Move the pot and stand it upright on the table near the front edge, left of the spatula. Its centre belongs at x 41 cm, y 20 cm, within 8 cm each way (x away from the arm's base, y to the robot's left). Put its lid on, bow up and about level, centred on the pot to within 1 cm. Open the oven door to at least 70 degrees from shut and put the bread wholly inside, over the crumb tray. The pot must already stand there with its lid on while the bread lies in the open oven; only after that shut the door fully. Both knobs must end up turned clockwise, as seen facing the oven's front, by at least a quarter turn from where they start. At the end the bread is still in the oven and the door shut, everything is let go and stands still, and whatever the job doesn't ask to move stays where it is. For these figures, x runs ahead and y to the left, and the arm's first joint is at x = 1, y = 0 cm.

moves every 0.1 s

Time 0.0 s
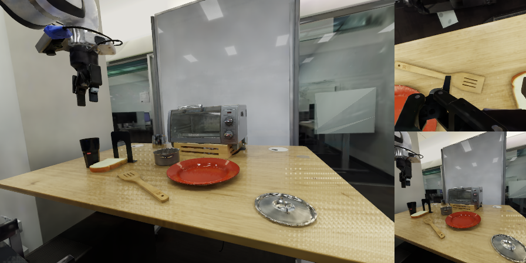C507 R419491374500599486418508556087e386390273

R497506505503493501460
R495511511505487502460
R490521519510477504460
R486528525513469506462
R483533528515465508472
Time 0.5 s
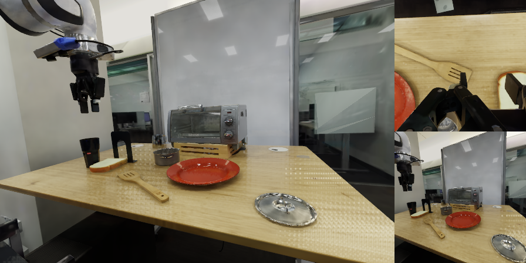C507 R417496380499600496407501536048e387390274

R483534529515463508482
R484534530516462508492
R484533531516461508500
R484533531516461508500
R484533532516461507500
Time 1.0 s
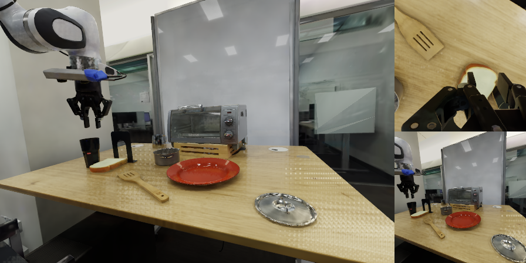C507 R411509390487598512401488487035e393389281

R485533533517461507500
R485534534517461506500
R487534534517461506500
R488533536517461505500
R489532539517461505500
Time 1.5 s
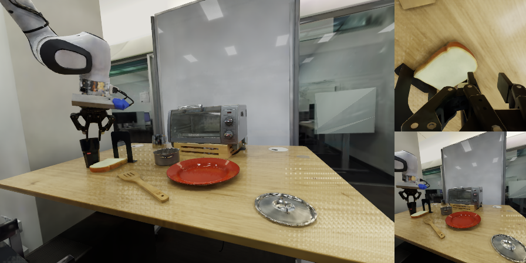C507 R404521400469593520421487440035e397391296

R489533542517461505500
R489532541516463506500
R488531539515464506500
R492524533513472505500
R495517527510479504500
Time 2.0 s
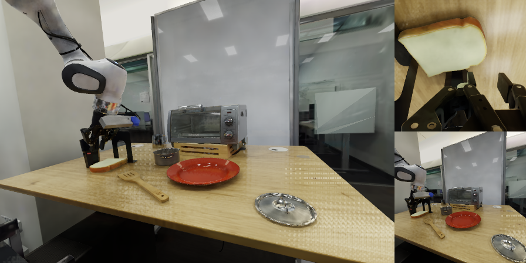C507 R399533410455587519454496411035e398396315

R498508520507487504500
R499501514505493503500
R500497510504496503500
R499496507503498502500
R499495506502499502500
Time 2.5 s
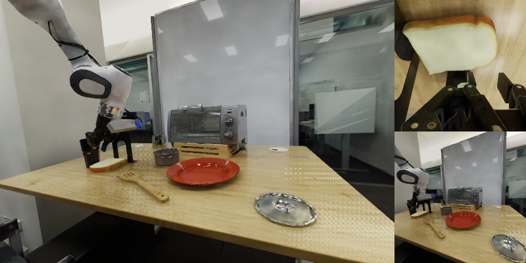C507 R398535413452586518462499408035e399399320

R499496506502499502500
R499497505
R500498503
hold
hold
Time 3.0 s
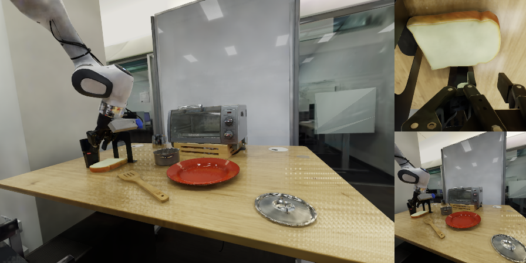C507 R398534414451585520462499407035e399399320

hold
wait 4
R494509506
R488518512
R481529519
R478538524
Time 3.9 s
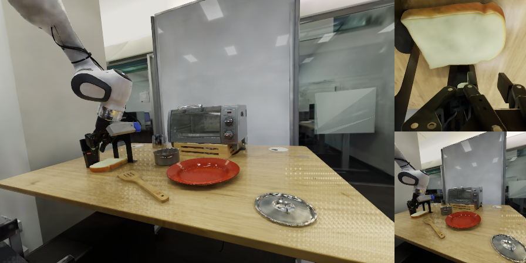C507 R395536416449584519462499407035e399400323

R481538523500499498500
R485535521
R491528516
R496521511
R499516508
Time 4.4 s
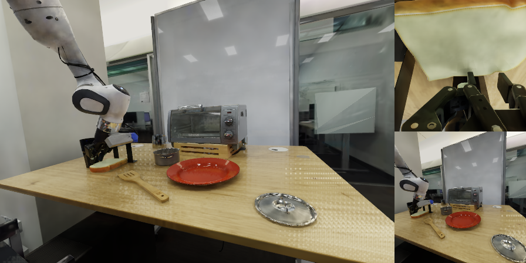C507 R388548422448584518464497407035e398407333

R500513505501500497500
R500509504501500497500
R501506503501500497500
R500504496501501497500
R499503489501501497500
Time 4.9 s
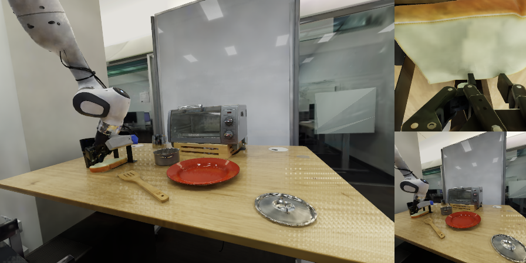C507 R387550423448583518464498407035e398409335

R498503482500501497500
R498503476500500497500
R497501471500500497500
R497500467500500497500
R497500463499500497500
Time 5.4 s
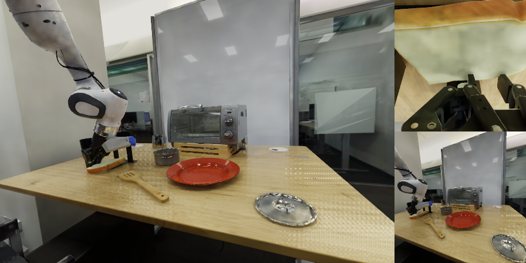C507 R386551419448583520463499407035e398408334

R497500462499500497500
R498500461499500497500
R498500461499500496500
R498500463499500496500
R499499464499500497500
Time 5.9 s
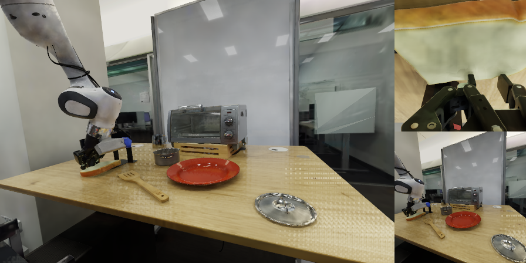C507 R384551411448583519463499407035e397405330

R500499471499500497500
R502499477499500497500
R503499482499500497500
R503499485500500497500
R503499486500500497500
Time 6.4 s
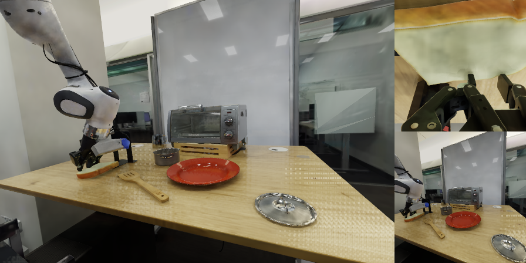C507 R384551408448583519463498407035e397404328

R503499487500500497500
R503499488
R502499491
R501499495
hold
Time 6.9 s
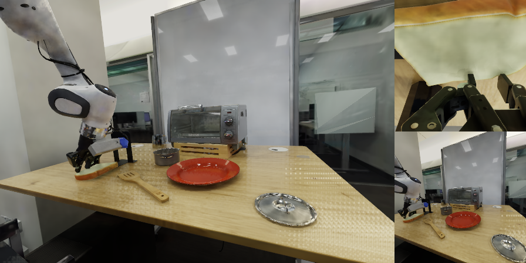C507 R385551404450585519463499407035e397402326

hold
R499500503
R499500504
R499500504
R499500504
R499500504
R499500504
R500500504
R500500503
R500500502
hold
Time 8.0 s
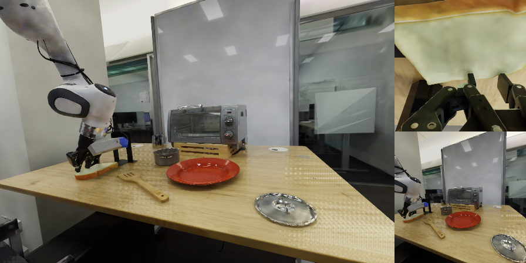C507 R385551404450585519463499407035e397402326

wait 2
R498502491
R496502481
R494502472
R492502464
R497493467
R502486472
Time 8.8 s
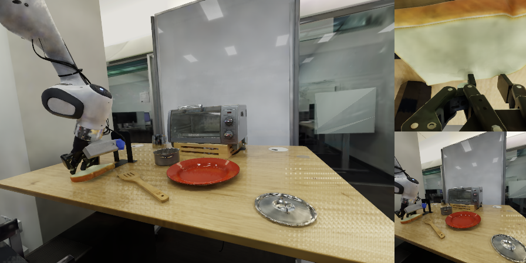C507 R383551399449584520463499407035e397401324

R516486484
R529487496
R534493501
R533498504
R520505502
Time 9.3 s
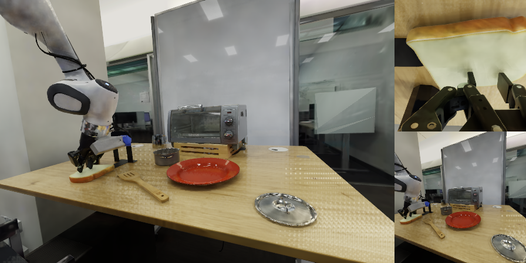C507 R392549400451585521462501407035e398400322

R510511500
R503512498498498501500
R501509497498498501500
R490506496
R479504495
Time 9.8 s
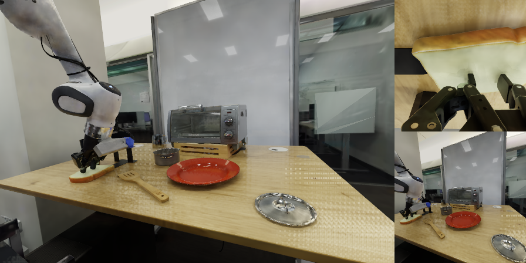C507 R393551400451585520462500407035e399401324

R466503494
R457504492
R453504489
R452504486
R453504484
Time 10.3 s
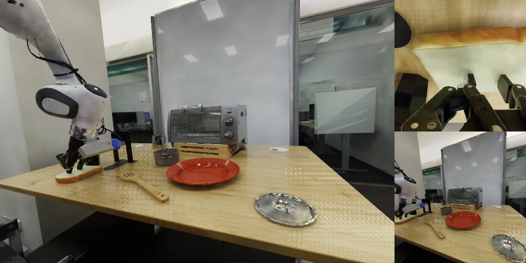C507 R377551401450584521463501407035e395401324

R454503482
R455503481
R455503480
R456503480
R456503481
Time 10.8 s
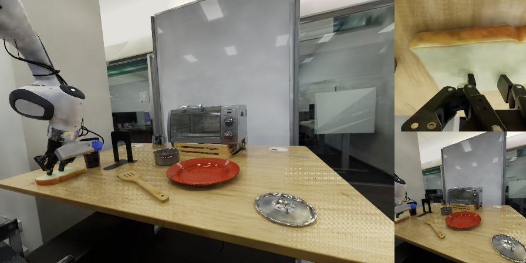C507 R360551398450584521463501407035e390401323

R456503481
R456504482
R460504484
R464504487
R471504490
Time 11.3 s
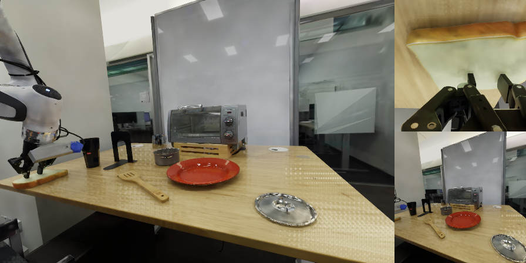C507 R344550393449584520464500407035e385400322

R477504494
R482504497
R486505499
R491505500
R495504500
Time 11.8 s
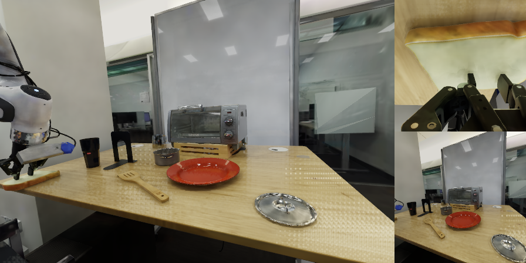C507 R338551392450584519465500406035e382401323

R498504500
R499504500
R499503500
R499503500
R499503500
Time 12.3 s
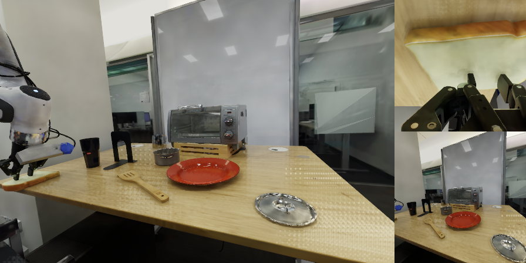C507 R338551392450584519464500407035e382401323

R499502500
hold
hold
hold
hold
R497500497498500501500
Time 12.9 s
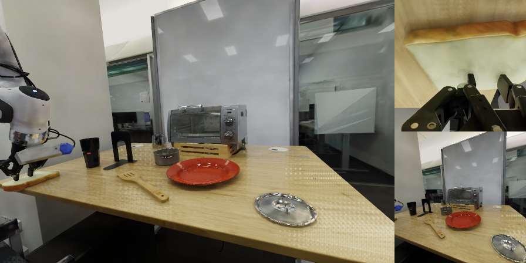C507 R337551392451585519463499407035e382401323

R495500493496500502500
R492500490494499503500
R491500486493498503500
R491500485493497503500
R491500483493497504500
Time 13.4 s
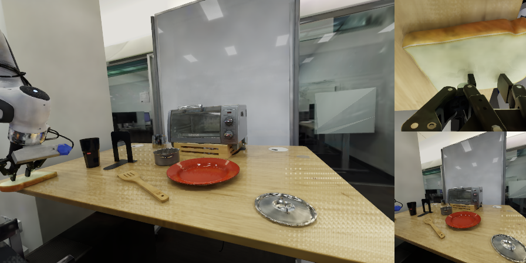C507 R335551391449585516461494408035e382401323

R494500484494497503500
R497500485495497502500
R499501486496497502500
R499501487497496501500
R500501487497496501500
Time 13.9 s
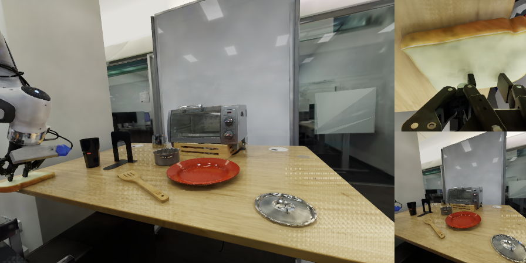C507 R334551390448584514461491408035e382401323

R500501487498496501500
R501500488498497501500
R503500490
R504500492
R504500493
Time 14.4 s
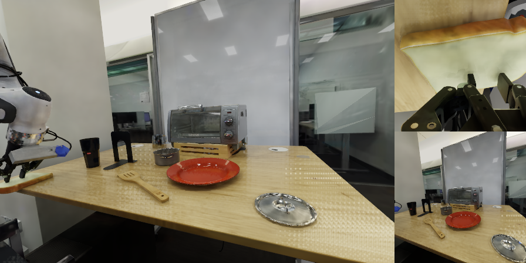C507 R333551388447584511464489407035e382401323

R504500495
R505500496
R505500497
R504500498
R504500500
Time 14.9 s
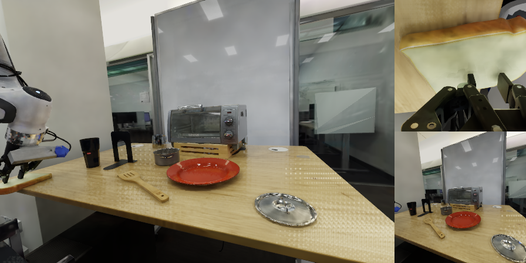C507 R333551386447584510464488407035e382401322

R503500501
R503500502
R502500502
R502500503
R502500503
R501500503
R501500503
R501500503
R501500503
R501487503
R501474503
R508461503500504499500
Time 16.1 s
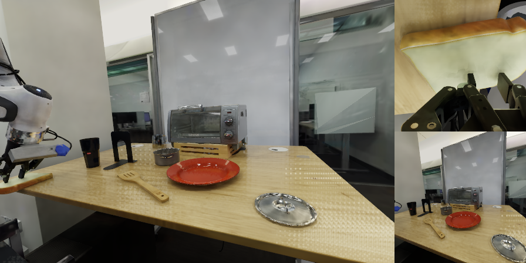C507 R335550386448585509464488408035e383399320

R513451504501506499500
R532447505500514496500
R550447506499521494500
R567450506498527491500
R577453506498531489500
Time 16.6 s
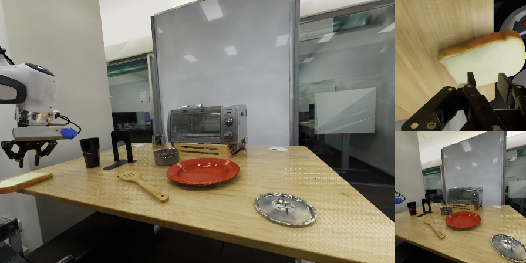C507 R353537388459590514443487419035e387393305

R580455506498532489500
R580456507498533488500
R580458510498534489500
R581461513498534489500
R580466518497534491500
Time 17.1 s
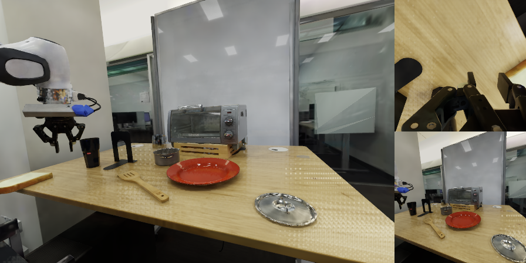C507 R387527389483596520413495451035e390390290

R579470522496534493500
R578475529495535496500
R577479537494535498500
R576484546494534499500
R575490554493533500500
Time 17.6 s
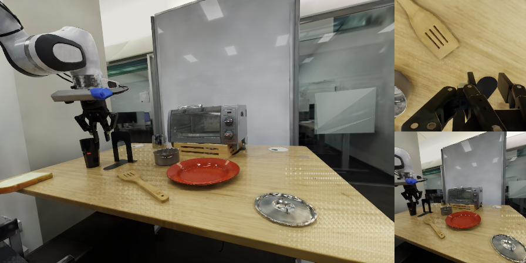C507 R416521393498599516400500490035e392390290

R572498564493530502500
R570503571493528503500
R567509580494525503500
R564513586494522504500
R559515589495519504500
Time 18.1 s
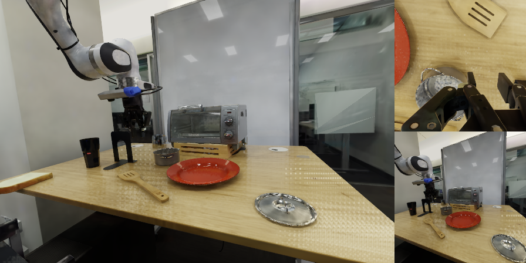C507 R445522411503600505404501530035e407397312

R555516590495517504500
R543513578496513503500
R531510566498509503500
R515505550500505502500
R504499537
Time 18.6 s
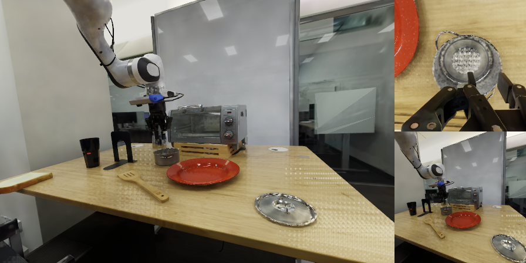C507 R460528428500600499410501544035e419409330

R497495528
R494492523
R493491521
R494492520
R495494517
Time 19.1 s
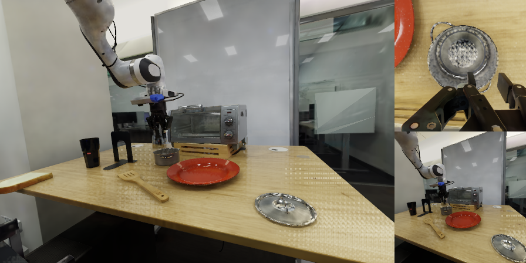C507 R460527432500600500410500544035e419411332

R497497512
R499500506
R500501502
hold
hold
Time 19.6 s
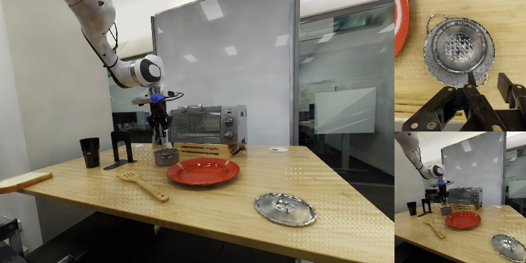C507 R460527435500600500410500544035e419413333

R498499499
R498498499
R498498499
R498498499
R498498499
R499498499
R499498499
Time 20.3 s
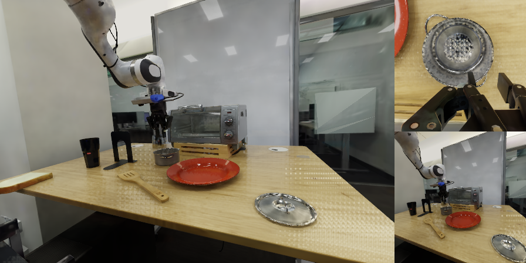C507 R459527435500600500410500544035e419413333

R499498499
R493510497500497500500
R487521496500495500500
R482534495500493500500
R480543496501492500500
R484545498501493499500
R490543500501495499500
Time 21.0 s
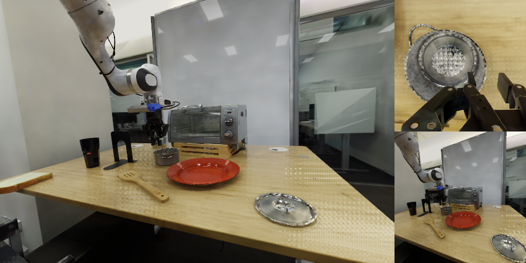C507 R453537433498600499408499539035e419414335

R496539501501496498500
R501536502501497498500
R503532503502497498500
R504529503502497497500
R505521503501498497500
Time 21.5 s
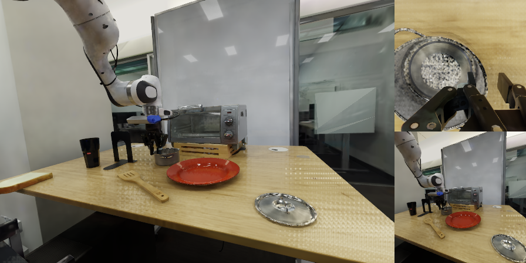C507 R451547433497600499407497538035e421418338

R505514502501498497500
R505509502501498497500
R506506503501498497500
R506506503501498497500
R506506503501498497500
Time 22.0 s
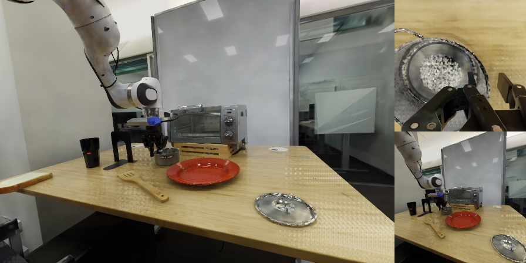C507 R452549433497600499407498537035e421419339

R505505502501498497500
R503505502
R501503501
hold
hold
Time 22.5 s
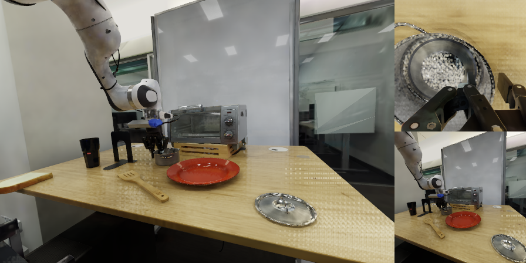C507 R453551433500600500406500535035e422420340

hold
hold
R500499500500501500465
R500499500500501500465
R500499500500501500469
R500499500500500500479
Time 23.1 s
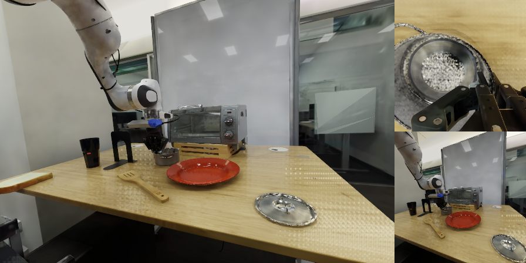C507 R453551433500600500407500536007e422420340

R500499500500500500489
R500499500500500500495
R500499500500500500495
R499499500500500500495
hold
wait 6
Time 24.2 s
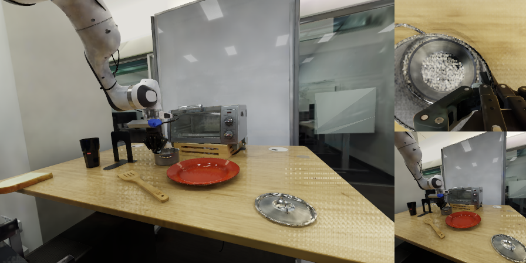C507 R452551433500600500407500536004e421420339

hold
R501486499
R501473499
R502460495
R502451489
R500458466
R497469445
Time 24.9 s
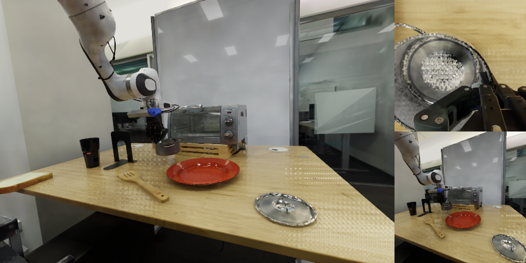C507 R455539432502600501407501536004e419414335

R475484431498500503495
R454492427499499503495
R433495434501499503495
R420495440
R416495447501502502495
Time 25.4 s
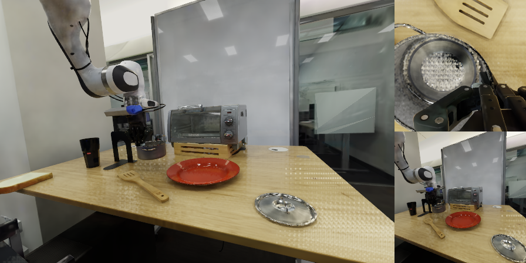C507 R439538411500600499407501536004e411402322

R417494452501505501495
R420495460502508501495
R423496465502509501495
R424498470502511501495
R425499473502512500495
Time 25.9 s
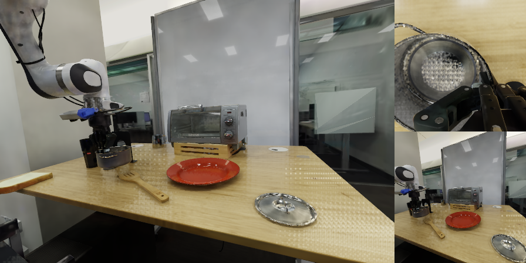C507 R409539398500600499410501544004e400395313

R430501477502512500495
R435503479502511501495
R453512484501509501495
R469520489501507501495
R486525494501504500495
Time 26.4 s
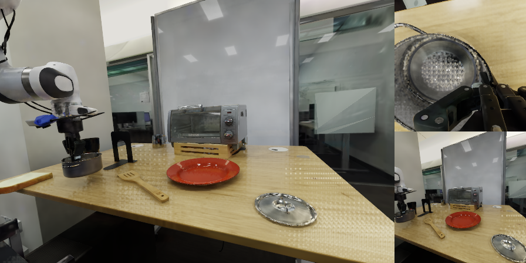C507 R389542391500600500416500554004e395394311

R495529498
R498527501
R498523502
R498515503
R498508504
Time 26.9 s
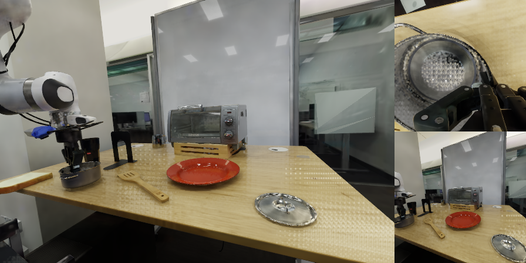C507 R389550390500600500417500555004e397397316

R498503505
R499501506
R499501506
R499501506
R499502505
R499502504
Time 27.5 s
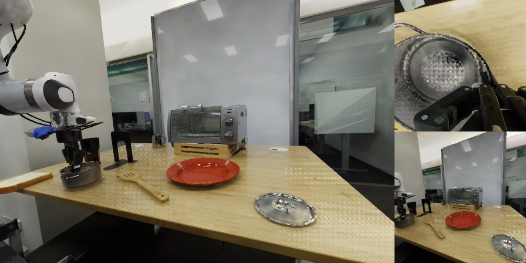C507 R388550391500600500417500555004e397397317

R499502502
R499502501
hold
hold
hold
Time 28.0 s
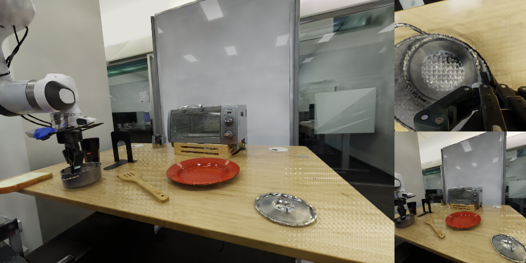C507 R388551391500600500417500555004e397398318

hold
hold
R501499500500500500520
R501499500500500500520
R501499499500500500518
R500499499500500500508
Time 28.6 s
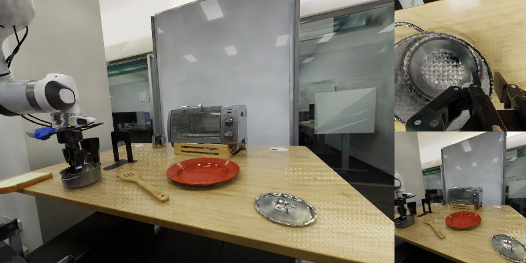C507 R388551391500600500417500555024e397397318

hold
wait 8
R500484498
R500469498
R502451497
R504438494
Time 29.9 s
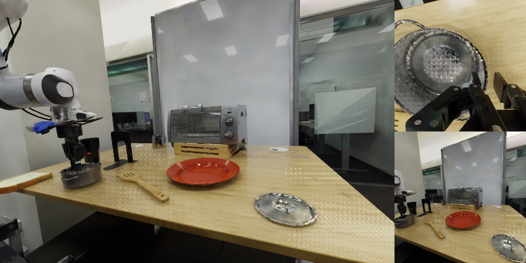C507 R388544392500600501417500556024e396395312

R522439487499500500500
R539446479499501500500
R560466470499502501500
R574483463499503501500
R581495460499503501500
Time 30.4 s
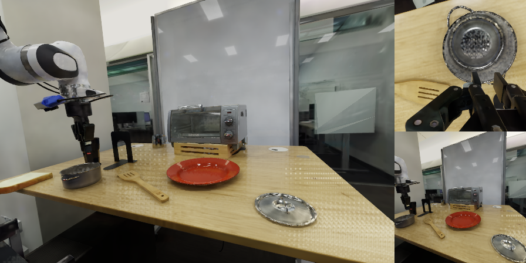C507 R406528387501600501419501558024e393390296

R581501460499503502500
R580502462499503502500
R579501465500503502500
R579501467
R579501468501502501500
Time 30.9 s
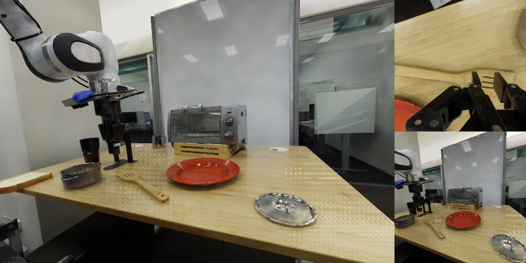C507 R438529374500600500422500563024e397390292

R580502469500502501500
R583503471500502500500
R585504473500502500500
R588507473499502500500
R589509473
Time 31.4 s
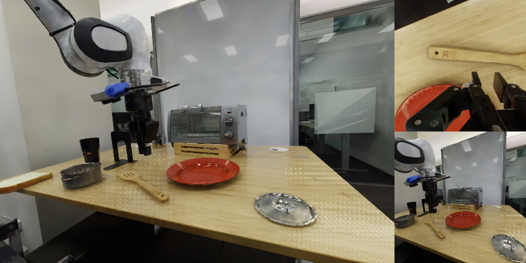C507 R464528363500600502426499567024e402390292

R590510473498501501500
R590510473498502501500
R590510474498502502500
R589510475498502502500
R589511475499502503500
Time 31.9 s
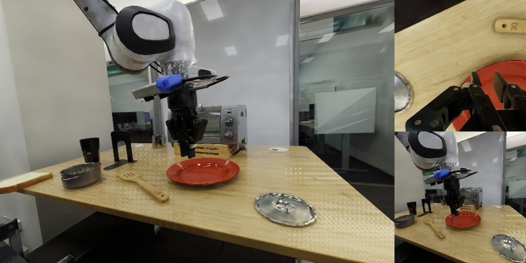C507 R500528350502600501429501571024e416394300

R589512475499503503500
R590512475499503503500
R591513475500502503500
R591513476500502503500
R589514477500502503500
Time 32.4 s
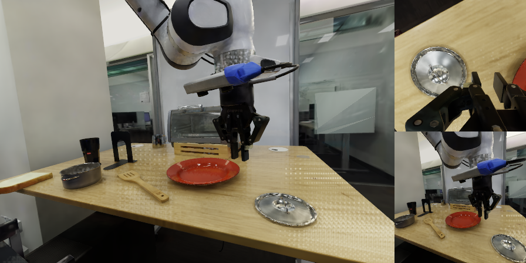C507 R531528339503600500433502574024e432403306

R586514478500502503500
R570515484500501503500
R554515490501500503500
R534514498501500503500
R519512503501499503500
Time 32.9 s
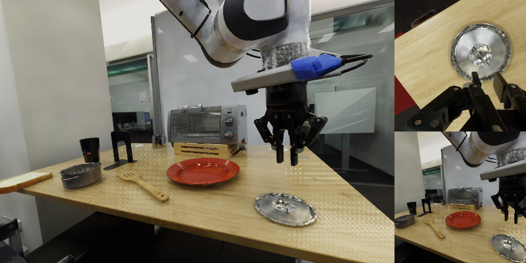C507 R551529332502600499435502576024e444412308

R510510505502499503500
R506509504502499503500
R504508503502499503500
R503508502502499503500
R504508501
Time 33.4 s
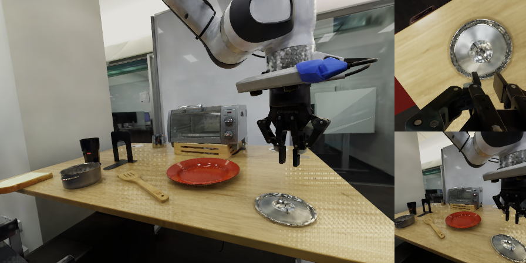C507 R553530333500600500435500576024e446414309

R503506500
R502504500
hold
R499499502
R499498502
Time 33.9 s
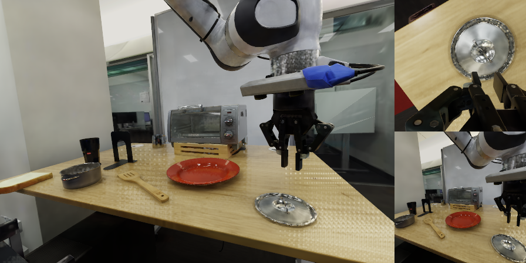C507 R554532333499600500435499576024e448416309

R499498501
R498499500
R498499499
R498499499
R498499499
R498499499
R498499499
R497503499500493500500
R495508499500487500500
R493515499500477499500
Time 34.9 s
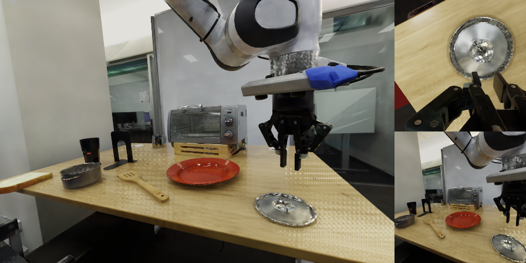C507 R553532334499600501431499572024e448416309

R492521497499470499500
R493525496499465498500
R494528495499463497500
R496530494498464497500
R497531494498467497500
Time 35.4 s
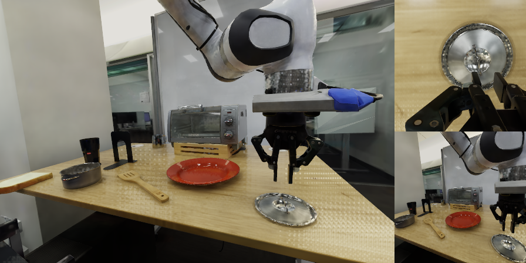C507 R549541334497600502407496536024e450417307

R500531495498475497500
R502531496498482497500
R504529496498489497500
R505527496498493497500
R505519496498495497500
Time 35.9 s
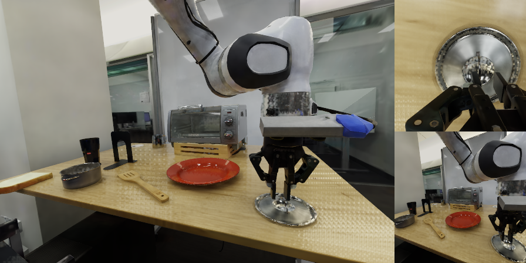C507 R548550333497600502402496519024e453420307

R506512496498497497500
R506506497498497497500
R507504497498498497500
R506503497498498497500
R507503497498498497500
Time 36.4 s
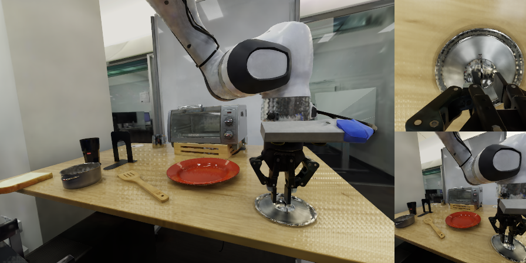C507 R548552333497600502402497518024e454421307

R505504497498498497500
R503504498
R501503499
R499502499
hold
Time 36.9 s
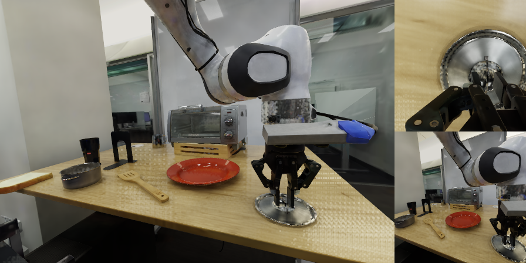C507 R550553333500600500401500516024e454422307

hold
hold
hold
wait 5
R499498500500500500475
R499498500500500500476
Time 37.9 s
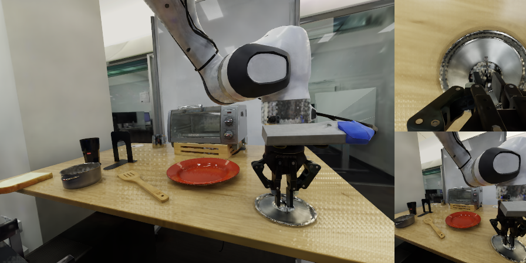C507 R550553333500600500401500517015e454422307

R499498500500500500479
R499498500500500500490
hold
hold
hold
hold
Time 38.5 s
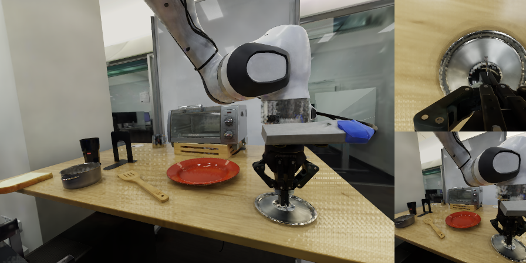C507 R550553332500600500401500517003e454421307

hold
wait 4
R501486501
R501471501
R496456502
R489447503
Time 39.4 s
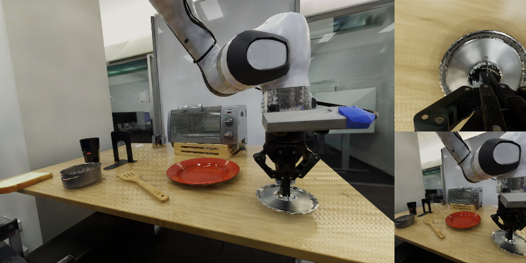C507 R551547333501600500401501517003e452419306

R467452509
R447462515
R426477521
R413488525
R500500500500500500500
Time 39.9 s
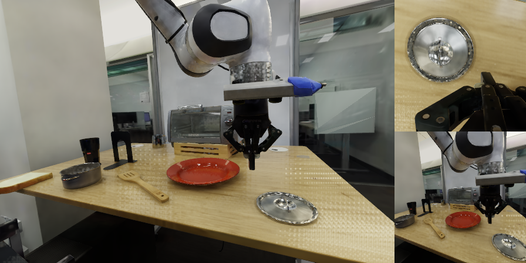C507 R532534341500600500401500516000e439406305

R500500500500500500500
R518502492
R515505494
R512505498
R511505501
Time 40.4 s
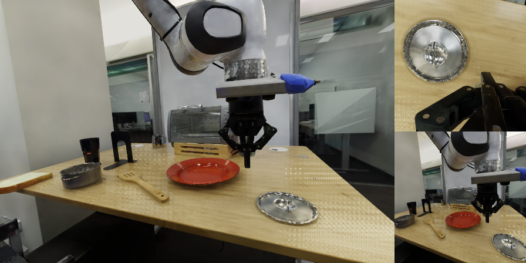C507 R532533339500600500402500518000e437405304

R511505501
R522512497500498501524
R531520493500498501524
R545530488500498501521
R555538484500498502511
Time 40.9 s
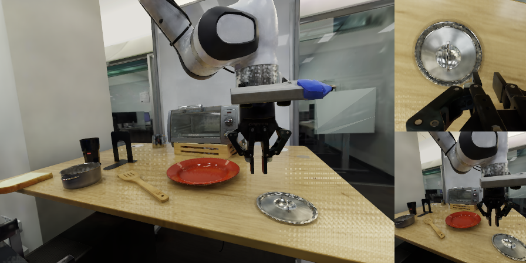C507 R540537337501600500401501516023e442410305

R552539487
R546538491
R531534498
R520530503
R510525506
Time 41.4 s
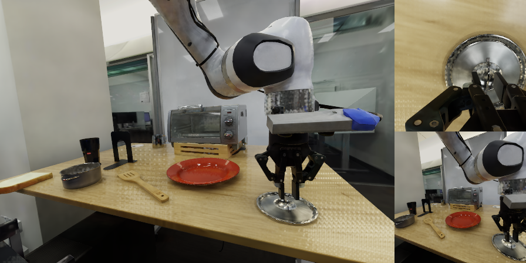C507 R552550332500600498401501515024e454421307

R506521507
R504513507503500501500
R504507507503500501500
R503504507503500500500
R502504507503500501500
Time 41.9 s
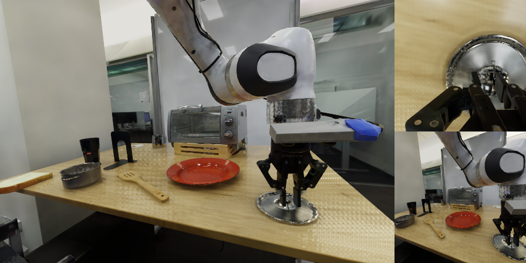C507 R553553332500600497401500515024e456424308

R502504506503500501500
R502504506503500501500
R501504506503500501500
R500504504
R499504502
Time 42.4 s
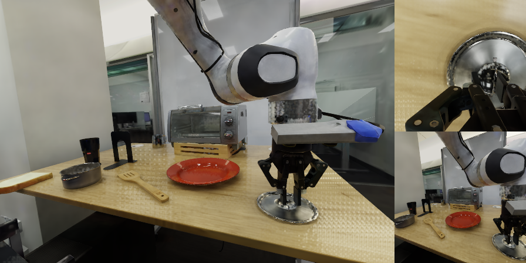C507 R554553334500600500401500515024e456425308

R498504501
R498504500
R498504500
R498504500
R498504500
R498504500
R498504500
R498504500
R498504500
R495504501
R491503502
R489503502
R487503502
R487503502
R487503502
R487503502
R487503502
R487503502
R487503501
R487503501
R487503501
R487503501
R487503501
R487503501
R487503501
R487503501
R489499501
R490494500
R491491500
R491488500
R491488500
R492489499
R492489499
R492489498
R492489498
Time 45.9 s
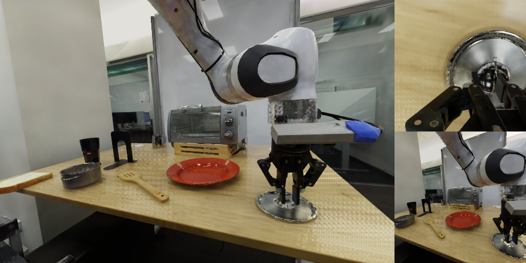C507 R554553335499600501401499515024e456425307

R492489498
R493489498
R494489498
R495492498
R497495498
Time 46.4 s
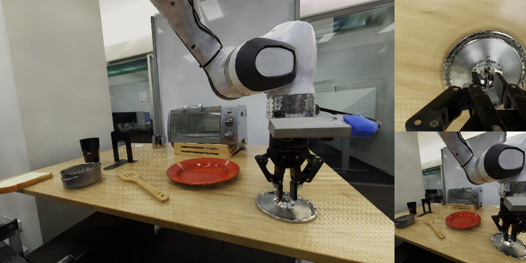C507 R552550334498600501401498515024e455423307

R498499498
hold
R502502499
R503502499
R504501499
R504501499
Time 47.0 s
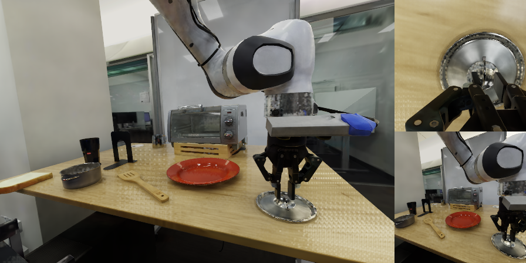C507 R551550334498600501401498515024e454422307

R504501499
R503501500
R503501500
R503501500
R503505502499501498500
R503508504
R503511504
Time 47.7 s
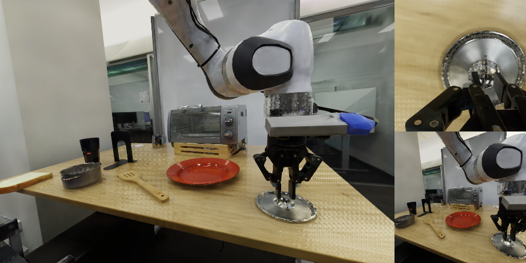C507 R551550335499600500401499516024e454422307

R502514502
R502512500
R503509499
R503506499
R503504499
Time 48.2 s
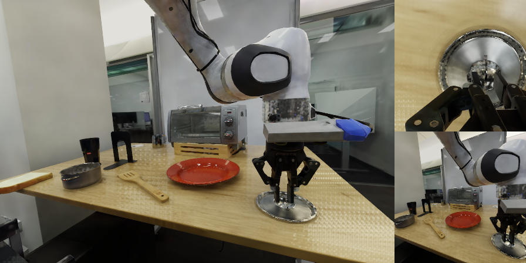C507 R551552335499600500401499516024e455423308

R503503499
R503503499
R503503499
R502503500
R502502500
hold
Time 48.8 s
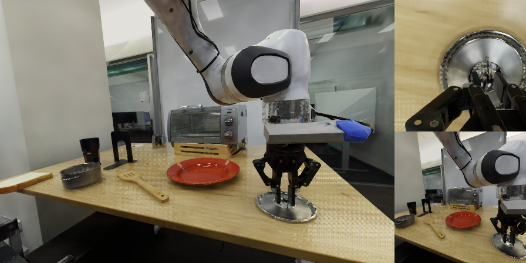C507 R552553335500600499401500516024e455424308

hold
hold
hold
hold
hold
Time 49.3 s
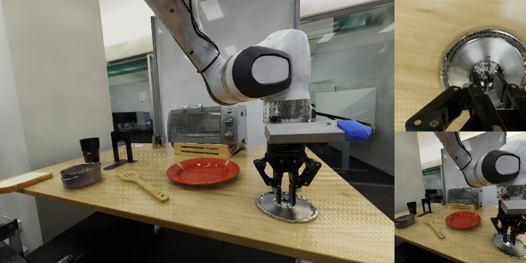C507 R552553335500600499401500516024e455424308

R499501500500501500475
R499501500500500500475
R499501500500500500479
R499500500501500500490
hold
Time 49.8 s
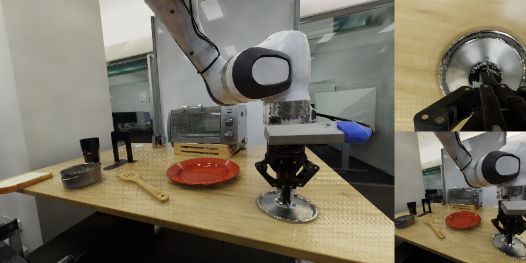C507 R552554335500600499401500517003e455424308

hold
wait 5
R498499501
R498499501
R498499501
R498499501
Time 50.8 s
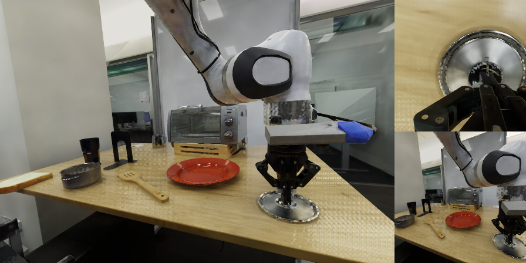C507 R552554335500600500401500517003e456424308

R498499501
R498499501
R498499501
R498499500
R498499500
R498499500
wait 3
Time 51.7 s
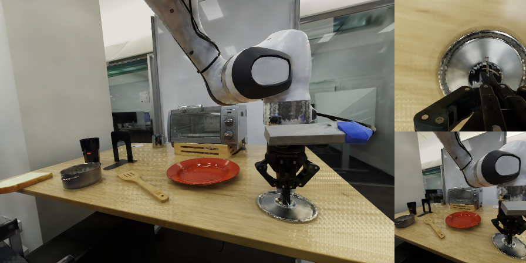C507 R552553335500600500401500516003e455424308

hold
hold
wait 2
R501487500
R501475500
R500463500
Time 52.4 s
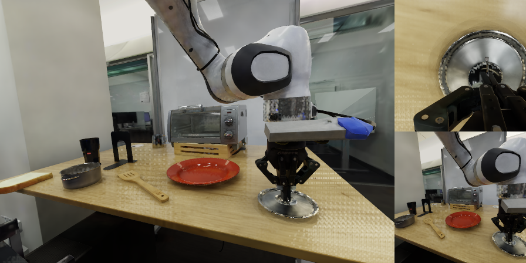C507 R553551336501600501401501517003e454422307

R496456500
R486456501
R477459503
R458471509498500502497
R441481515497500502497
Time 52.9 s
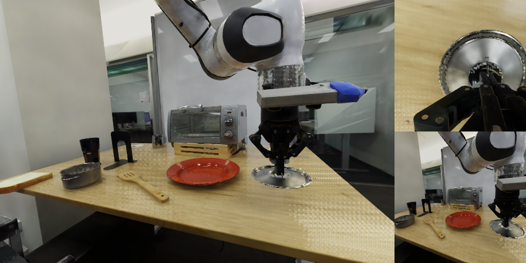C507 R547537338501600503401500516003e447413305

R425490521497501502497
R416494524497501500497
R413495523497502499497
R412494521497502498497
R413493520497502498497
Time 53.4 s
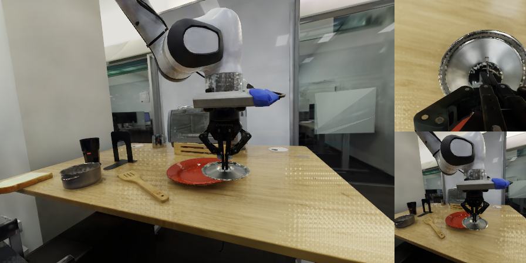C507 R517536349498600502401497515003e432402305

R415492520497501497497
R417492520497501497497
R418492521498501497497
R420492522498501497497
R421492522498502497497
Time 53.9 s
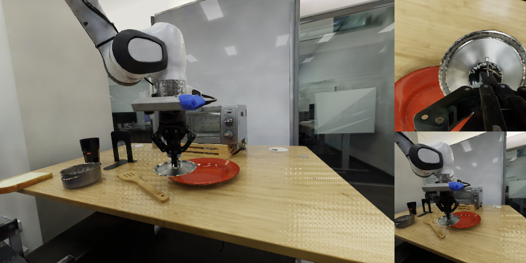C507 R484536358497600501401497515003e416395302

R422492523498502497497
R423492524499502497497
R424492526499501496497
R424492527500501496497
R424492528500502497497
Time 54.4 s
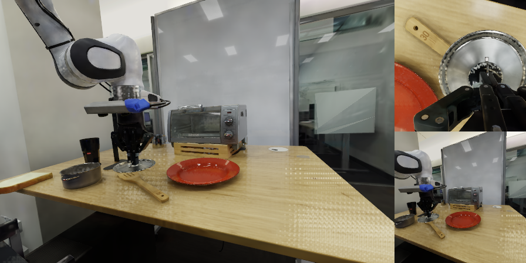C507 R452536367498600500401498515003e403391298

R424492529500502497497
R424491530500502497497
R424492532501502498497
R424492533501502498497
R424493533502503499497
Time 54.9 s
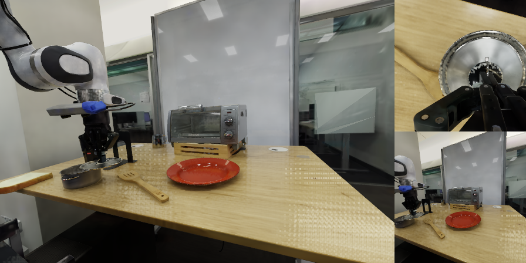C507 R421535376500600499401500514003e394390296

R432493531502503499497
R441493529502503500497
R458493524501503500497
R471493522501503500497
R484493519501503500497
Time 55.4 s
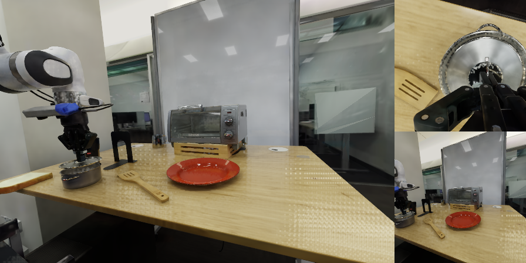C507 R403535381501600500401501514003e391390296

R491494516
R495495514
R495495514
R495495514
R495495514
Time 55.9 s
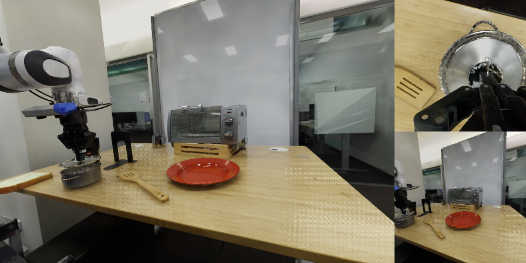C507 R402534382501600501401501515003e391390296

R496496512
R498499507
R500501502
R502502500
R502502499
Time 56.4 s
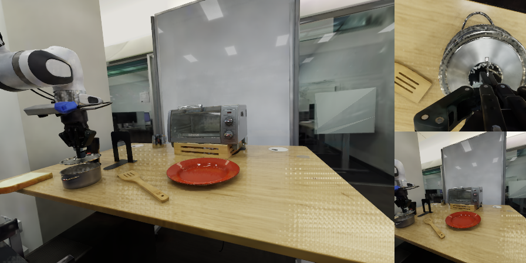C507 R400533385500600501401500517003e391391297

R502501499
hold
hold
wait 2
R499505498
R499511496
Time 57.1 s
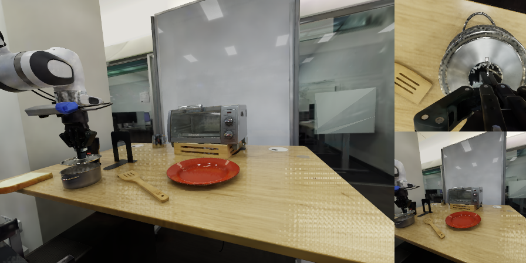C507 R401534385500600500401500516003e392391298

R498515496
R498518496501500501497
R498518498
R499516499
R501512499
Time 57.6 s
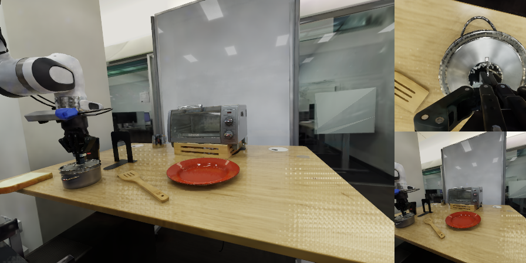C507 R400538383500600498401500516003e393391302

R501507500
R502504500
R502503500
R502502500
R502502500
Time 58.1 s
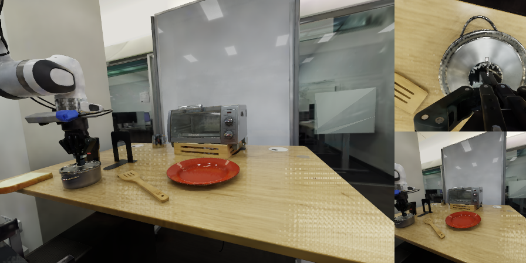C507 R400539384499600499401500516003e394392303

R501502499
R501502499
hold
hold
hold
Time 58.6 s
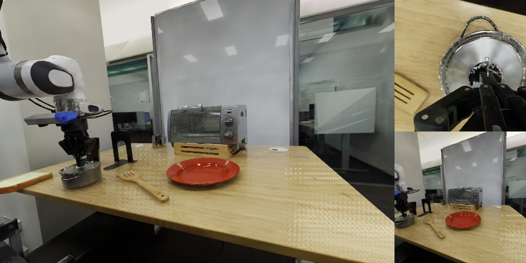C507 R400540383500600500401499516003e394392303

hold
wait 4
R499500500500500500540
R499500500500500500540
R500500500500500500537
R500500500500500500527
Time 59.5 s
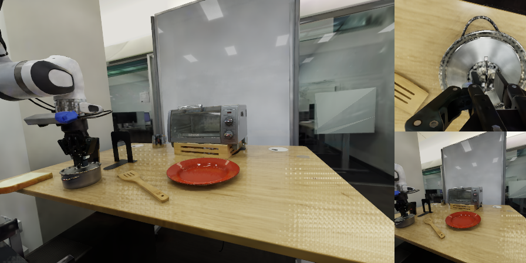C507 R400540383500600500401500516030e394392303

R500500500500500500518
R500500500500500500508
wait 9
R500485500
R500470500
R507454504
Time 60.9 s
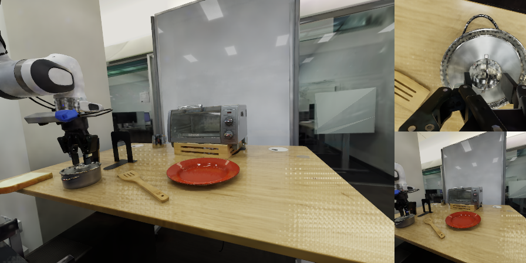C507 R401538384500600501401500517043e393391301

R513441506500501500500
R530438515501502500500
R546441522503504501500
R558448528503505501500
R563455531503506502500
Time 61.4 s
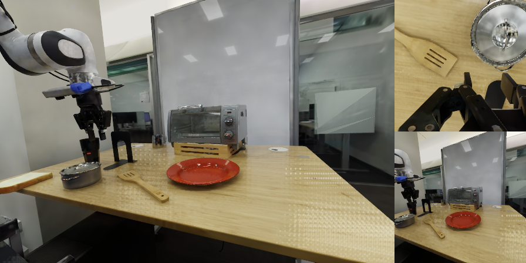C507 R415518392504600505403502523043e390390292

R564459534502506502500
R565461536502505502500
R565464539501505502500
R566465541501504502500
R566466542501504502500
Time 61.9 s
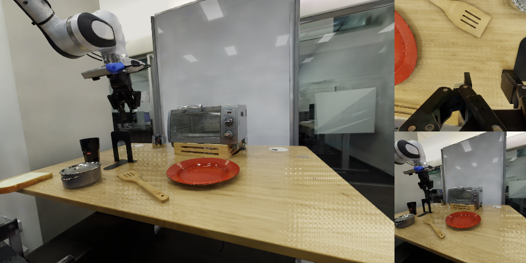C507 R438503404505599511405502533043e395390295

R567467542501504501500
R567467543501504501500
R567468544501504501500
R568471547501504502500
R569473549501504502500
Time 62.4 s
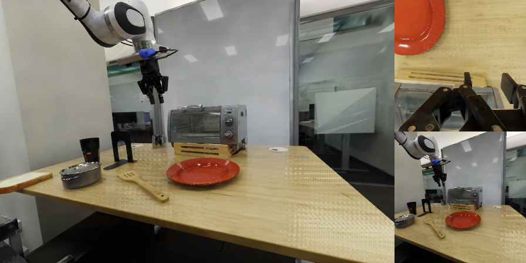C507 R466488420508598516409501542043e407394307

R569481554500503502500
R568487558500502502500
R564497562
R560504564498499502500
R547508554498498502500
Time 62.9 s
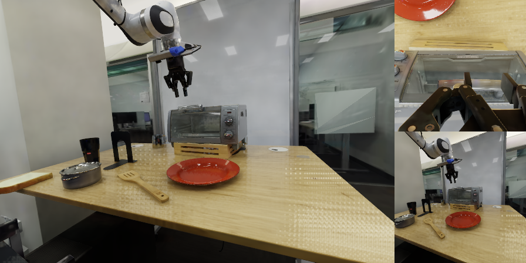C507 R489482438509598518411500546043e421406322

R535508545498497502500
R520506531498497502500
R508503520498496501500
R501500512498496501500
R497500507497496500500
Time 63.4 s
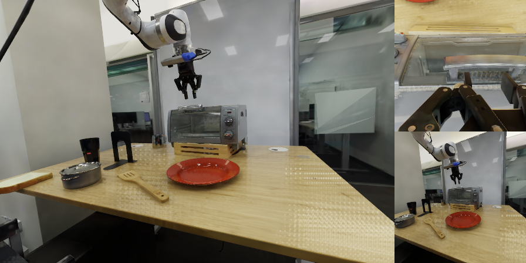C507 R497484446508598518412499547043e429416332

R496500505497496500500
R495501504497496500500
R497502503498497500500
R499503502
R500502500
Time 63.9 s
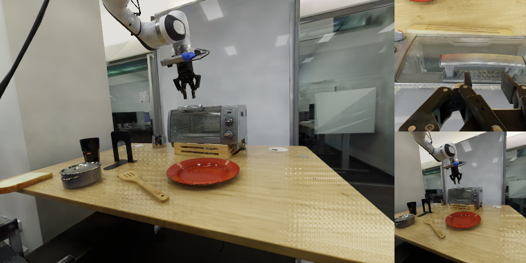C507 R495484447508598516410500544043e429418334

hold
hold
hold
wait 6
R498501499500490499500
R497503499499480498500
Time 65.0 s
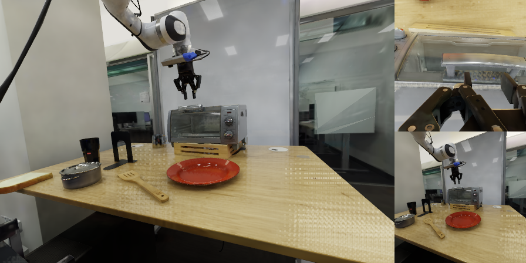C507 R496484447508598515408501540043e429419334

R497506498498465496500
R496508497497455495500
R497510496496449493500
R499511495496446492500
R500512495496444491500
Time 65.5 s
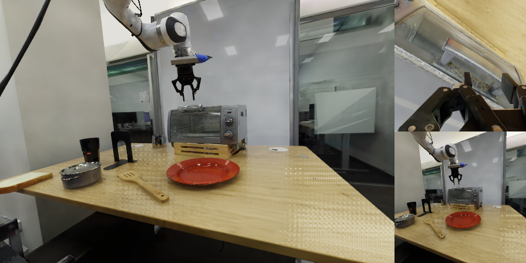C507 R494487447505599515402507482043e430418333

R500512496496444490500
R500512497496443490500
R501512498497443490500
R501513500498449491500
R503514501498455492500
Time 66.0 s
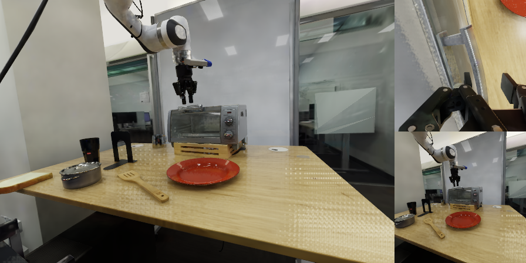C507 R493490445504599513433512427043e432418331

R504518503500469493500
R505521505501480495500
R505524506501490496500
R506525506501495497500
R502519500503497497500
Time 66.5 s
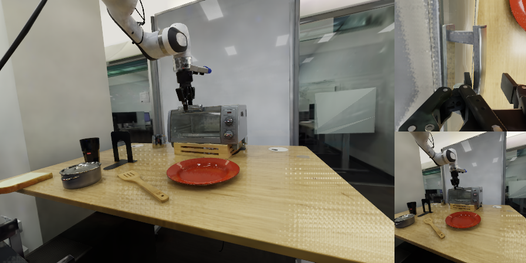C507 R494497445505599512455513411043e433419331

R498513494504498497500
R493508484505499496500
R489503475506500496500
R483502464507500495500
R478505456507501495500
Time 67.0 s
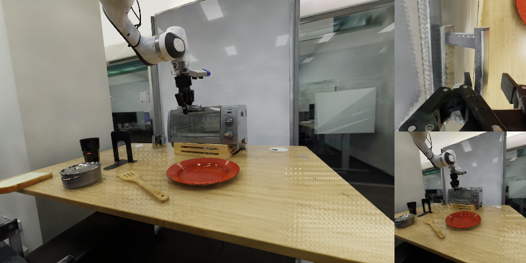C507 R493501443508598519457521412043e432414326

R475511449509502494500
R473515446510502494500
R471521444510502494500
R470524444510501494500
R471528447510501494500
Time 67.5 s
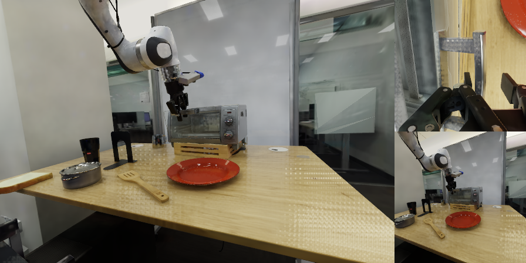C507 R487508429515594531456534417043e424403315

R472529450510501493500
R475531455510502493500
R476532460511502493500
R479534466511502493500
R482534470511502493500
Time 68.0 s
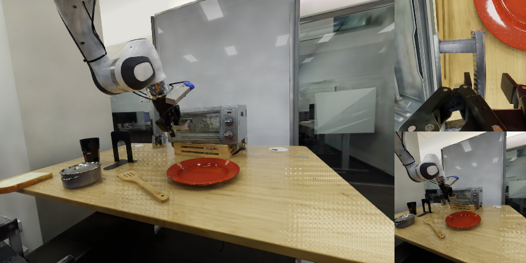C507 R481522416522588542458547423043e421400312

R485534476510501493500
R486535485510501494500
R487533493509501496500
R490529498508501497500
R492525501507501498500
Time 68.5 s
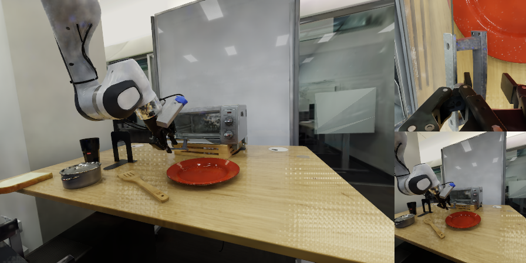C507 R478536408528583548460556427043e424404318

R494522502506501498500
R493510500505501499500
R491499497504501499500
R488483491504501499500
R485471485504500499500
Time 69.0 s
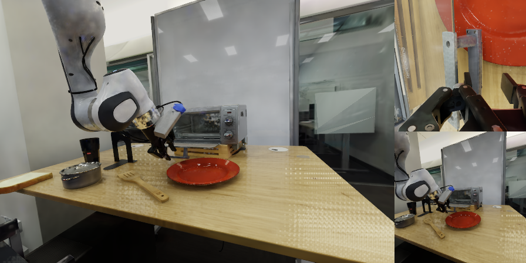C507 R476540406528582550460557429043e425406320

R484454487494504506500
R484443489485507512500
R486447492485506512500e456463452
R490446500480508514500
R492457501482508513500
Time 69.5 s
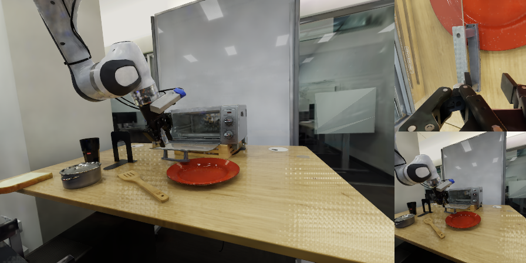C507 R473527403520592533449538423043e416397308

R492463509478510516500
R493469512481509515500
R474467513481510515500
R453464513481511515500
R430469509488509511500
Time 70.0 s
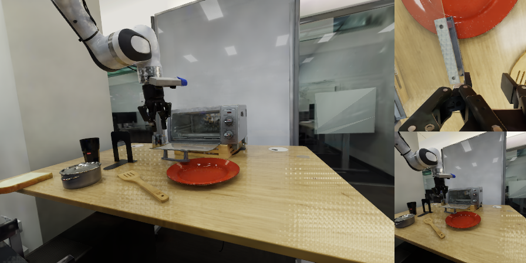C507 R465514403504600504436506423043e410395306

R416473505495507506500
R410478497499506501500
R408481487501506498500
R408484481501507496500
R409487478502507495500
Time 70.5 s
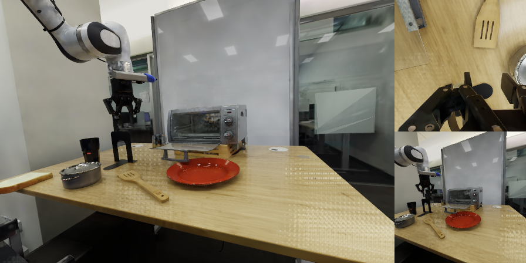C507 R431508405499600501432501427043e397392301

R410492479503508495500
R412497481504508494500
R414501484505509494500
R416504487505509494500
R416505489506509494500
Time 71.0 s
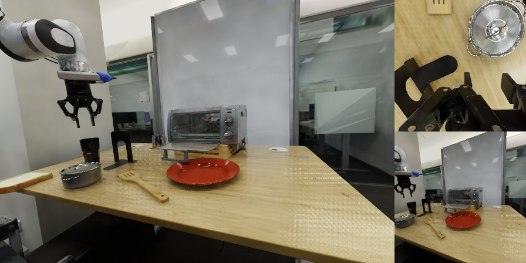C507 R395508399503600502427504432043e383390290

R417505491506510494500
R420505493506509494500
R422504494506509495500
R440503497506507496500
R457502499505506496500
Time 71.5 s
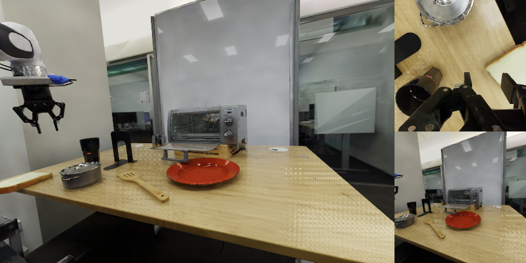C507 R367510395508600505422509438043e376391286

R479500503504504497500
R493498506504503497500
R501497507504502498500
R502497507504501498500
R502497507503501498500e502500501
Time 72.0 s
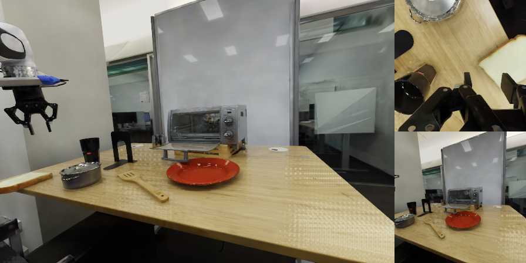C507 R361510394509599506420510441043e375391286

R503498507503501497500e502500501
R502498505503501498500
R500499503
hold
hold
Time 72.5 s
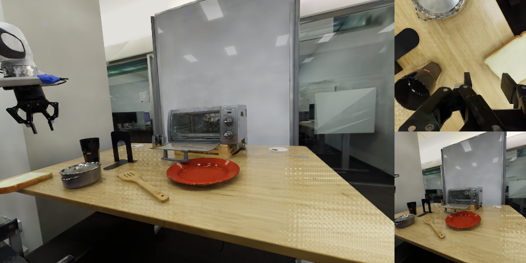C507 R362509396510599508420513442043e375391286

hold
hold
hold
hold
R500503497499500499500e501500502
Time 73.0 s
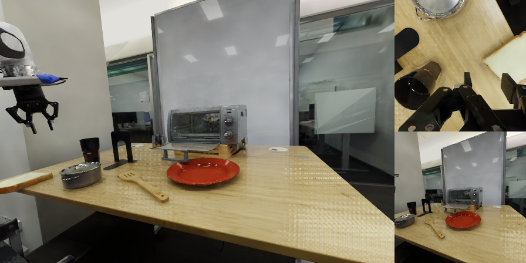C507 R361509395511599509420514442043e375391286

R496506493497499499500e503499504
R491511486494499497500e506499507
R485516477491499496500e510499512
R481521467488499494500e514499518
R479525460485499491500e516499523
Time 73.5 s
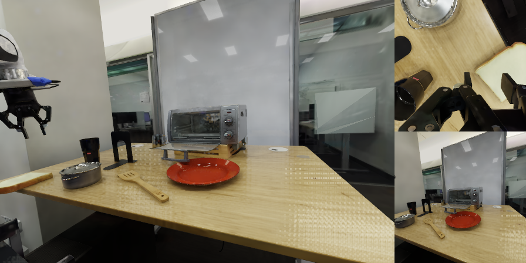C507 R358514388517599502422515440043e377391288

R481527455484498488500e517500529
R483527453484498484500e517502536
R485525453486497481500e516504542
R488523456489497478500e513507547
R492520461493496475500e509510551
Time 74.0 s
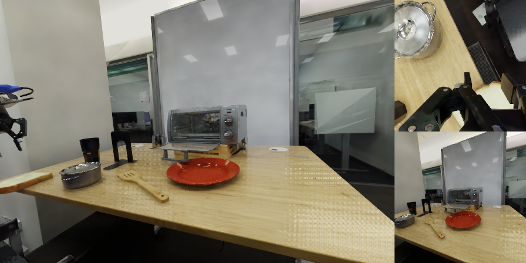C507 R355524370542590491430525434043e381392297

R497518468497494472500e504514555
R498515477502493471500e498518557
R497512486508491470500e491522558
R494510496514489471500e484526557
R488508504519488474500e477530554
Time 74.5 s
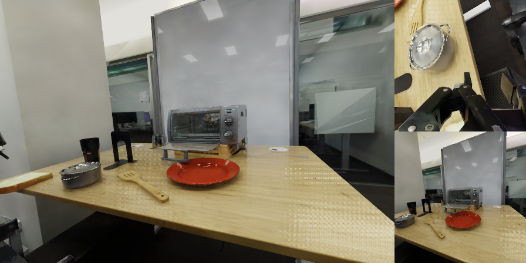C507 R355528362573568509455557431043e378397313

R482507510524486477500e472533550
R475505514527485481500e467535545
R467504516529483485500e464537540
R461504516530483490500e461537534
R457503514530482494500e461537528
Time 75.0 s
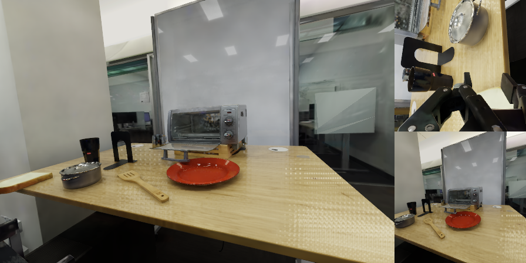C507 R347529366577544546482584449043e367406324

R455503511528483497500e462536522
R456502507526484500500e464534517
R459502504523486502500e467531513
R464501502519489502500e472527510
R472501501514492502500e478523507
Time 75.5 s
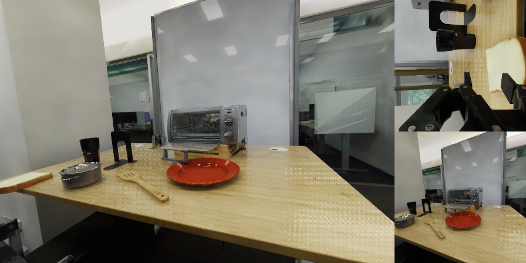C507 R329531368560524576488597479043e354417329

R482500501509496501500e485517506
R491499502505499500500e492512505
R497498503503502499500
R500497503502503498500
R501497502501503498500
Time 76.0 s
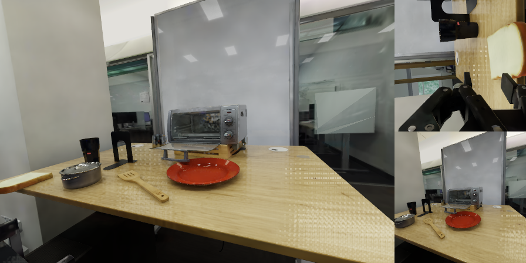C507 R325531368556521580486598484043e351420330

R501497502500502497500
R501497501500502497500
R501498501500502498500
hold
hold
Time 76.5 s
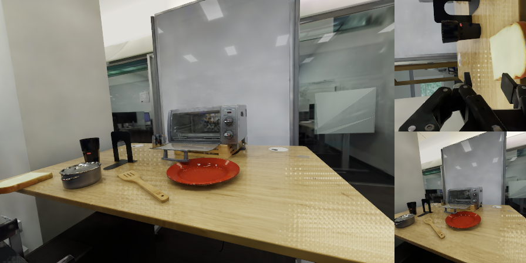C507 R325531369557519580487598486043e351421330

hold
hold
R501514498499501499527
R501529498499501499527
R501546499499500500523
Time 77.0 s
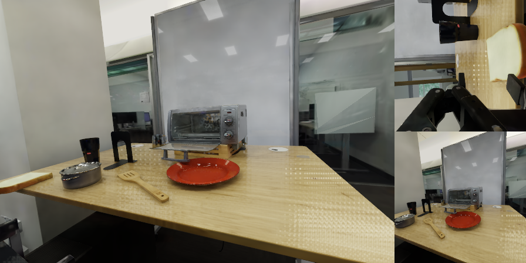C507 R326534368558520579489598484061e350424332

R500558500500500500513
R504552507
R507543513
R511526519502500502500
R514513524502500503500
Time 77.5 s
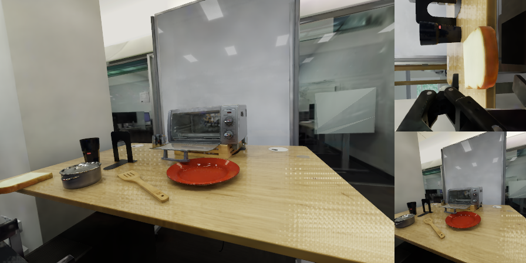C507 R329549372559518579492598484070e345435337

R515505525502500504500
R517503526501499504500
R517503524500499504500
R516502522499498504500
R511501514499498504500
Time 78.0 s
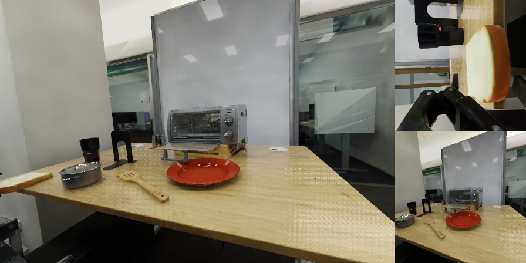C507 R334551380561516578491599486070e348436340

R506500508498497504500
R503498503498497503500
R501498501499497503500
R501497501499497503500
R501497501499497503500
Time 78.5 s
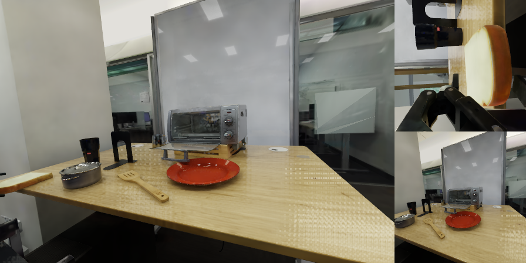C507 R335551381561517578490598486070e349436341

R501497502499497503500
R502497502
R503498502
R502499501
hold
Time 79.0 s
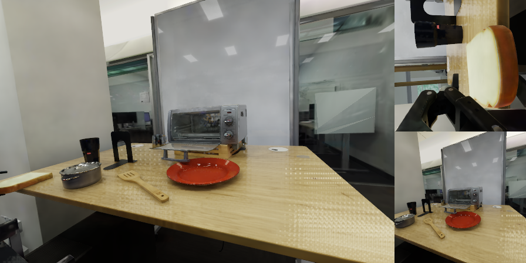C507 R336550382558520579489598484070e351432340

hold
R499502499
R499502499
R499502499500500500460
R499502499500500500460
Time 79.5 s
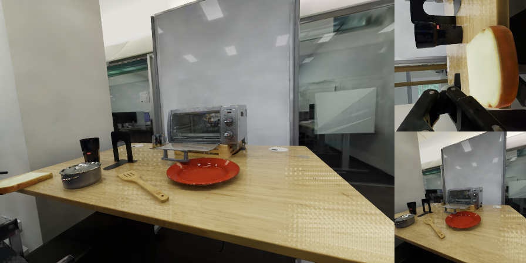C507 R336550382558520579488598484066e351432340

R499502499500500500460
R499502499500500500460
R499502499500500500460
R499502500500500499464
R499502500500500499474
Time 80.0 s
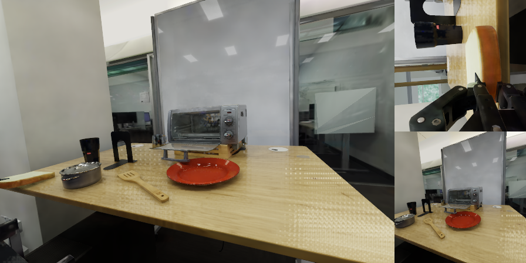C507 R336550382558520579488598484015e351432340

R499502500500500499485
R499503499500500500488
R499503499500500500488
R499503499500500500488
R499503499
R499503499
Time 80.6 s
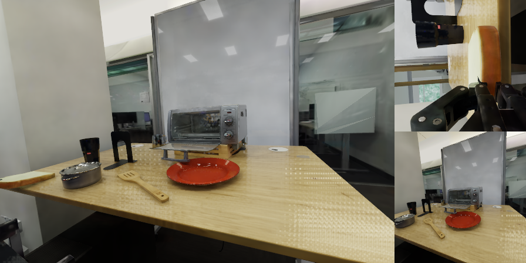C507 R336550382558519579488598485012e351432340

R499503499
R499503499
R499503499
R499502499
R499502499
R499502499
R499502499
R499502499
R499490498
R498479497
R501464497499502500490
R506449498
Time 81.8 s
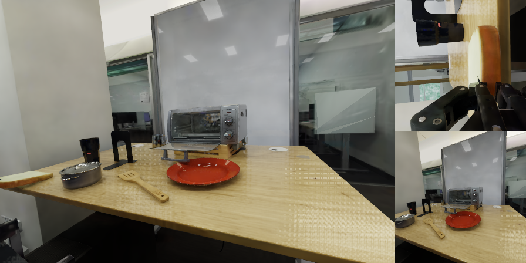C507 R334548381557520579487598485012e352430339

R519426501499505499490
R531406505500506497490
R543393508501507496490
R551387509501507495490
R566396511501506495490
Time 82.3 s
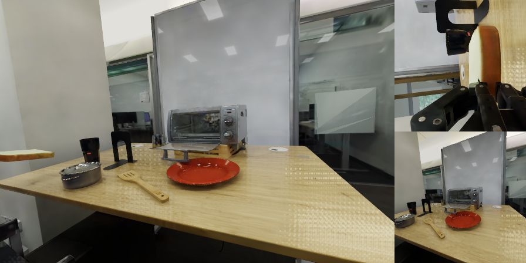C507 R339524384564522574483598485012e363412329

R578405512501506495490
R594426514502505494490
R604442514502505494490
R609458513502505493490
R610467515501504493490
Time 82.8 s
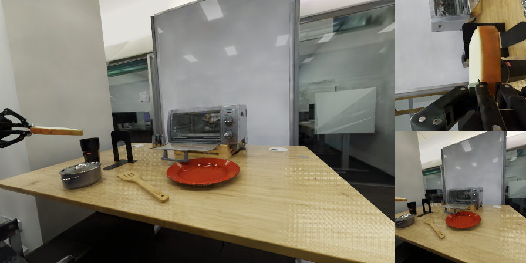C507 R367507393569523569481597487012e377395307

R608471517501502493490
R606473518501502493490
R604474517501502494490
R602475516501503494490
R600477516501503495490
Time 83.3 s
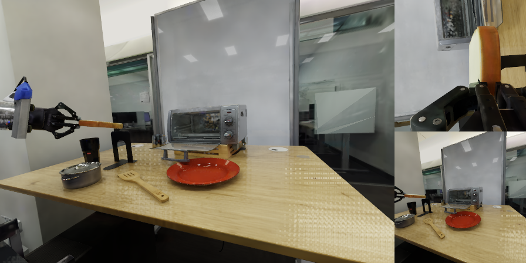C507 R402503404571521567483598487012e385391299

R599478515501503495490
R596484516501503495490
R594489518501503496490
R587498523501503497490
R583507527501502497490
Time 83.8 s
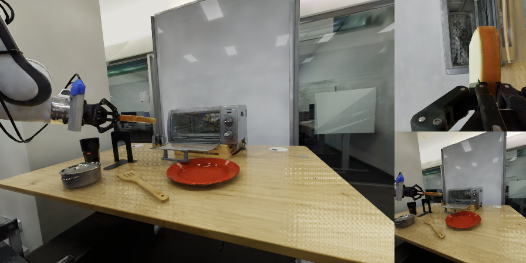C507 R435502413573520565484598488012e393392303

R579517531501502497490
R577525533
R576529535
R576530536
R574526539
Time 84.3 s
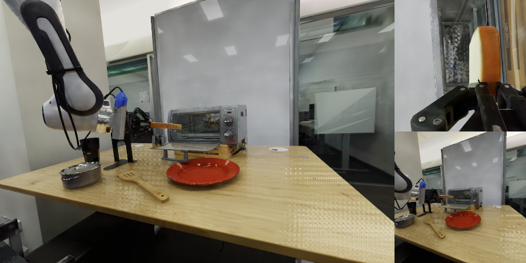C507 R461512424574519564485598488012e405400320

R572522542
R563514544
R555507545
R548500547
R544495548
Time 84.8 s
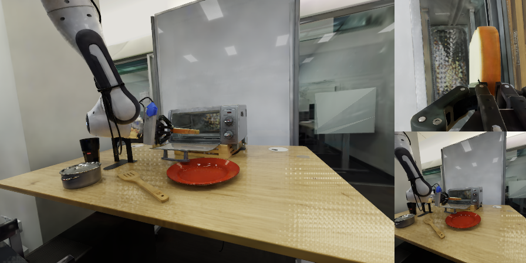C507 R480520440574520564484598489012e416411333

R543492549
R543491549500500497490
R544491549499500497490
R545492549499500496490
R543492545499500496490
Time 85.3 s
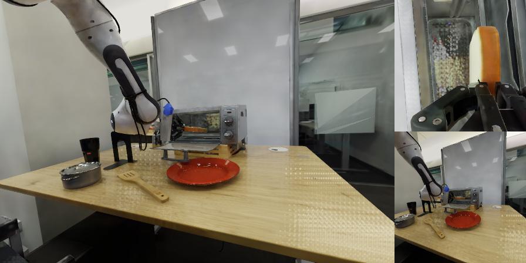C507 R491521457574520565483598489012e422421340

R541493542500500496490
R535495533500501497490
R530496526500501497490
R526496519500501497490
R524496515499501497490
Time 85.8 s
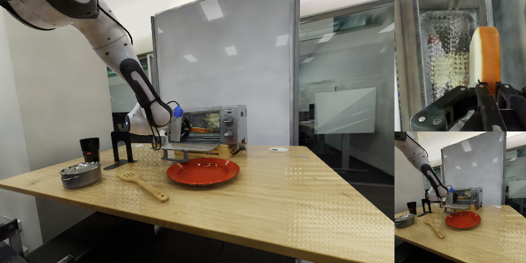C507 R499524468573520565483598489012e426431345

R520492510499501497490
R500500500500500500490
R500500500
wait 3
R500496498500501498490
R501492499500502497490
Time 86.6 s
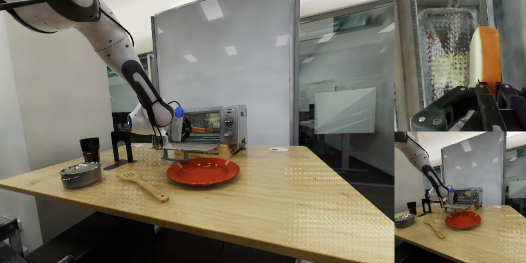C507 R499524469573520566483598489012e427432346

R503491500500502496490
R505489502500503496490
R509489503500503496490
R513490503500503496490
R514490502500503496490
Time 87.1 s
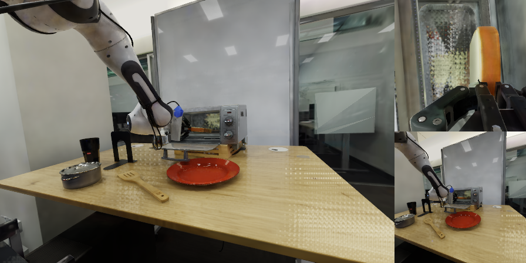C507 R497523471572520566483598489012e426433347

R513491501500504496490
R513492499499504496490
R512492499499504497490
R512492498499503497490
R512492498500503497490
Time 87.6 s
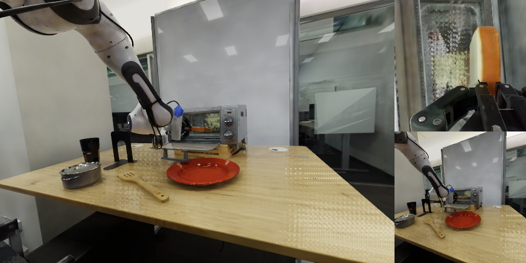C507 R498523471573519566484598488012e426433347

R511493498500503497490
R508494498500502498490
R505495498
R503496498
R502496498
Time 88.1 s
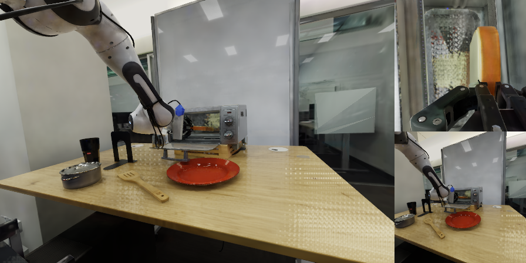C507 R501522471574518564486598488012e426434347

R501496499
R500497499
R499497499
R499498499
R499498499
R499498499
R499498499
R499498499
R499498499
R499498499
R499498499
R499497499500500500525
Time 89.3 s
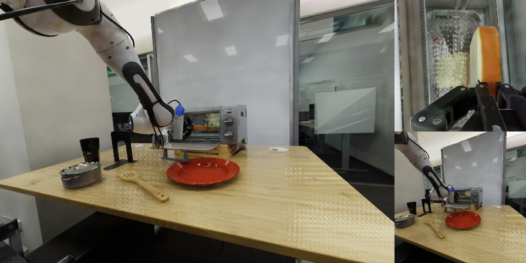C507 R501522471575518564486598489012e426434347

R499496499500500500525
R499497499500500500524
R499498499500500500515
R489498491500500500505
R480497483
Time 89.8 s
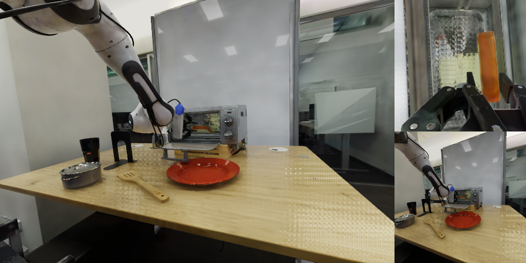C507 R501520471575517564487599489036e426432346

R471495475
R465493469
R461491463
R458490457
R450489444
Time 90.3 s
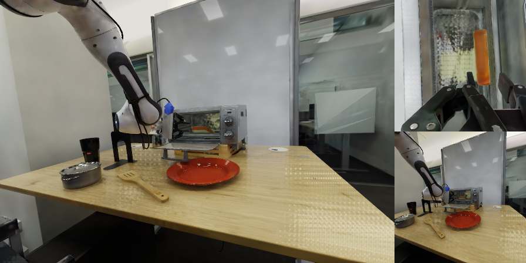C507 R489519462575517564488598488036e421423342

R443488433
R437488424500501502500
R434487420499500503500
R433495421494500511500
R434503424489500518500
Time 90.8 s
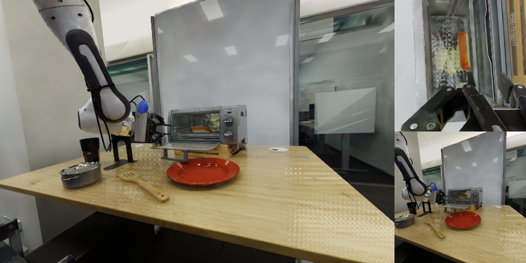C507 R468520438574525562482597483036e411408331

R440513434484500524500
R447519445481500526500
R460526462484499520500
R471532476489499515500
R482535487494500509500
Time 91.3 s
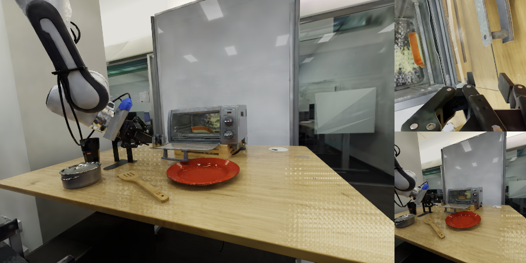C507 R451528420564554555459584465036e406399320

R489536494496500505500
R493527500498500503500
R496519504
R499510507
R500504509
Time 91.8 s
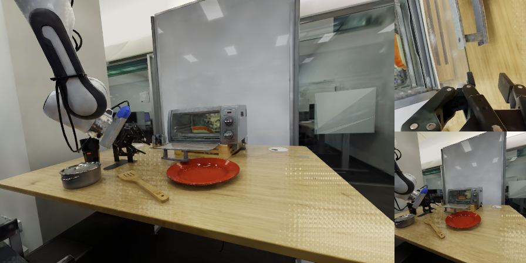C507 R449536417562558552457581461036e407401322

R500503509503501501500
R500502509503501501500
R500503509
R500503507
R500503505
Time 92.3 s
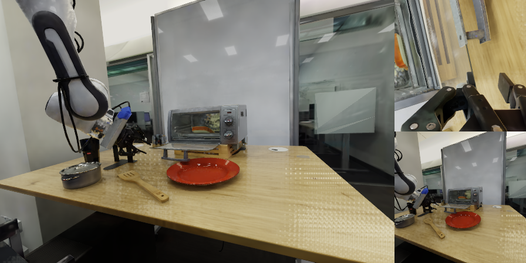C507 R449536419563557553456582463036e408402323

R499502502
hold
hold
R500498500
R500498499
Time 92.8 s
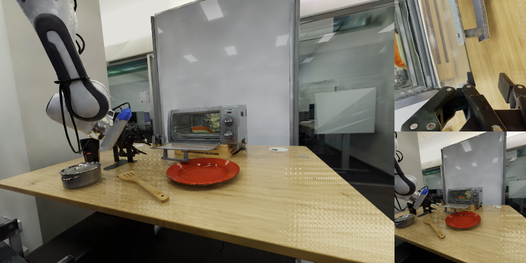C507 R448537419562557553456582463036e408402324

R501498499
R501498499
R501498499
R501498499
R501498499
R503509501500500500463
R505519504499500500463
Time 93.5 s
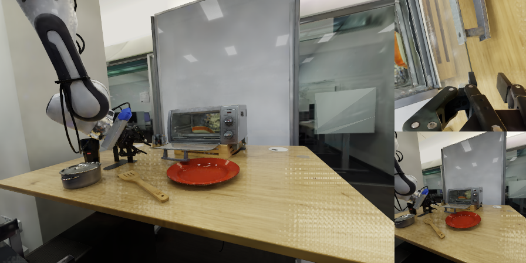C507 R449537420562557554456582463027e408403325

R510525509499500501467
R514529514499500501478
R517524517499500501488
R518517517
R513500513501502504500
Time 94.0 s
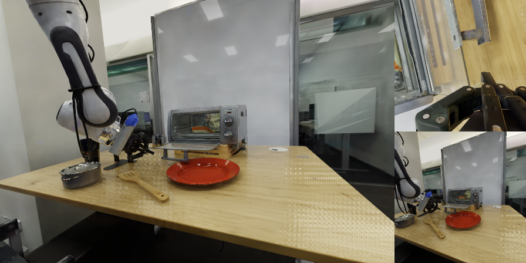C507 R452542423562557554457582463000e411407330

R508485508502504508500
R504472505502505512500
R504459504503507515500
R506445508504509516500
R508437511505510516500
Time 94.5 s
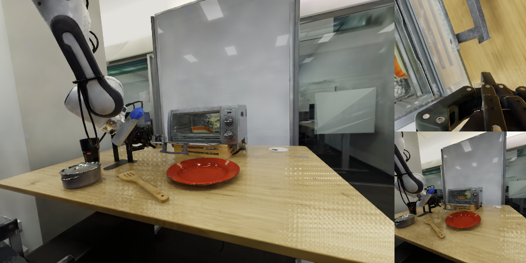C507 R454534426557564551442576470000e411404325

R510435516504510516500
R512437520504510517500
R514443525504510517500
R515448529504510517500
R517454535503510517500
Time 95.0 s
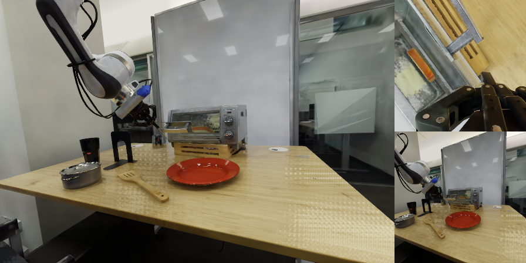C507 R459513434551573546423563485000e410399317

R518458539503510517500
R520464544503510516500
R521470547503510516500
R522481549502510515500
R522489550501509514500
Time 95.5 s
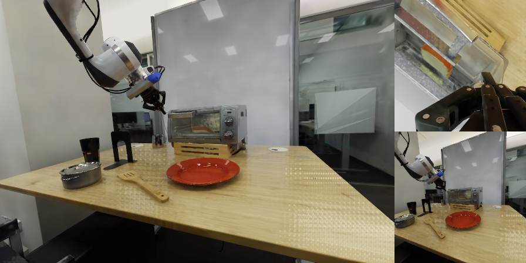C507 R465500445544580542412548499000e412400318

R519497545500507512500
R517501540500506511500
R515504535500505510500
R514504532500505509500
R512504528500504508500
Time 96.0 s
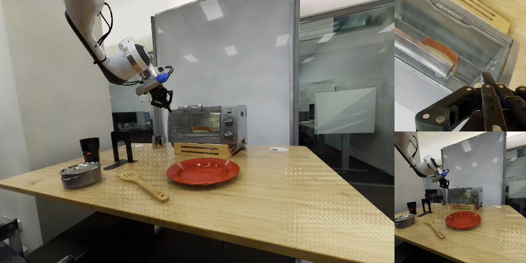C507 R470498458539584538408538510000e418407326

R510503524500503507500
R508503521500502507500
R507502519500501506500
R505502515500500505500
R503502511500500505500
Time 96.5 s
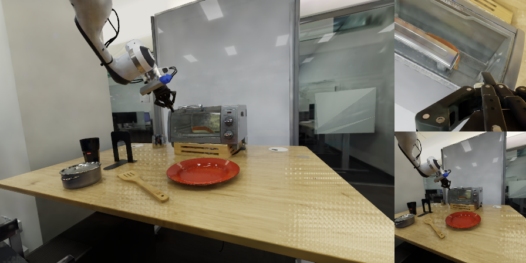C507 R472498463537585537407535513000e420410330

R497500497499499504500
R491497485499499504500
R489494472501500505500
R487491461502502507500
R494488451507508514500
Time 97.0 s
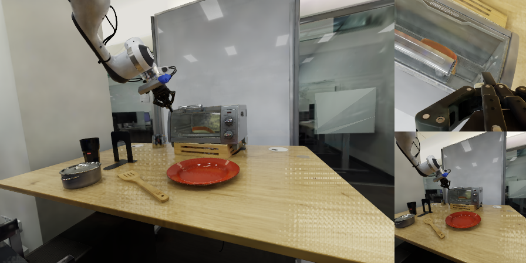C507 R471497459534587537406530516000e420408327

R502487445511514519500
R510488443514517522500
R514490444515518522500
R510492455513514518500
R505494465510510513500
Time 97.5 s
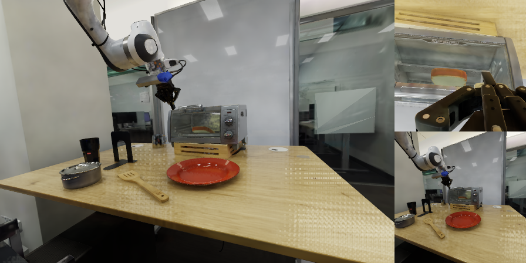C507 R476495443520588544408501539000e419400315

R499495478506506507500
R496495488504502504500
R496495493503500502500
R497495496
R500495496
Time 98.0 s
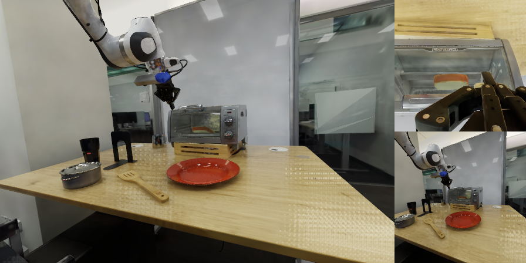C507 R475494440517587546410495542000e418399312

R501495496
R501496496
R500497496
R499498498
hold
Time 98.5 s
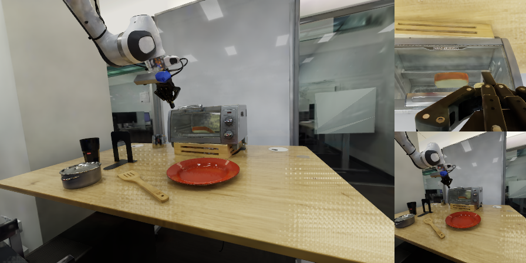C507 R476493438517587547409495542000e417398311

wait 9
R501501501e501501501
R502503499500502501500e502501501
R504506497500503503500e503501502
R506510494500504506500e504502502
R508515491499506508500e505503503
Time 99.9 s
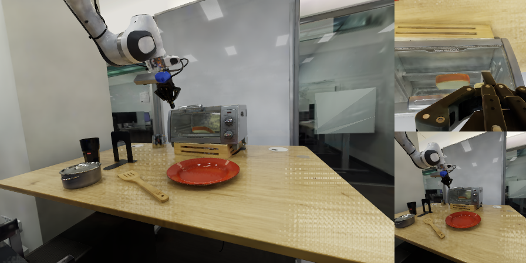C507 R476494437515587547411492544000e417398311

R509519488499506510500e507504503
R509523486499507513500e508504504
R508525485499507515500e509505505
R507527484500508516500e510506505
R506527485501508518500e511506505
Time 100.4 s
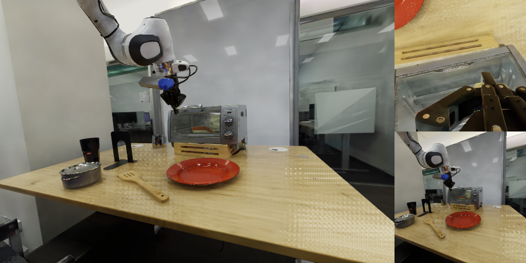C507 R481501431506588547419477554000e419399311

R504528486502509519500e511507506
R503528486503509520500e512507506
R503527488504510521500e512508506
R502525491506510521500e513508507
R502523494508511521500e513509507
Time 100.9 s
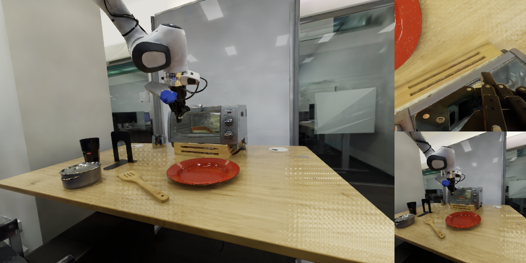C507 R483510424491584553437454562000e423401312

R503520497510511521500e514509507
R505517499512512521500e514510507
R508514502513513520500e514510508
R511511504515514518500e514510508
R515508507516514516500e514511508
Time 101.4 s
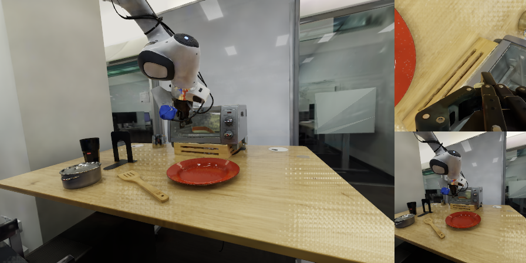C507 R486515422483573567461433563000e427403313

R519505508517515515500e514511508
R524502509518516513500e514512508
R529500509519516511500e514512508
R533498508519517509500e514512508
R537497507518517507500e514512509
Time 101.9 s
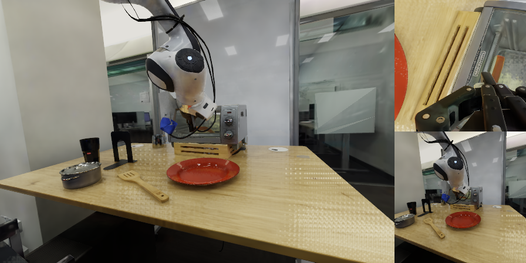C507 R496515422493550586490414550000e431405314

R540496505517518505500e513512508
R543495503517518504500e513512509
R544495501516518502500e512512508
R544496498515517501500e512512508
R543496496513516500500e511512508
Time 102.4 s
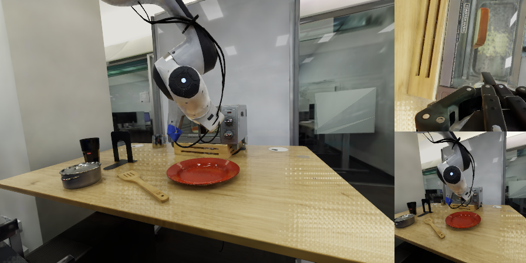C507 R512512420516532593504405532000e434407314

R541497495512515499500e510511508
R539497494510514499500e509510508
R535498495509513498500e508510508
R530498495507511498500e507509508
R525499497506508498500e506509508
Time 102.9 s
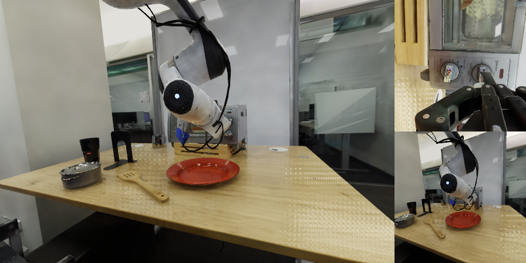C507 R526510414535521591508402519000e436409315

R519500500505506498500e506508507
R513501503504503499500e505507507
R507502506e504507507
R504503507
R503503508
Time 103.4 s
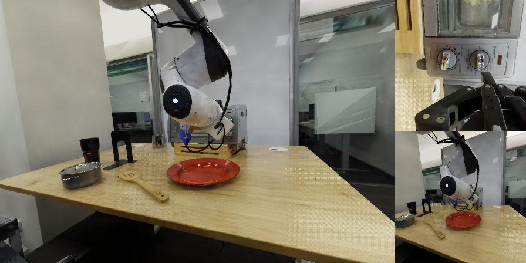C507 R530509412540518590508402516000e437410315

R502503509
R502503509
R501503509
R501503507
R501503505
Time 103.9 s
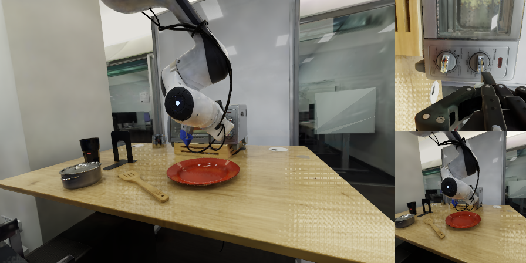C507 R530510414539517590507401516000e437411316

R501501502
hold
hold
hold
hold
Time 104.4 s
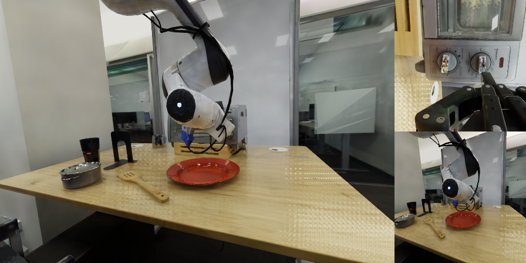C507 R530510415539517590507401515000e438411317

hold
hold
hold
hold
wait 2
R505499510499501499536
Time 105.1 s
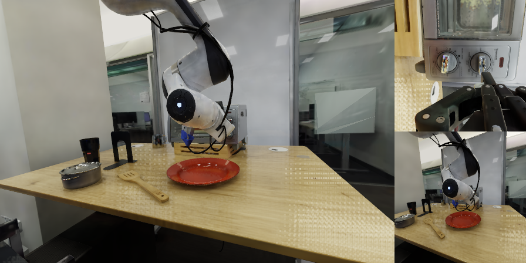C507 R531510415539517590508401515002e438412317

R511500521498502497536
R515501528498503497533
R518507532497503497523
R518512531497502497514
R519515528497502498500
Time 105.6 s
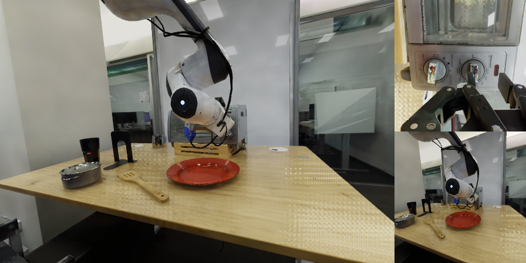C507 R533508423541516590506401514036e438414320

R518515523497502498500
R517515520497502498500
R514512514497502498500
R511511509497501499500
R508509505498501499500
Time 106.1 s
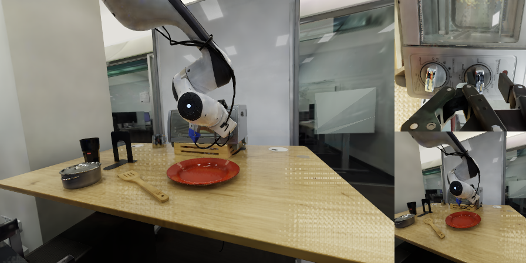C507 R536510429541516590506401515036e441419324

R506508503
R505508502
R505508502
R504507502
R503505502
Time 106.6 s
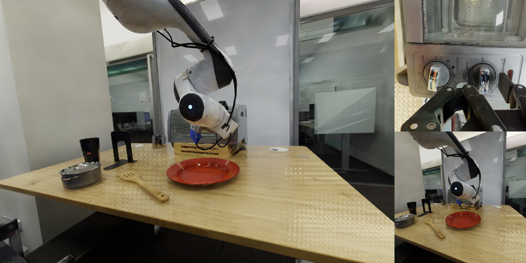C507 R537511430542517589506401516036e441420325

R501502501
hold
R501499498
R501498498
R501499498
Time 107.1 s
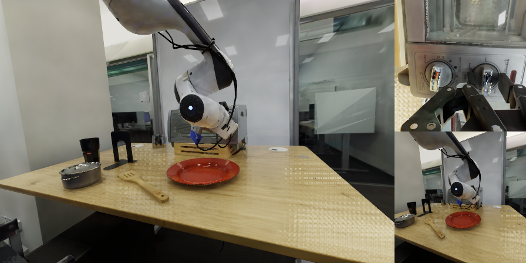C507 R538512430542517589505402517036e442421325

hold
hold
hold
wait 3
R499499499500500500463
R499499499500500500463
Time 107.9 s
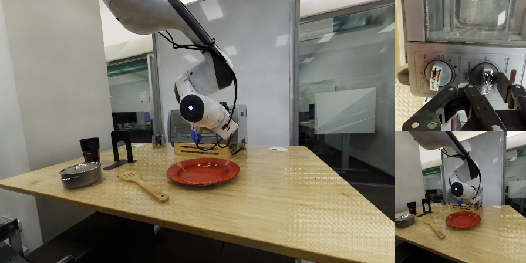C507 R538512430542517589505402517028e442421325

R499499499500500500467
R499498500500500500477
R497497500500500500487
R497497499500500500488
R497497499500500500488
R497497499500500500488
R497497499
R497497499
R497497499
R497497499
R497497499
R497497499
R497497499504501508490
R497497499508503516490
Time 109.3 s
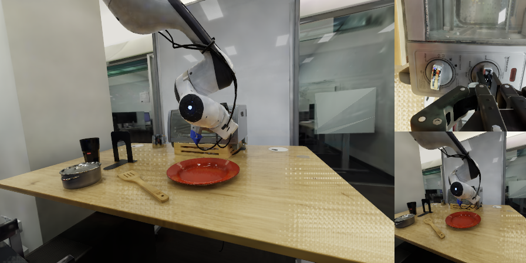C507 R538512430543517589508402515012e442421324

R497497499515505529490
R497497499520507539490
R497497499523508546490
R497496499525508549490
R498496500525508550490
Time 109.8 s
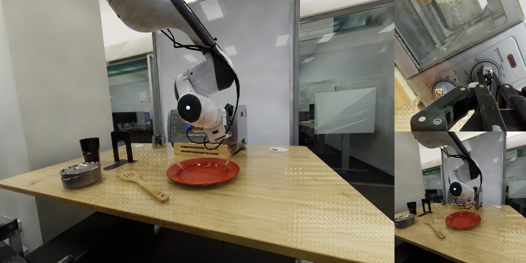C507 R538512429544518588555417489012e444420322

R499496500526508550490
R499495500526508550490
R500495500527508550490
R501495501527507550490
R502494501527507550490
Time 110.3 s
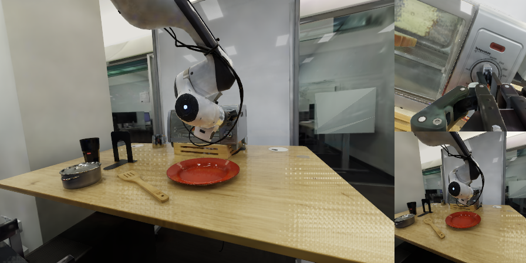C507 R537512429545519587588472461012e447420318

R503494501526507547490
R504494501525506545490
R504494501520504535490
R505494501516503527490
R506494501510501517490
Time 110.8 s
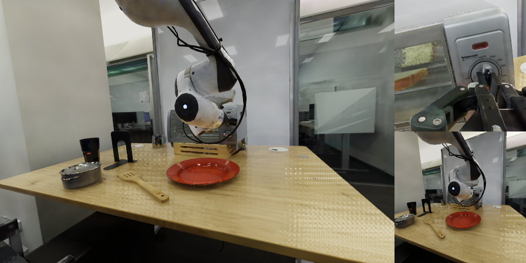C507 R536512429544519588585523452012e450421314

R506494501507499510490
R506494501505499505490
R506494501504498503490
R506494501503498502490
R506494501503498502490
R506494501503498502490
R506494501503498502490
R506494501503498502490
R506494501503498502490
R506494501503498502490
R506494501503498502490
R506494501503498502490
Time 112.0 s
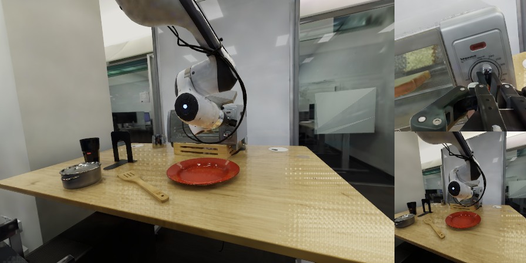C507 R536512429544519588583528452012e450421314

R506494501503498502524
R506494501503498502524
R506494501503498502524
R507497500503499502515
R505502500502499502505
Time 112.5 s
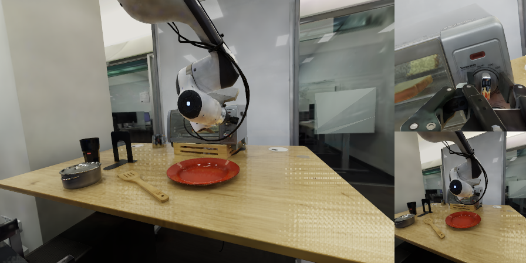C507 R537509429543518589583530454036e450420313

R503505501
R501506502
R501506502
R501506502
R502505502
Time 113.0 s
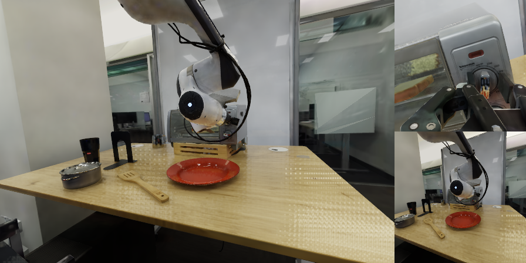C507 R537510429542518589583532455036e451421313

R502503501
R502501501
hold
hold
R494497490
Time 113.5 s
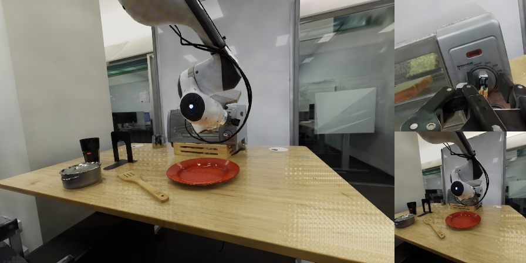C507 R538511429542517589583532455036e451422313

R489496479
R486499475494498488500
R484501471488496476500
R485505475481494463500
R486508481477493455500
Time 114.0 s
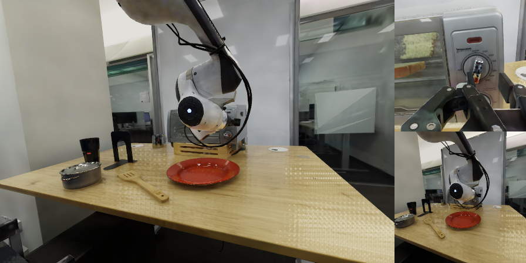C507 R537514424542517589590505457036e450420313

R488510487475493450500
R489510490475493448500
R491510491475493447500
R494511490475493446500
R496513490475493446500
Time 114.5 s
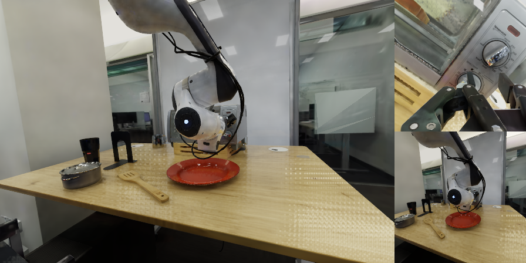C507 R534519423541516590574437477036e448421317

R497515491475494446500
R499516494477495449500
R500516497478495453500
R504513504484497466500
R508509510489499477500
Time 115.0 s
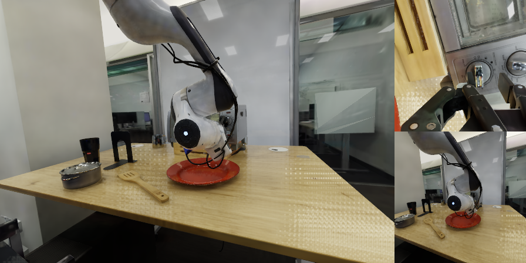C507 R533525423540515591528404503036e447423322

R513505515495501486500
R515504516497503492500
R513504510498503496500
R511505504498504497500e505508502
R509505499498504498500
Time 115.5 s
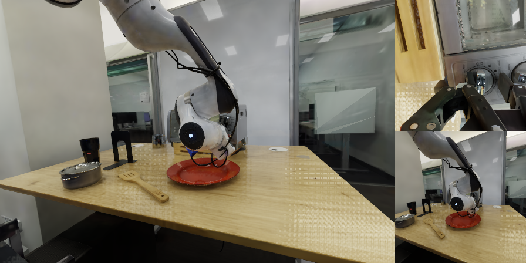C507 R535525428539513591520402505036e448427325

R507504497498504499500
R506503497498504499500
R505502496498504499500
R505501497499504500500
R503501497
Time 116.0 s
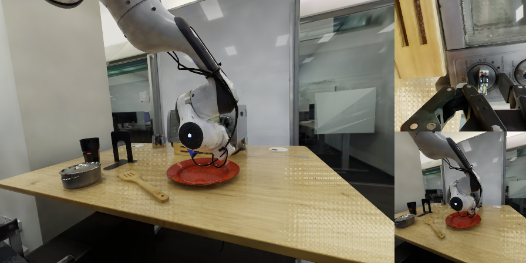C507 R536526428542514590519402506036e448427325

R502500498
hold
hold
hold
hold
R500501501500499500463
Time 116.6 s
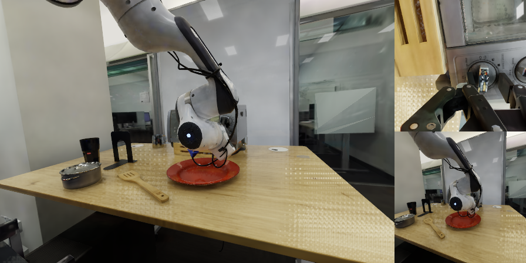C507 R537526427543514589519402506036e449427324

R500501503500499500463
R500501503500500500467
R498499501500499500476
R498499501504501508476
R498499501508502516476
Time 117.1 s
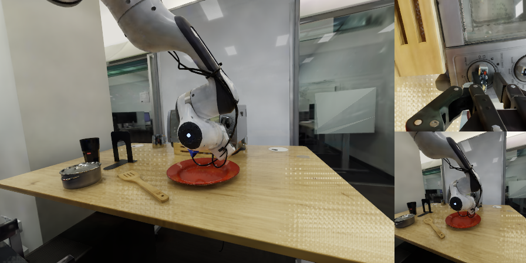C507 R537526427543514589522403505023e449427324

R498499501515504530490
R498499501520505539477
R500494502525506545487
R500493502526506548487
R500492502526506549487
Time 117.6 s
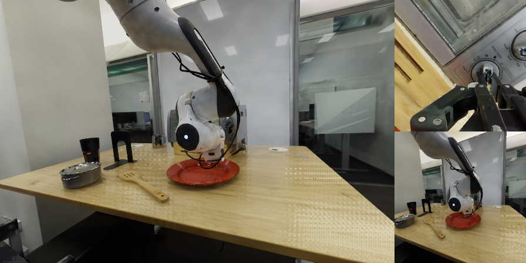C507 R536528427545515588565427479012e452428320

R500492502527505549490
R501491502527505549490
R501491502527505549490
R502491502527506549490
R502490502527506550490
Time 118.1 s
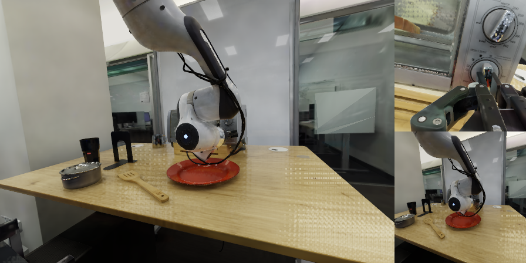C507 R536528427545516588589489457012e456429315

R503490501526506547490
R503490501526505545490
R504490501521504535490
R504490501516503527490
R505490500511501516490
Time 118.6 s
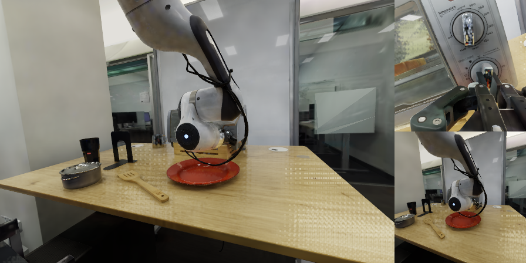C507 R535528427544516588579540454012e459431311

R505490500507500509490
R505490500505499505490
R505490500503499503490
R505490500503499502490
R505490500503499501490
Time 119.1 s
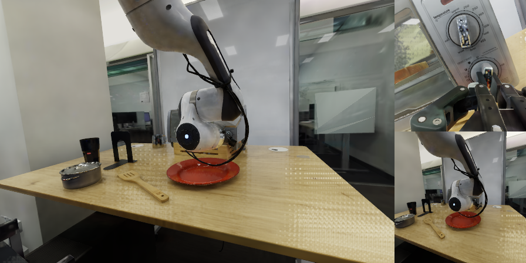C507 R535528427543516589576545454012e459431310

R505491500
R505491500
R505491500
R505491500
R506491500
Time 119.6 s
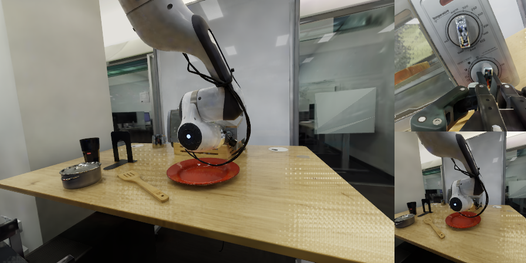C507 R535528427542516589576547456012e460431310

R505491500
R505491500
R505491500501501499540
R505491500501501499540
R505492500501501499539
R492508501498499502529
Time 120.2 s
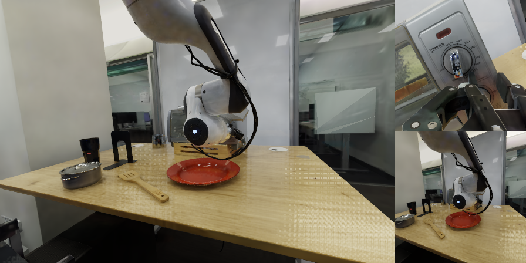C507 R542520426545511589577546456032e459430309

R480521504497498503520
R480519506498498503511
R483516505498498502500
R489514501
R497512497
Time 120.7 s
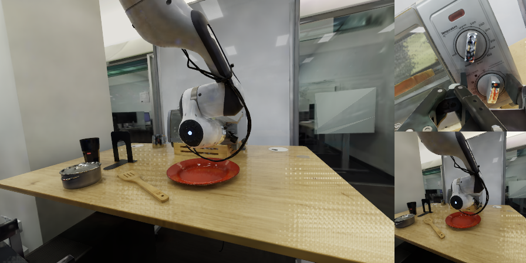C507 R536523429542513590577547457052e459430310

R502509494
R504506494
R504503496
R503501498
R502500499
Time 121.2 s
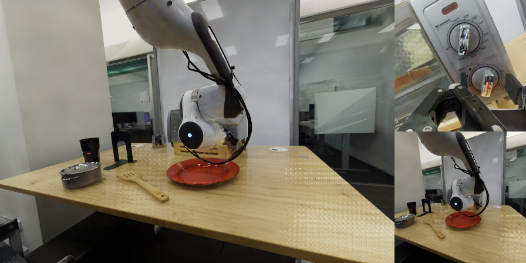C507 R536525427542514589577547456052e459431310

hold
R496498490
R491496481
R485491471
R480484464
R475471459
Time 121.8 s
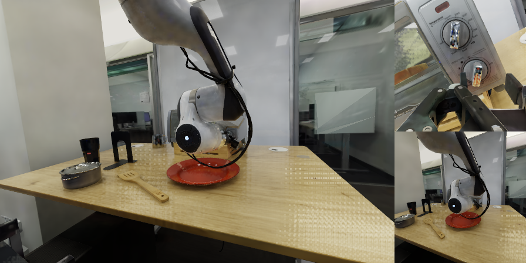C507 R536527421543515589576548455052e459429307

R471461457
R472461463
R473465471
R477475482
R482483491
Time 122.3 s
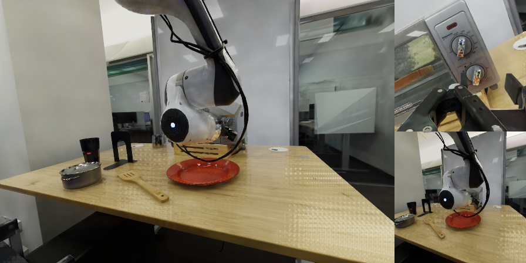C507 R531517409544515588576546454052e452417300

R486489497
R489491499
R491492499
R492492500
R494492499
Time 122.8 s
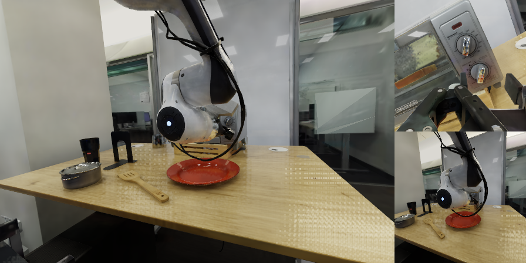C507 R529516408544514589576547455052e451415300

R496493499
R497496500
R498498500
hold
R500502501
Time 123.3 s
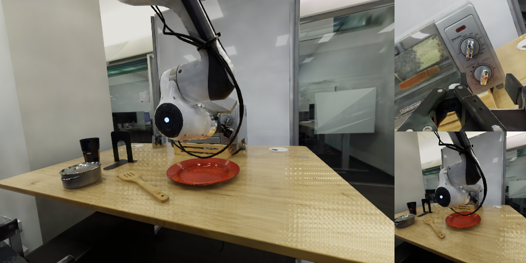C507 R528514408543514589576547456052e449413300

R500502501
R501502501
R501502501
R501502501
R501502501
R501502501
R501502501
R501502501
R501502501
R501502501
R502501501
hold
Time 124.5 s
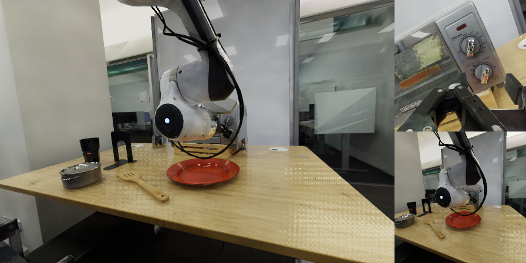C507 R527515408543514589577547456052e449413299

R502500500
R502500500
R502500501
hold
hold
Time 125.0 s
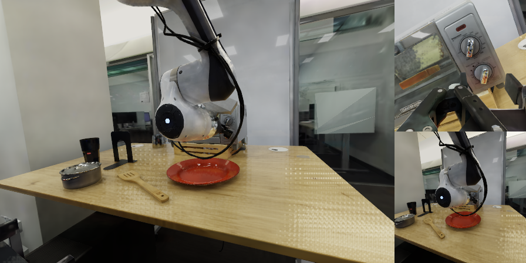C507 R528515408543514589576547456052e449414299

done
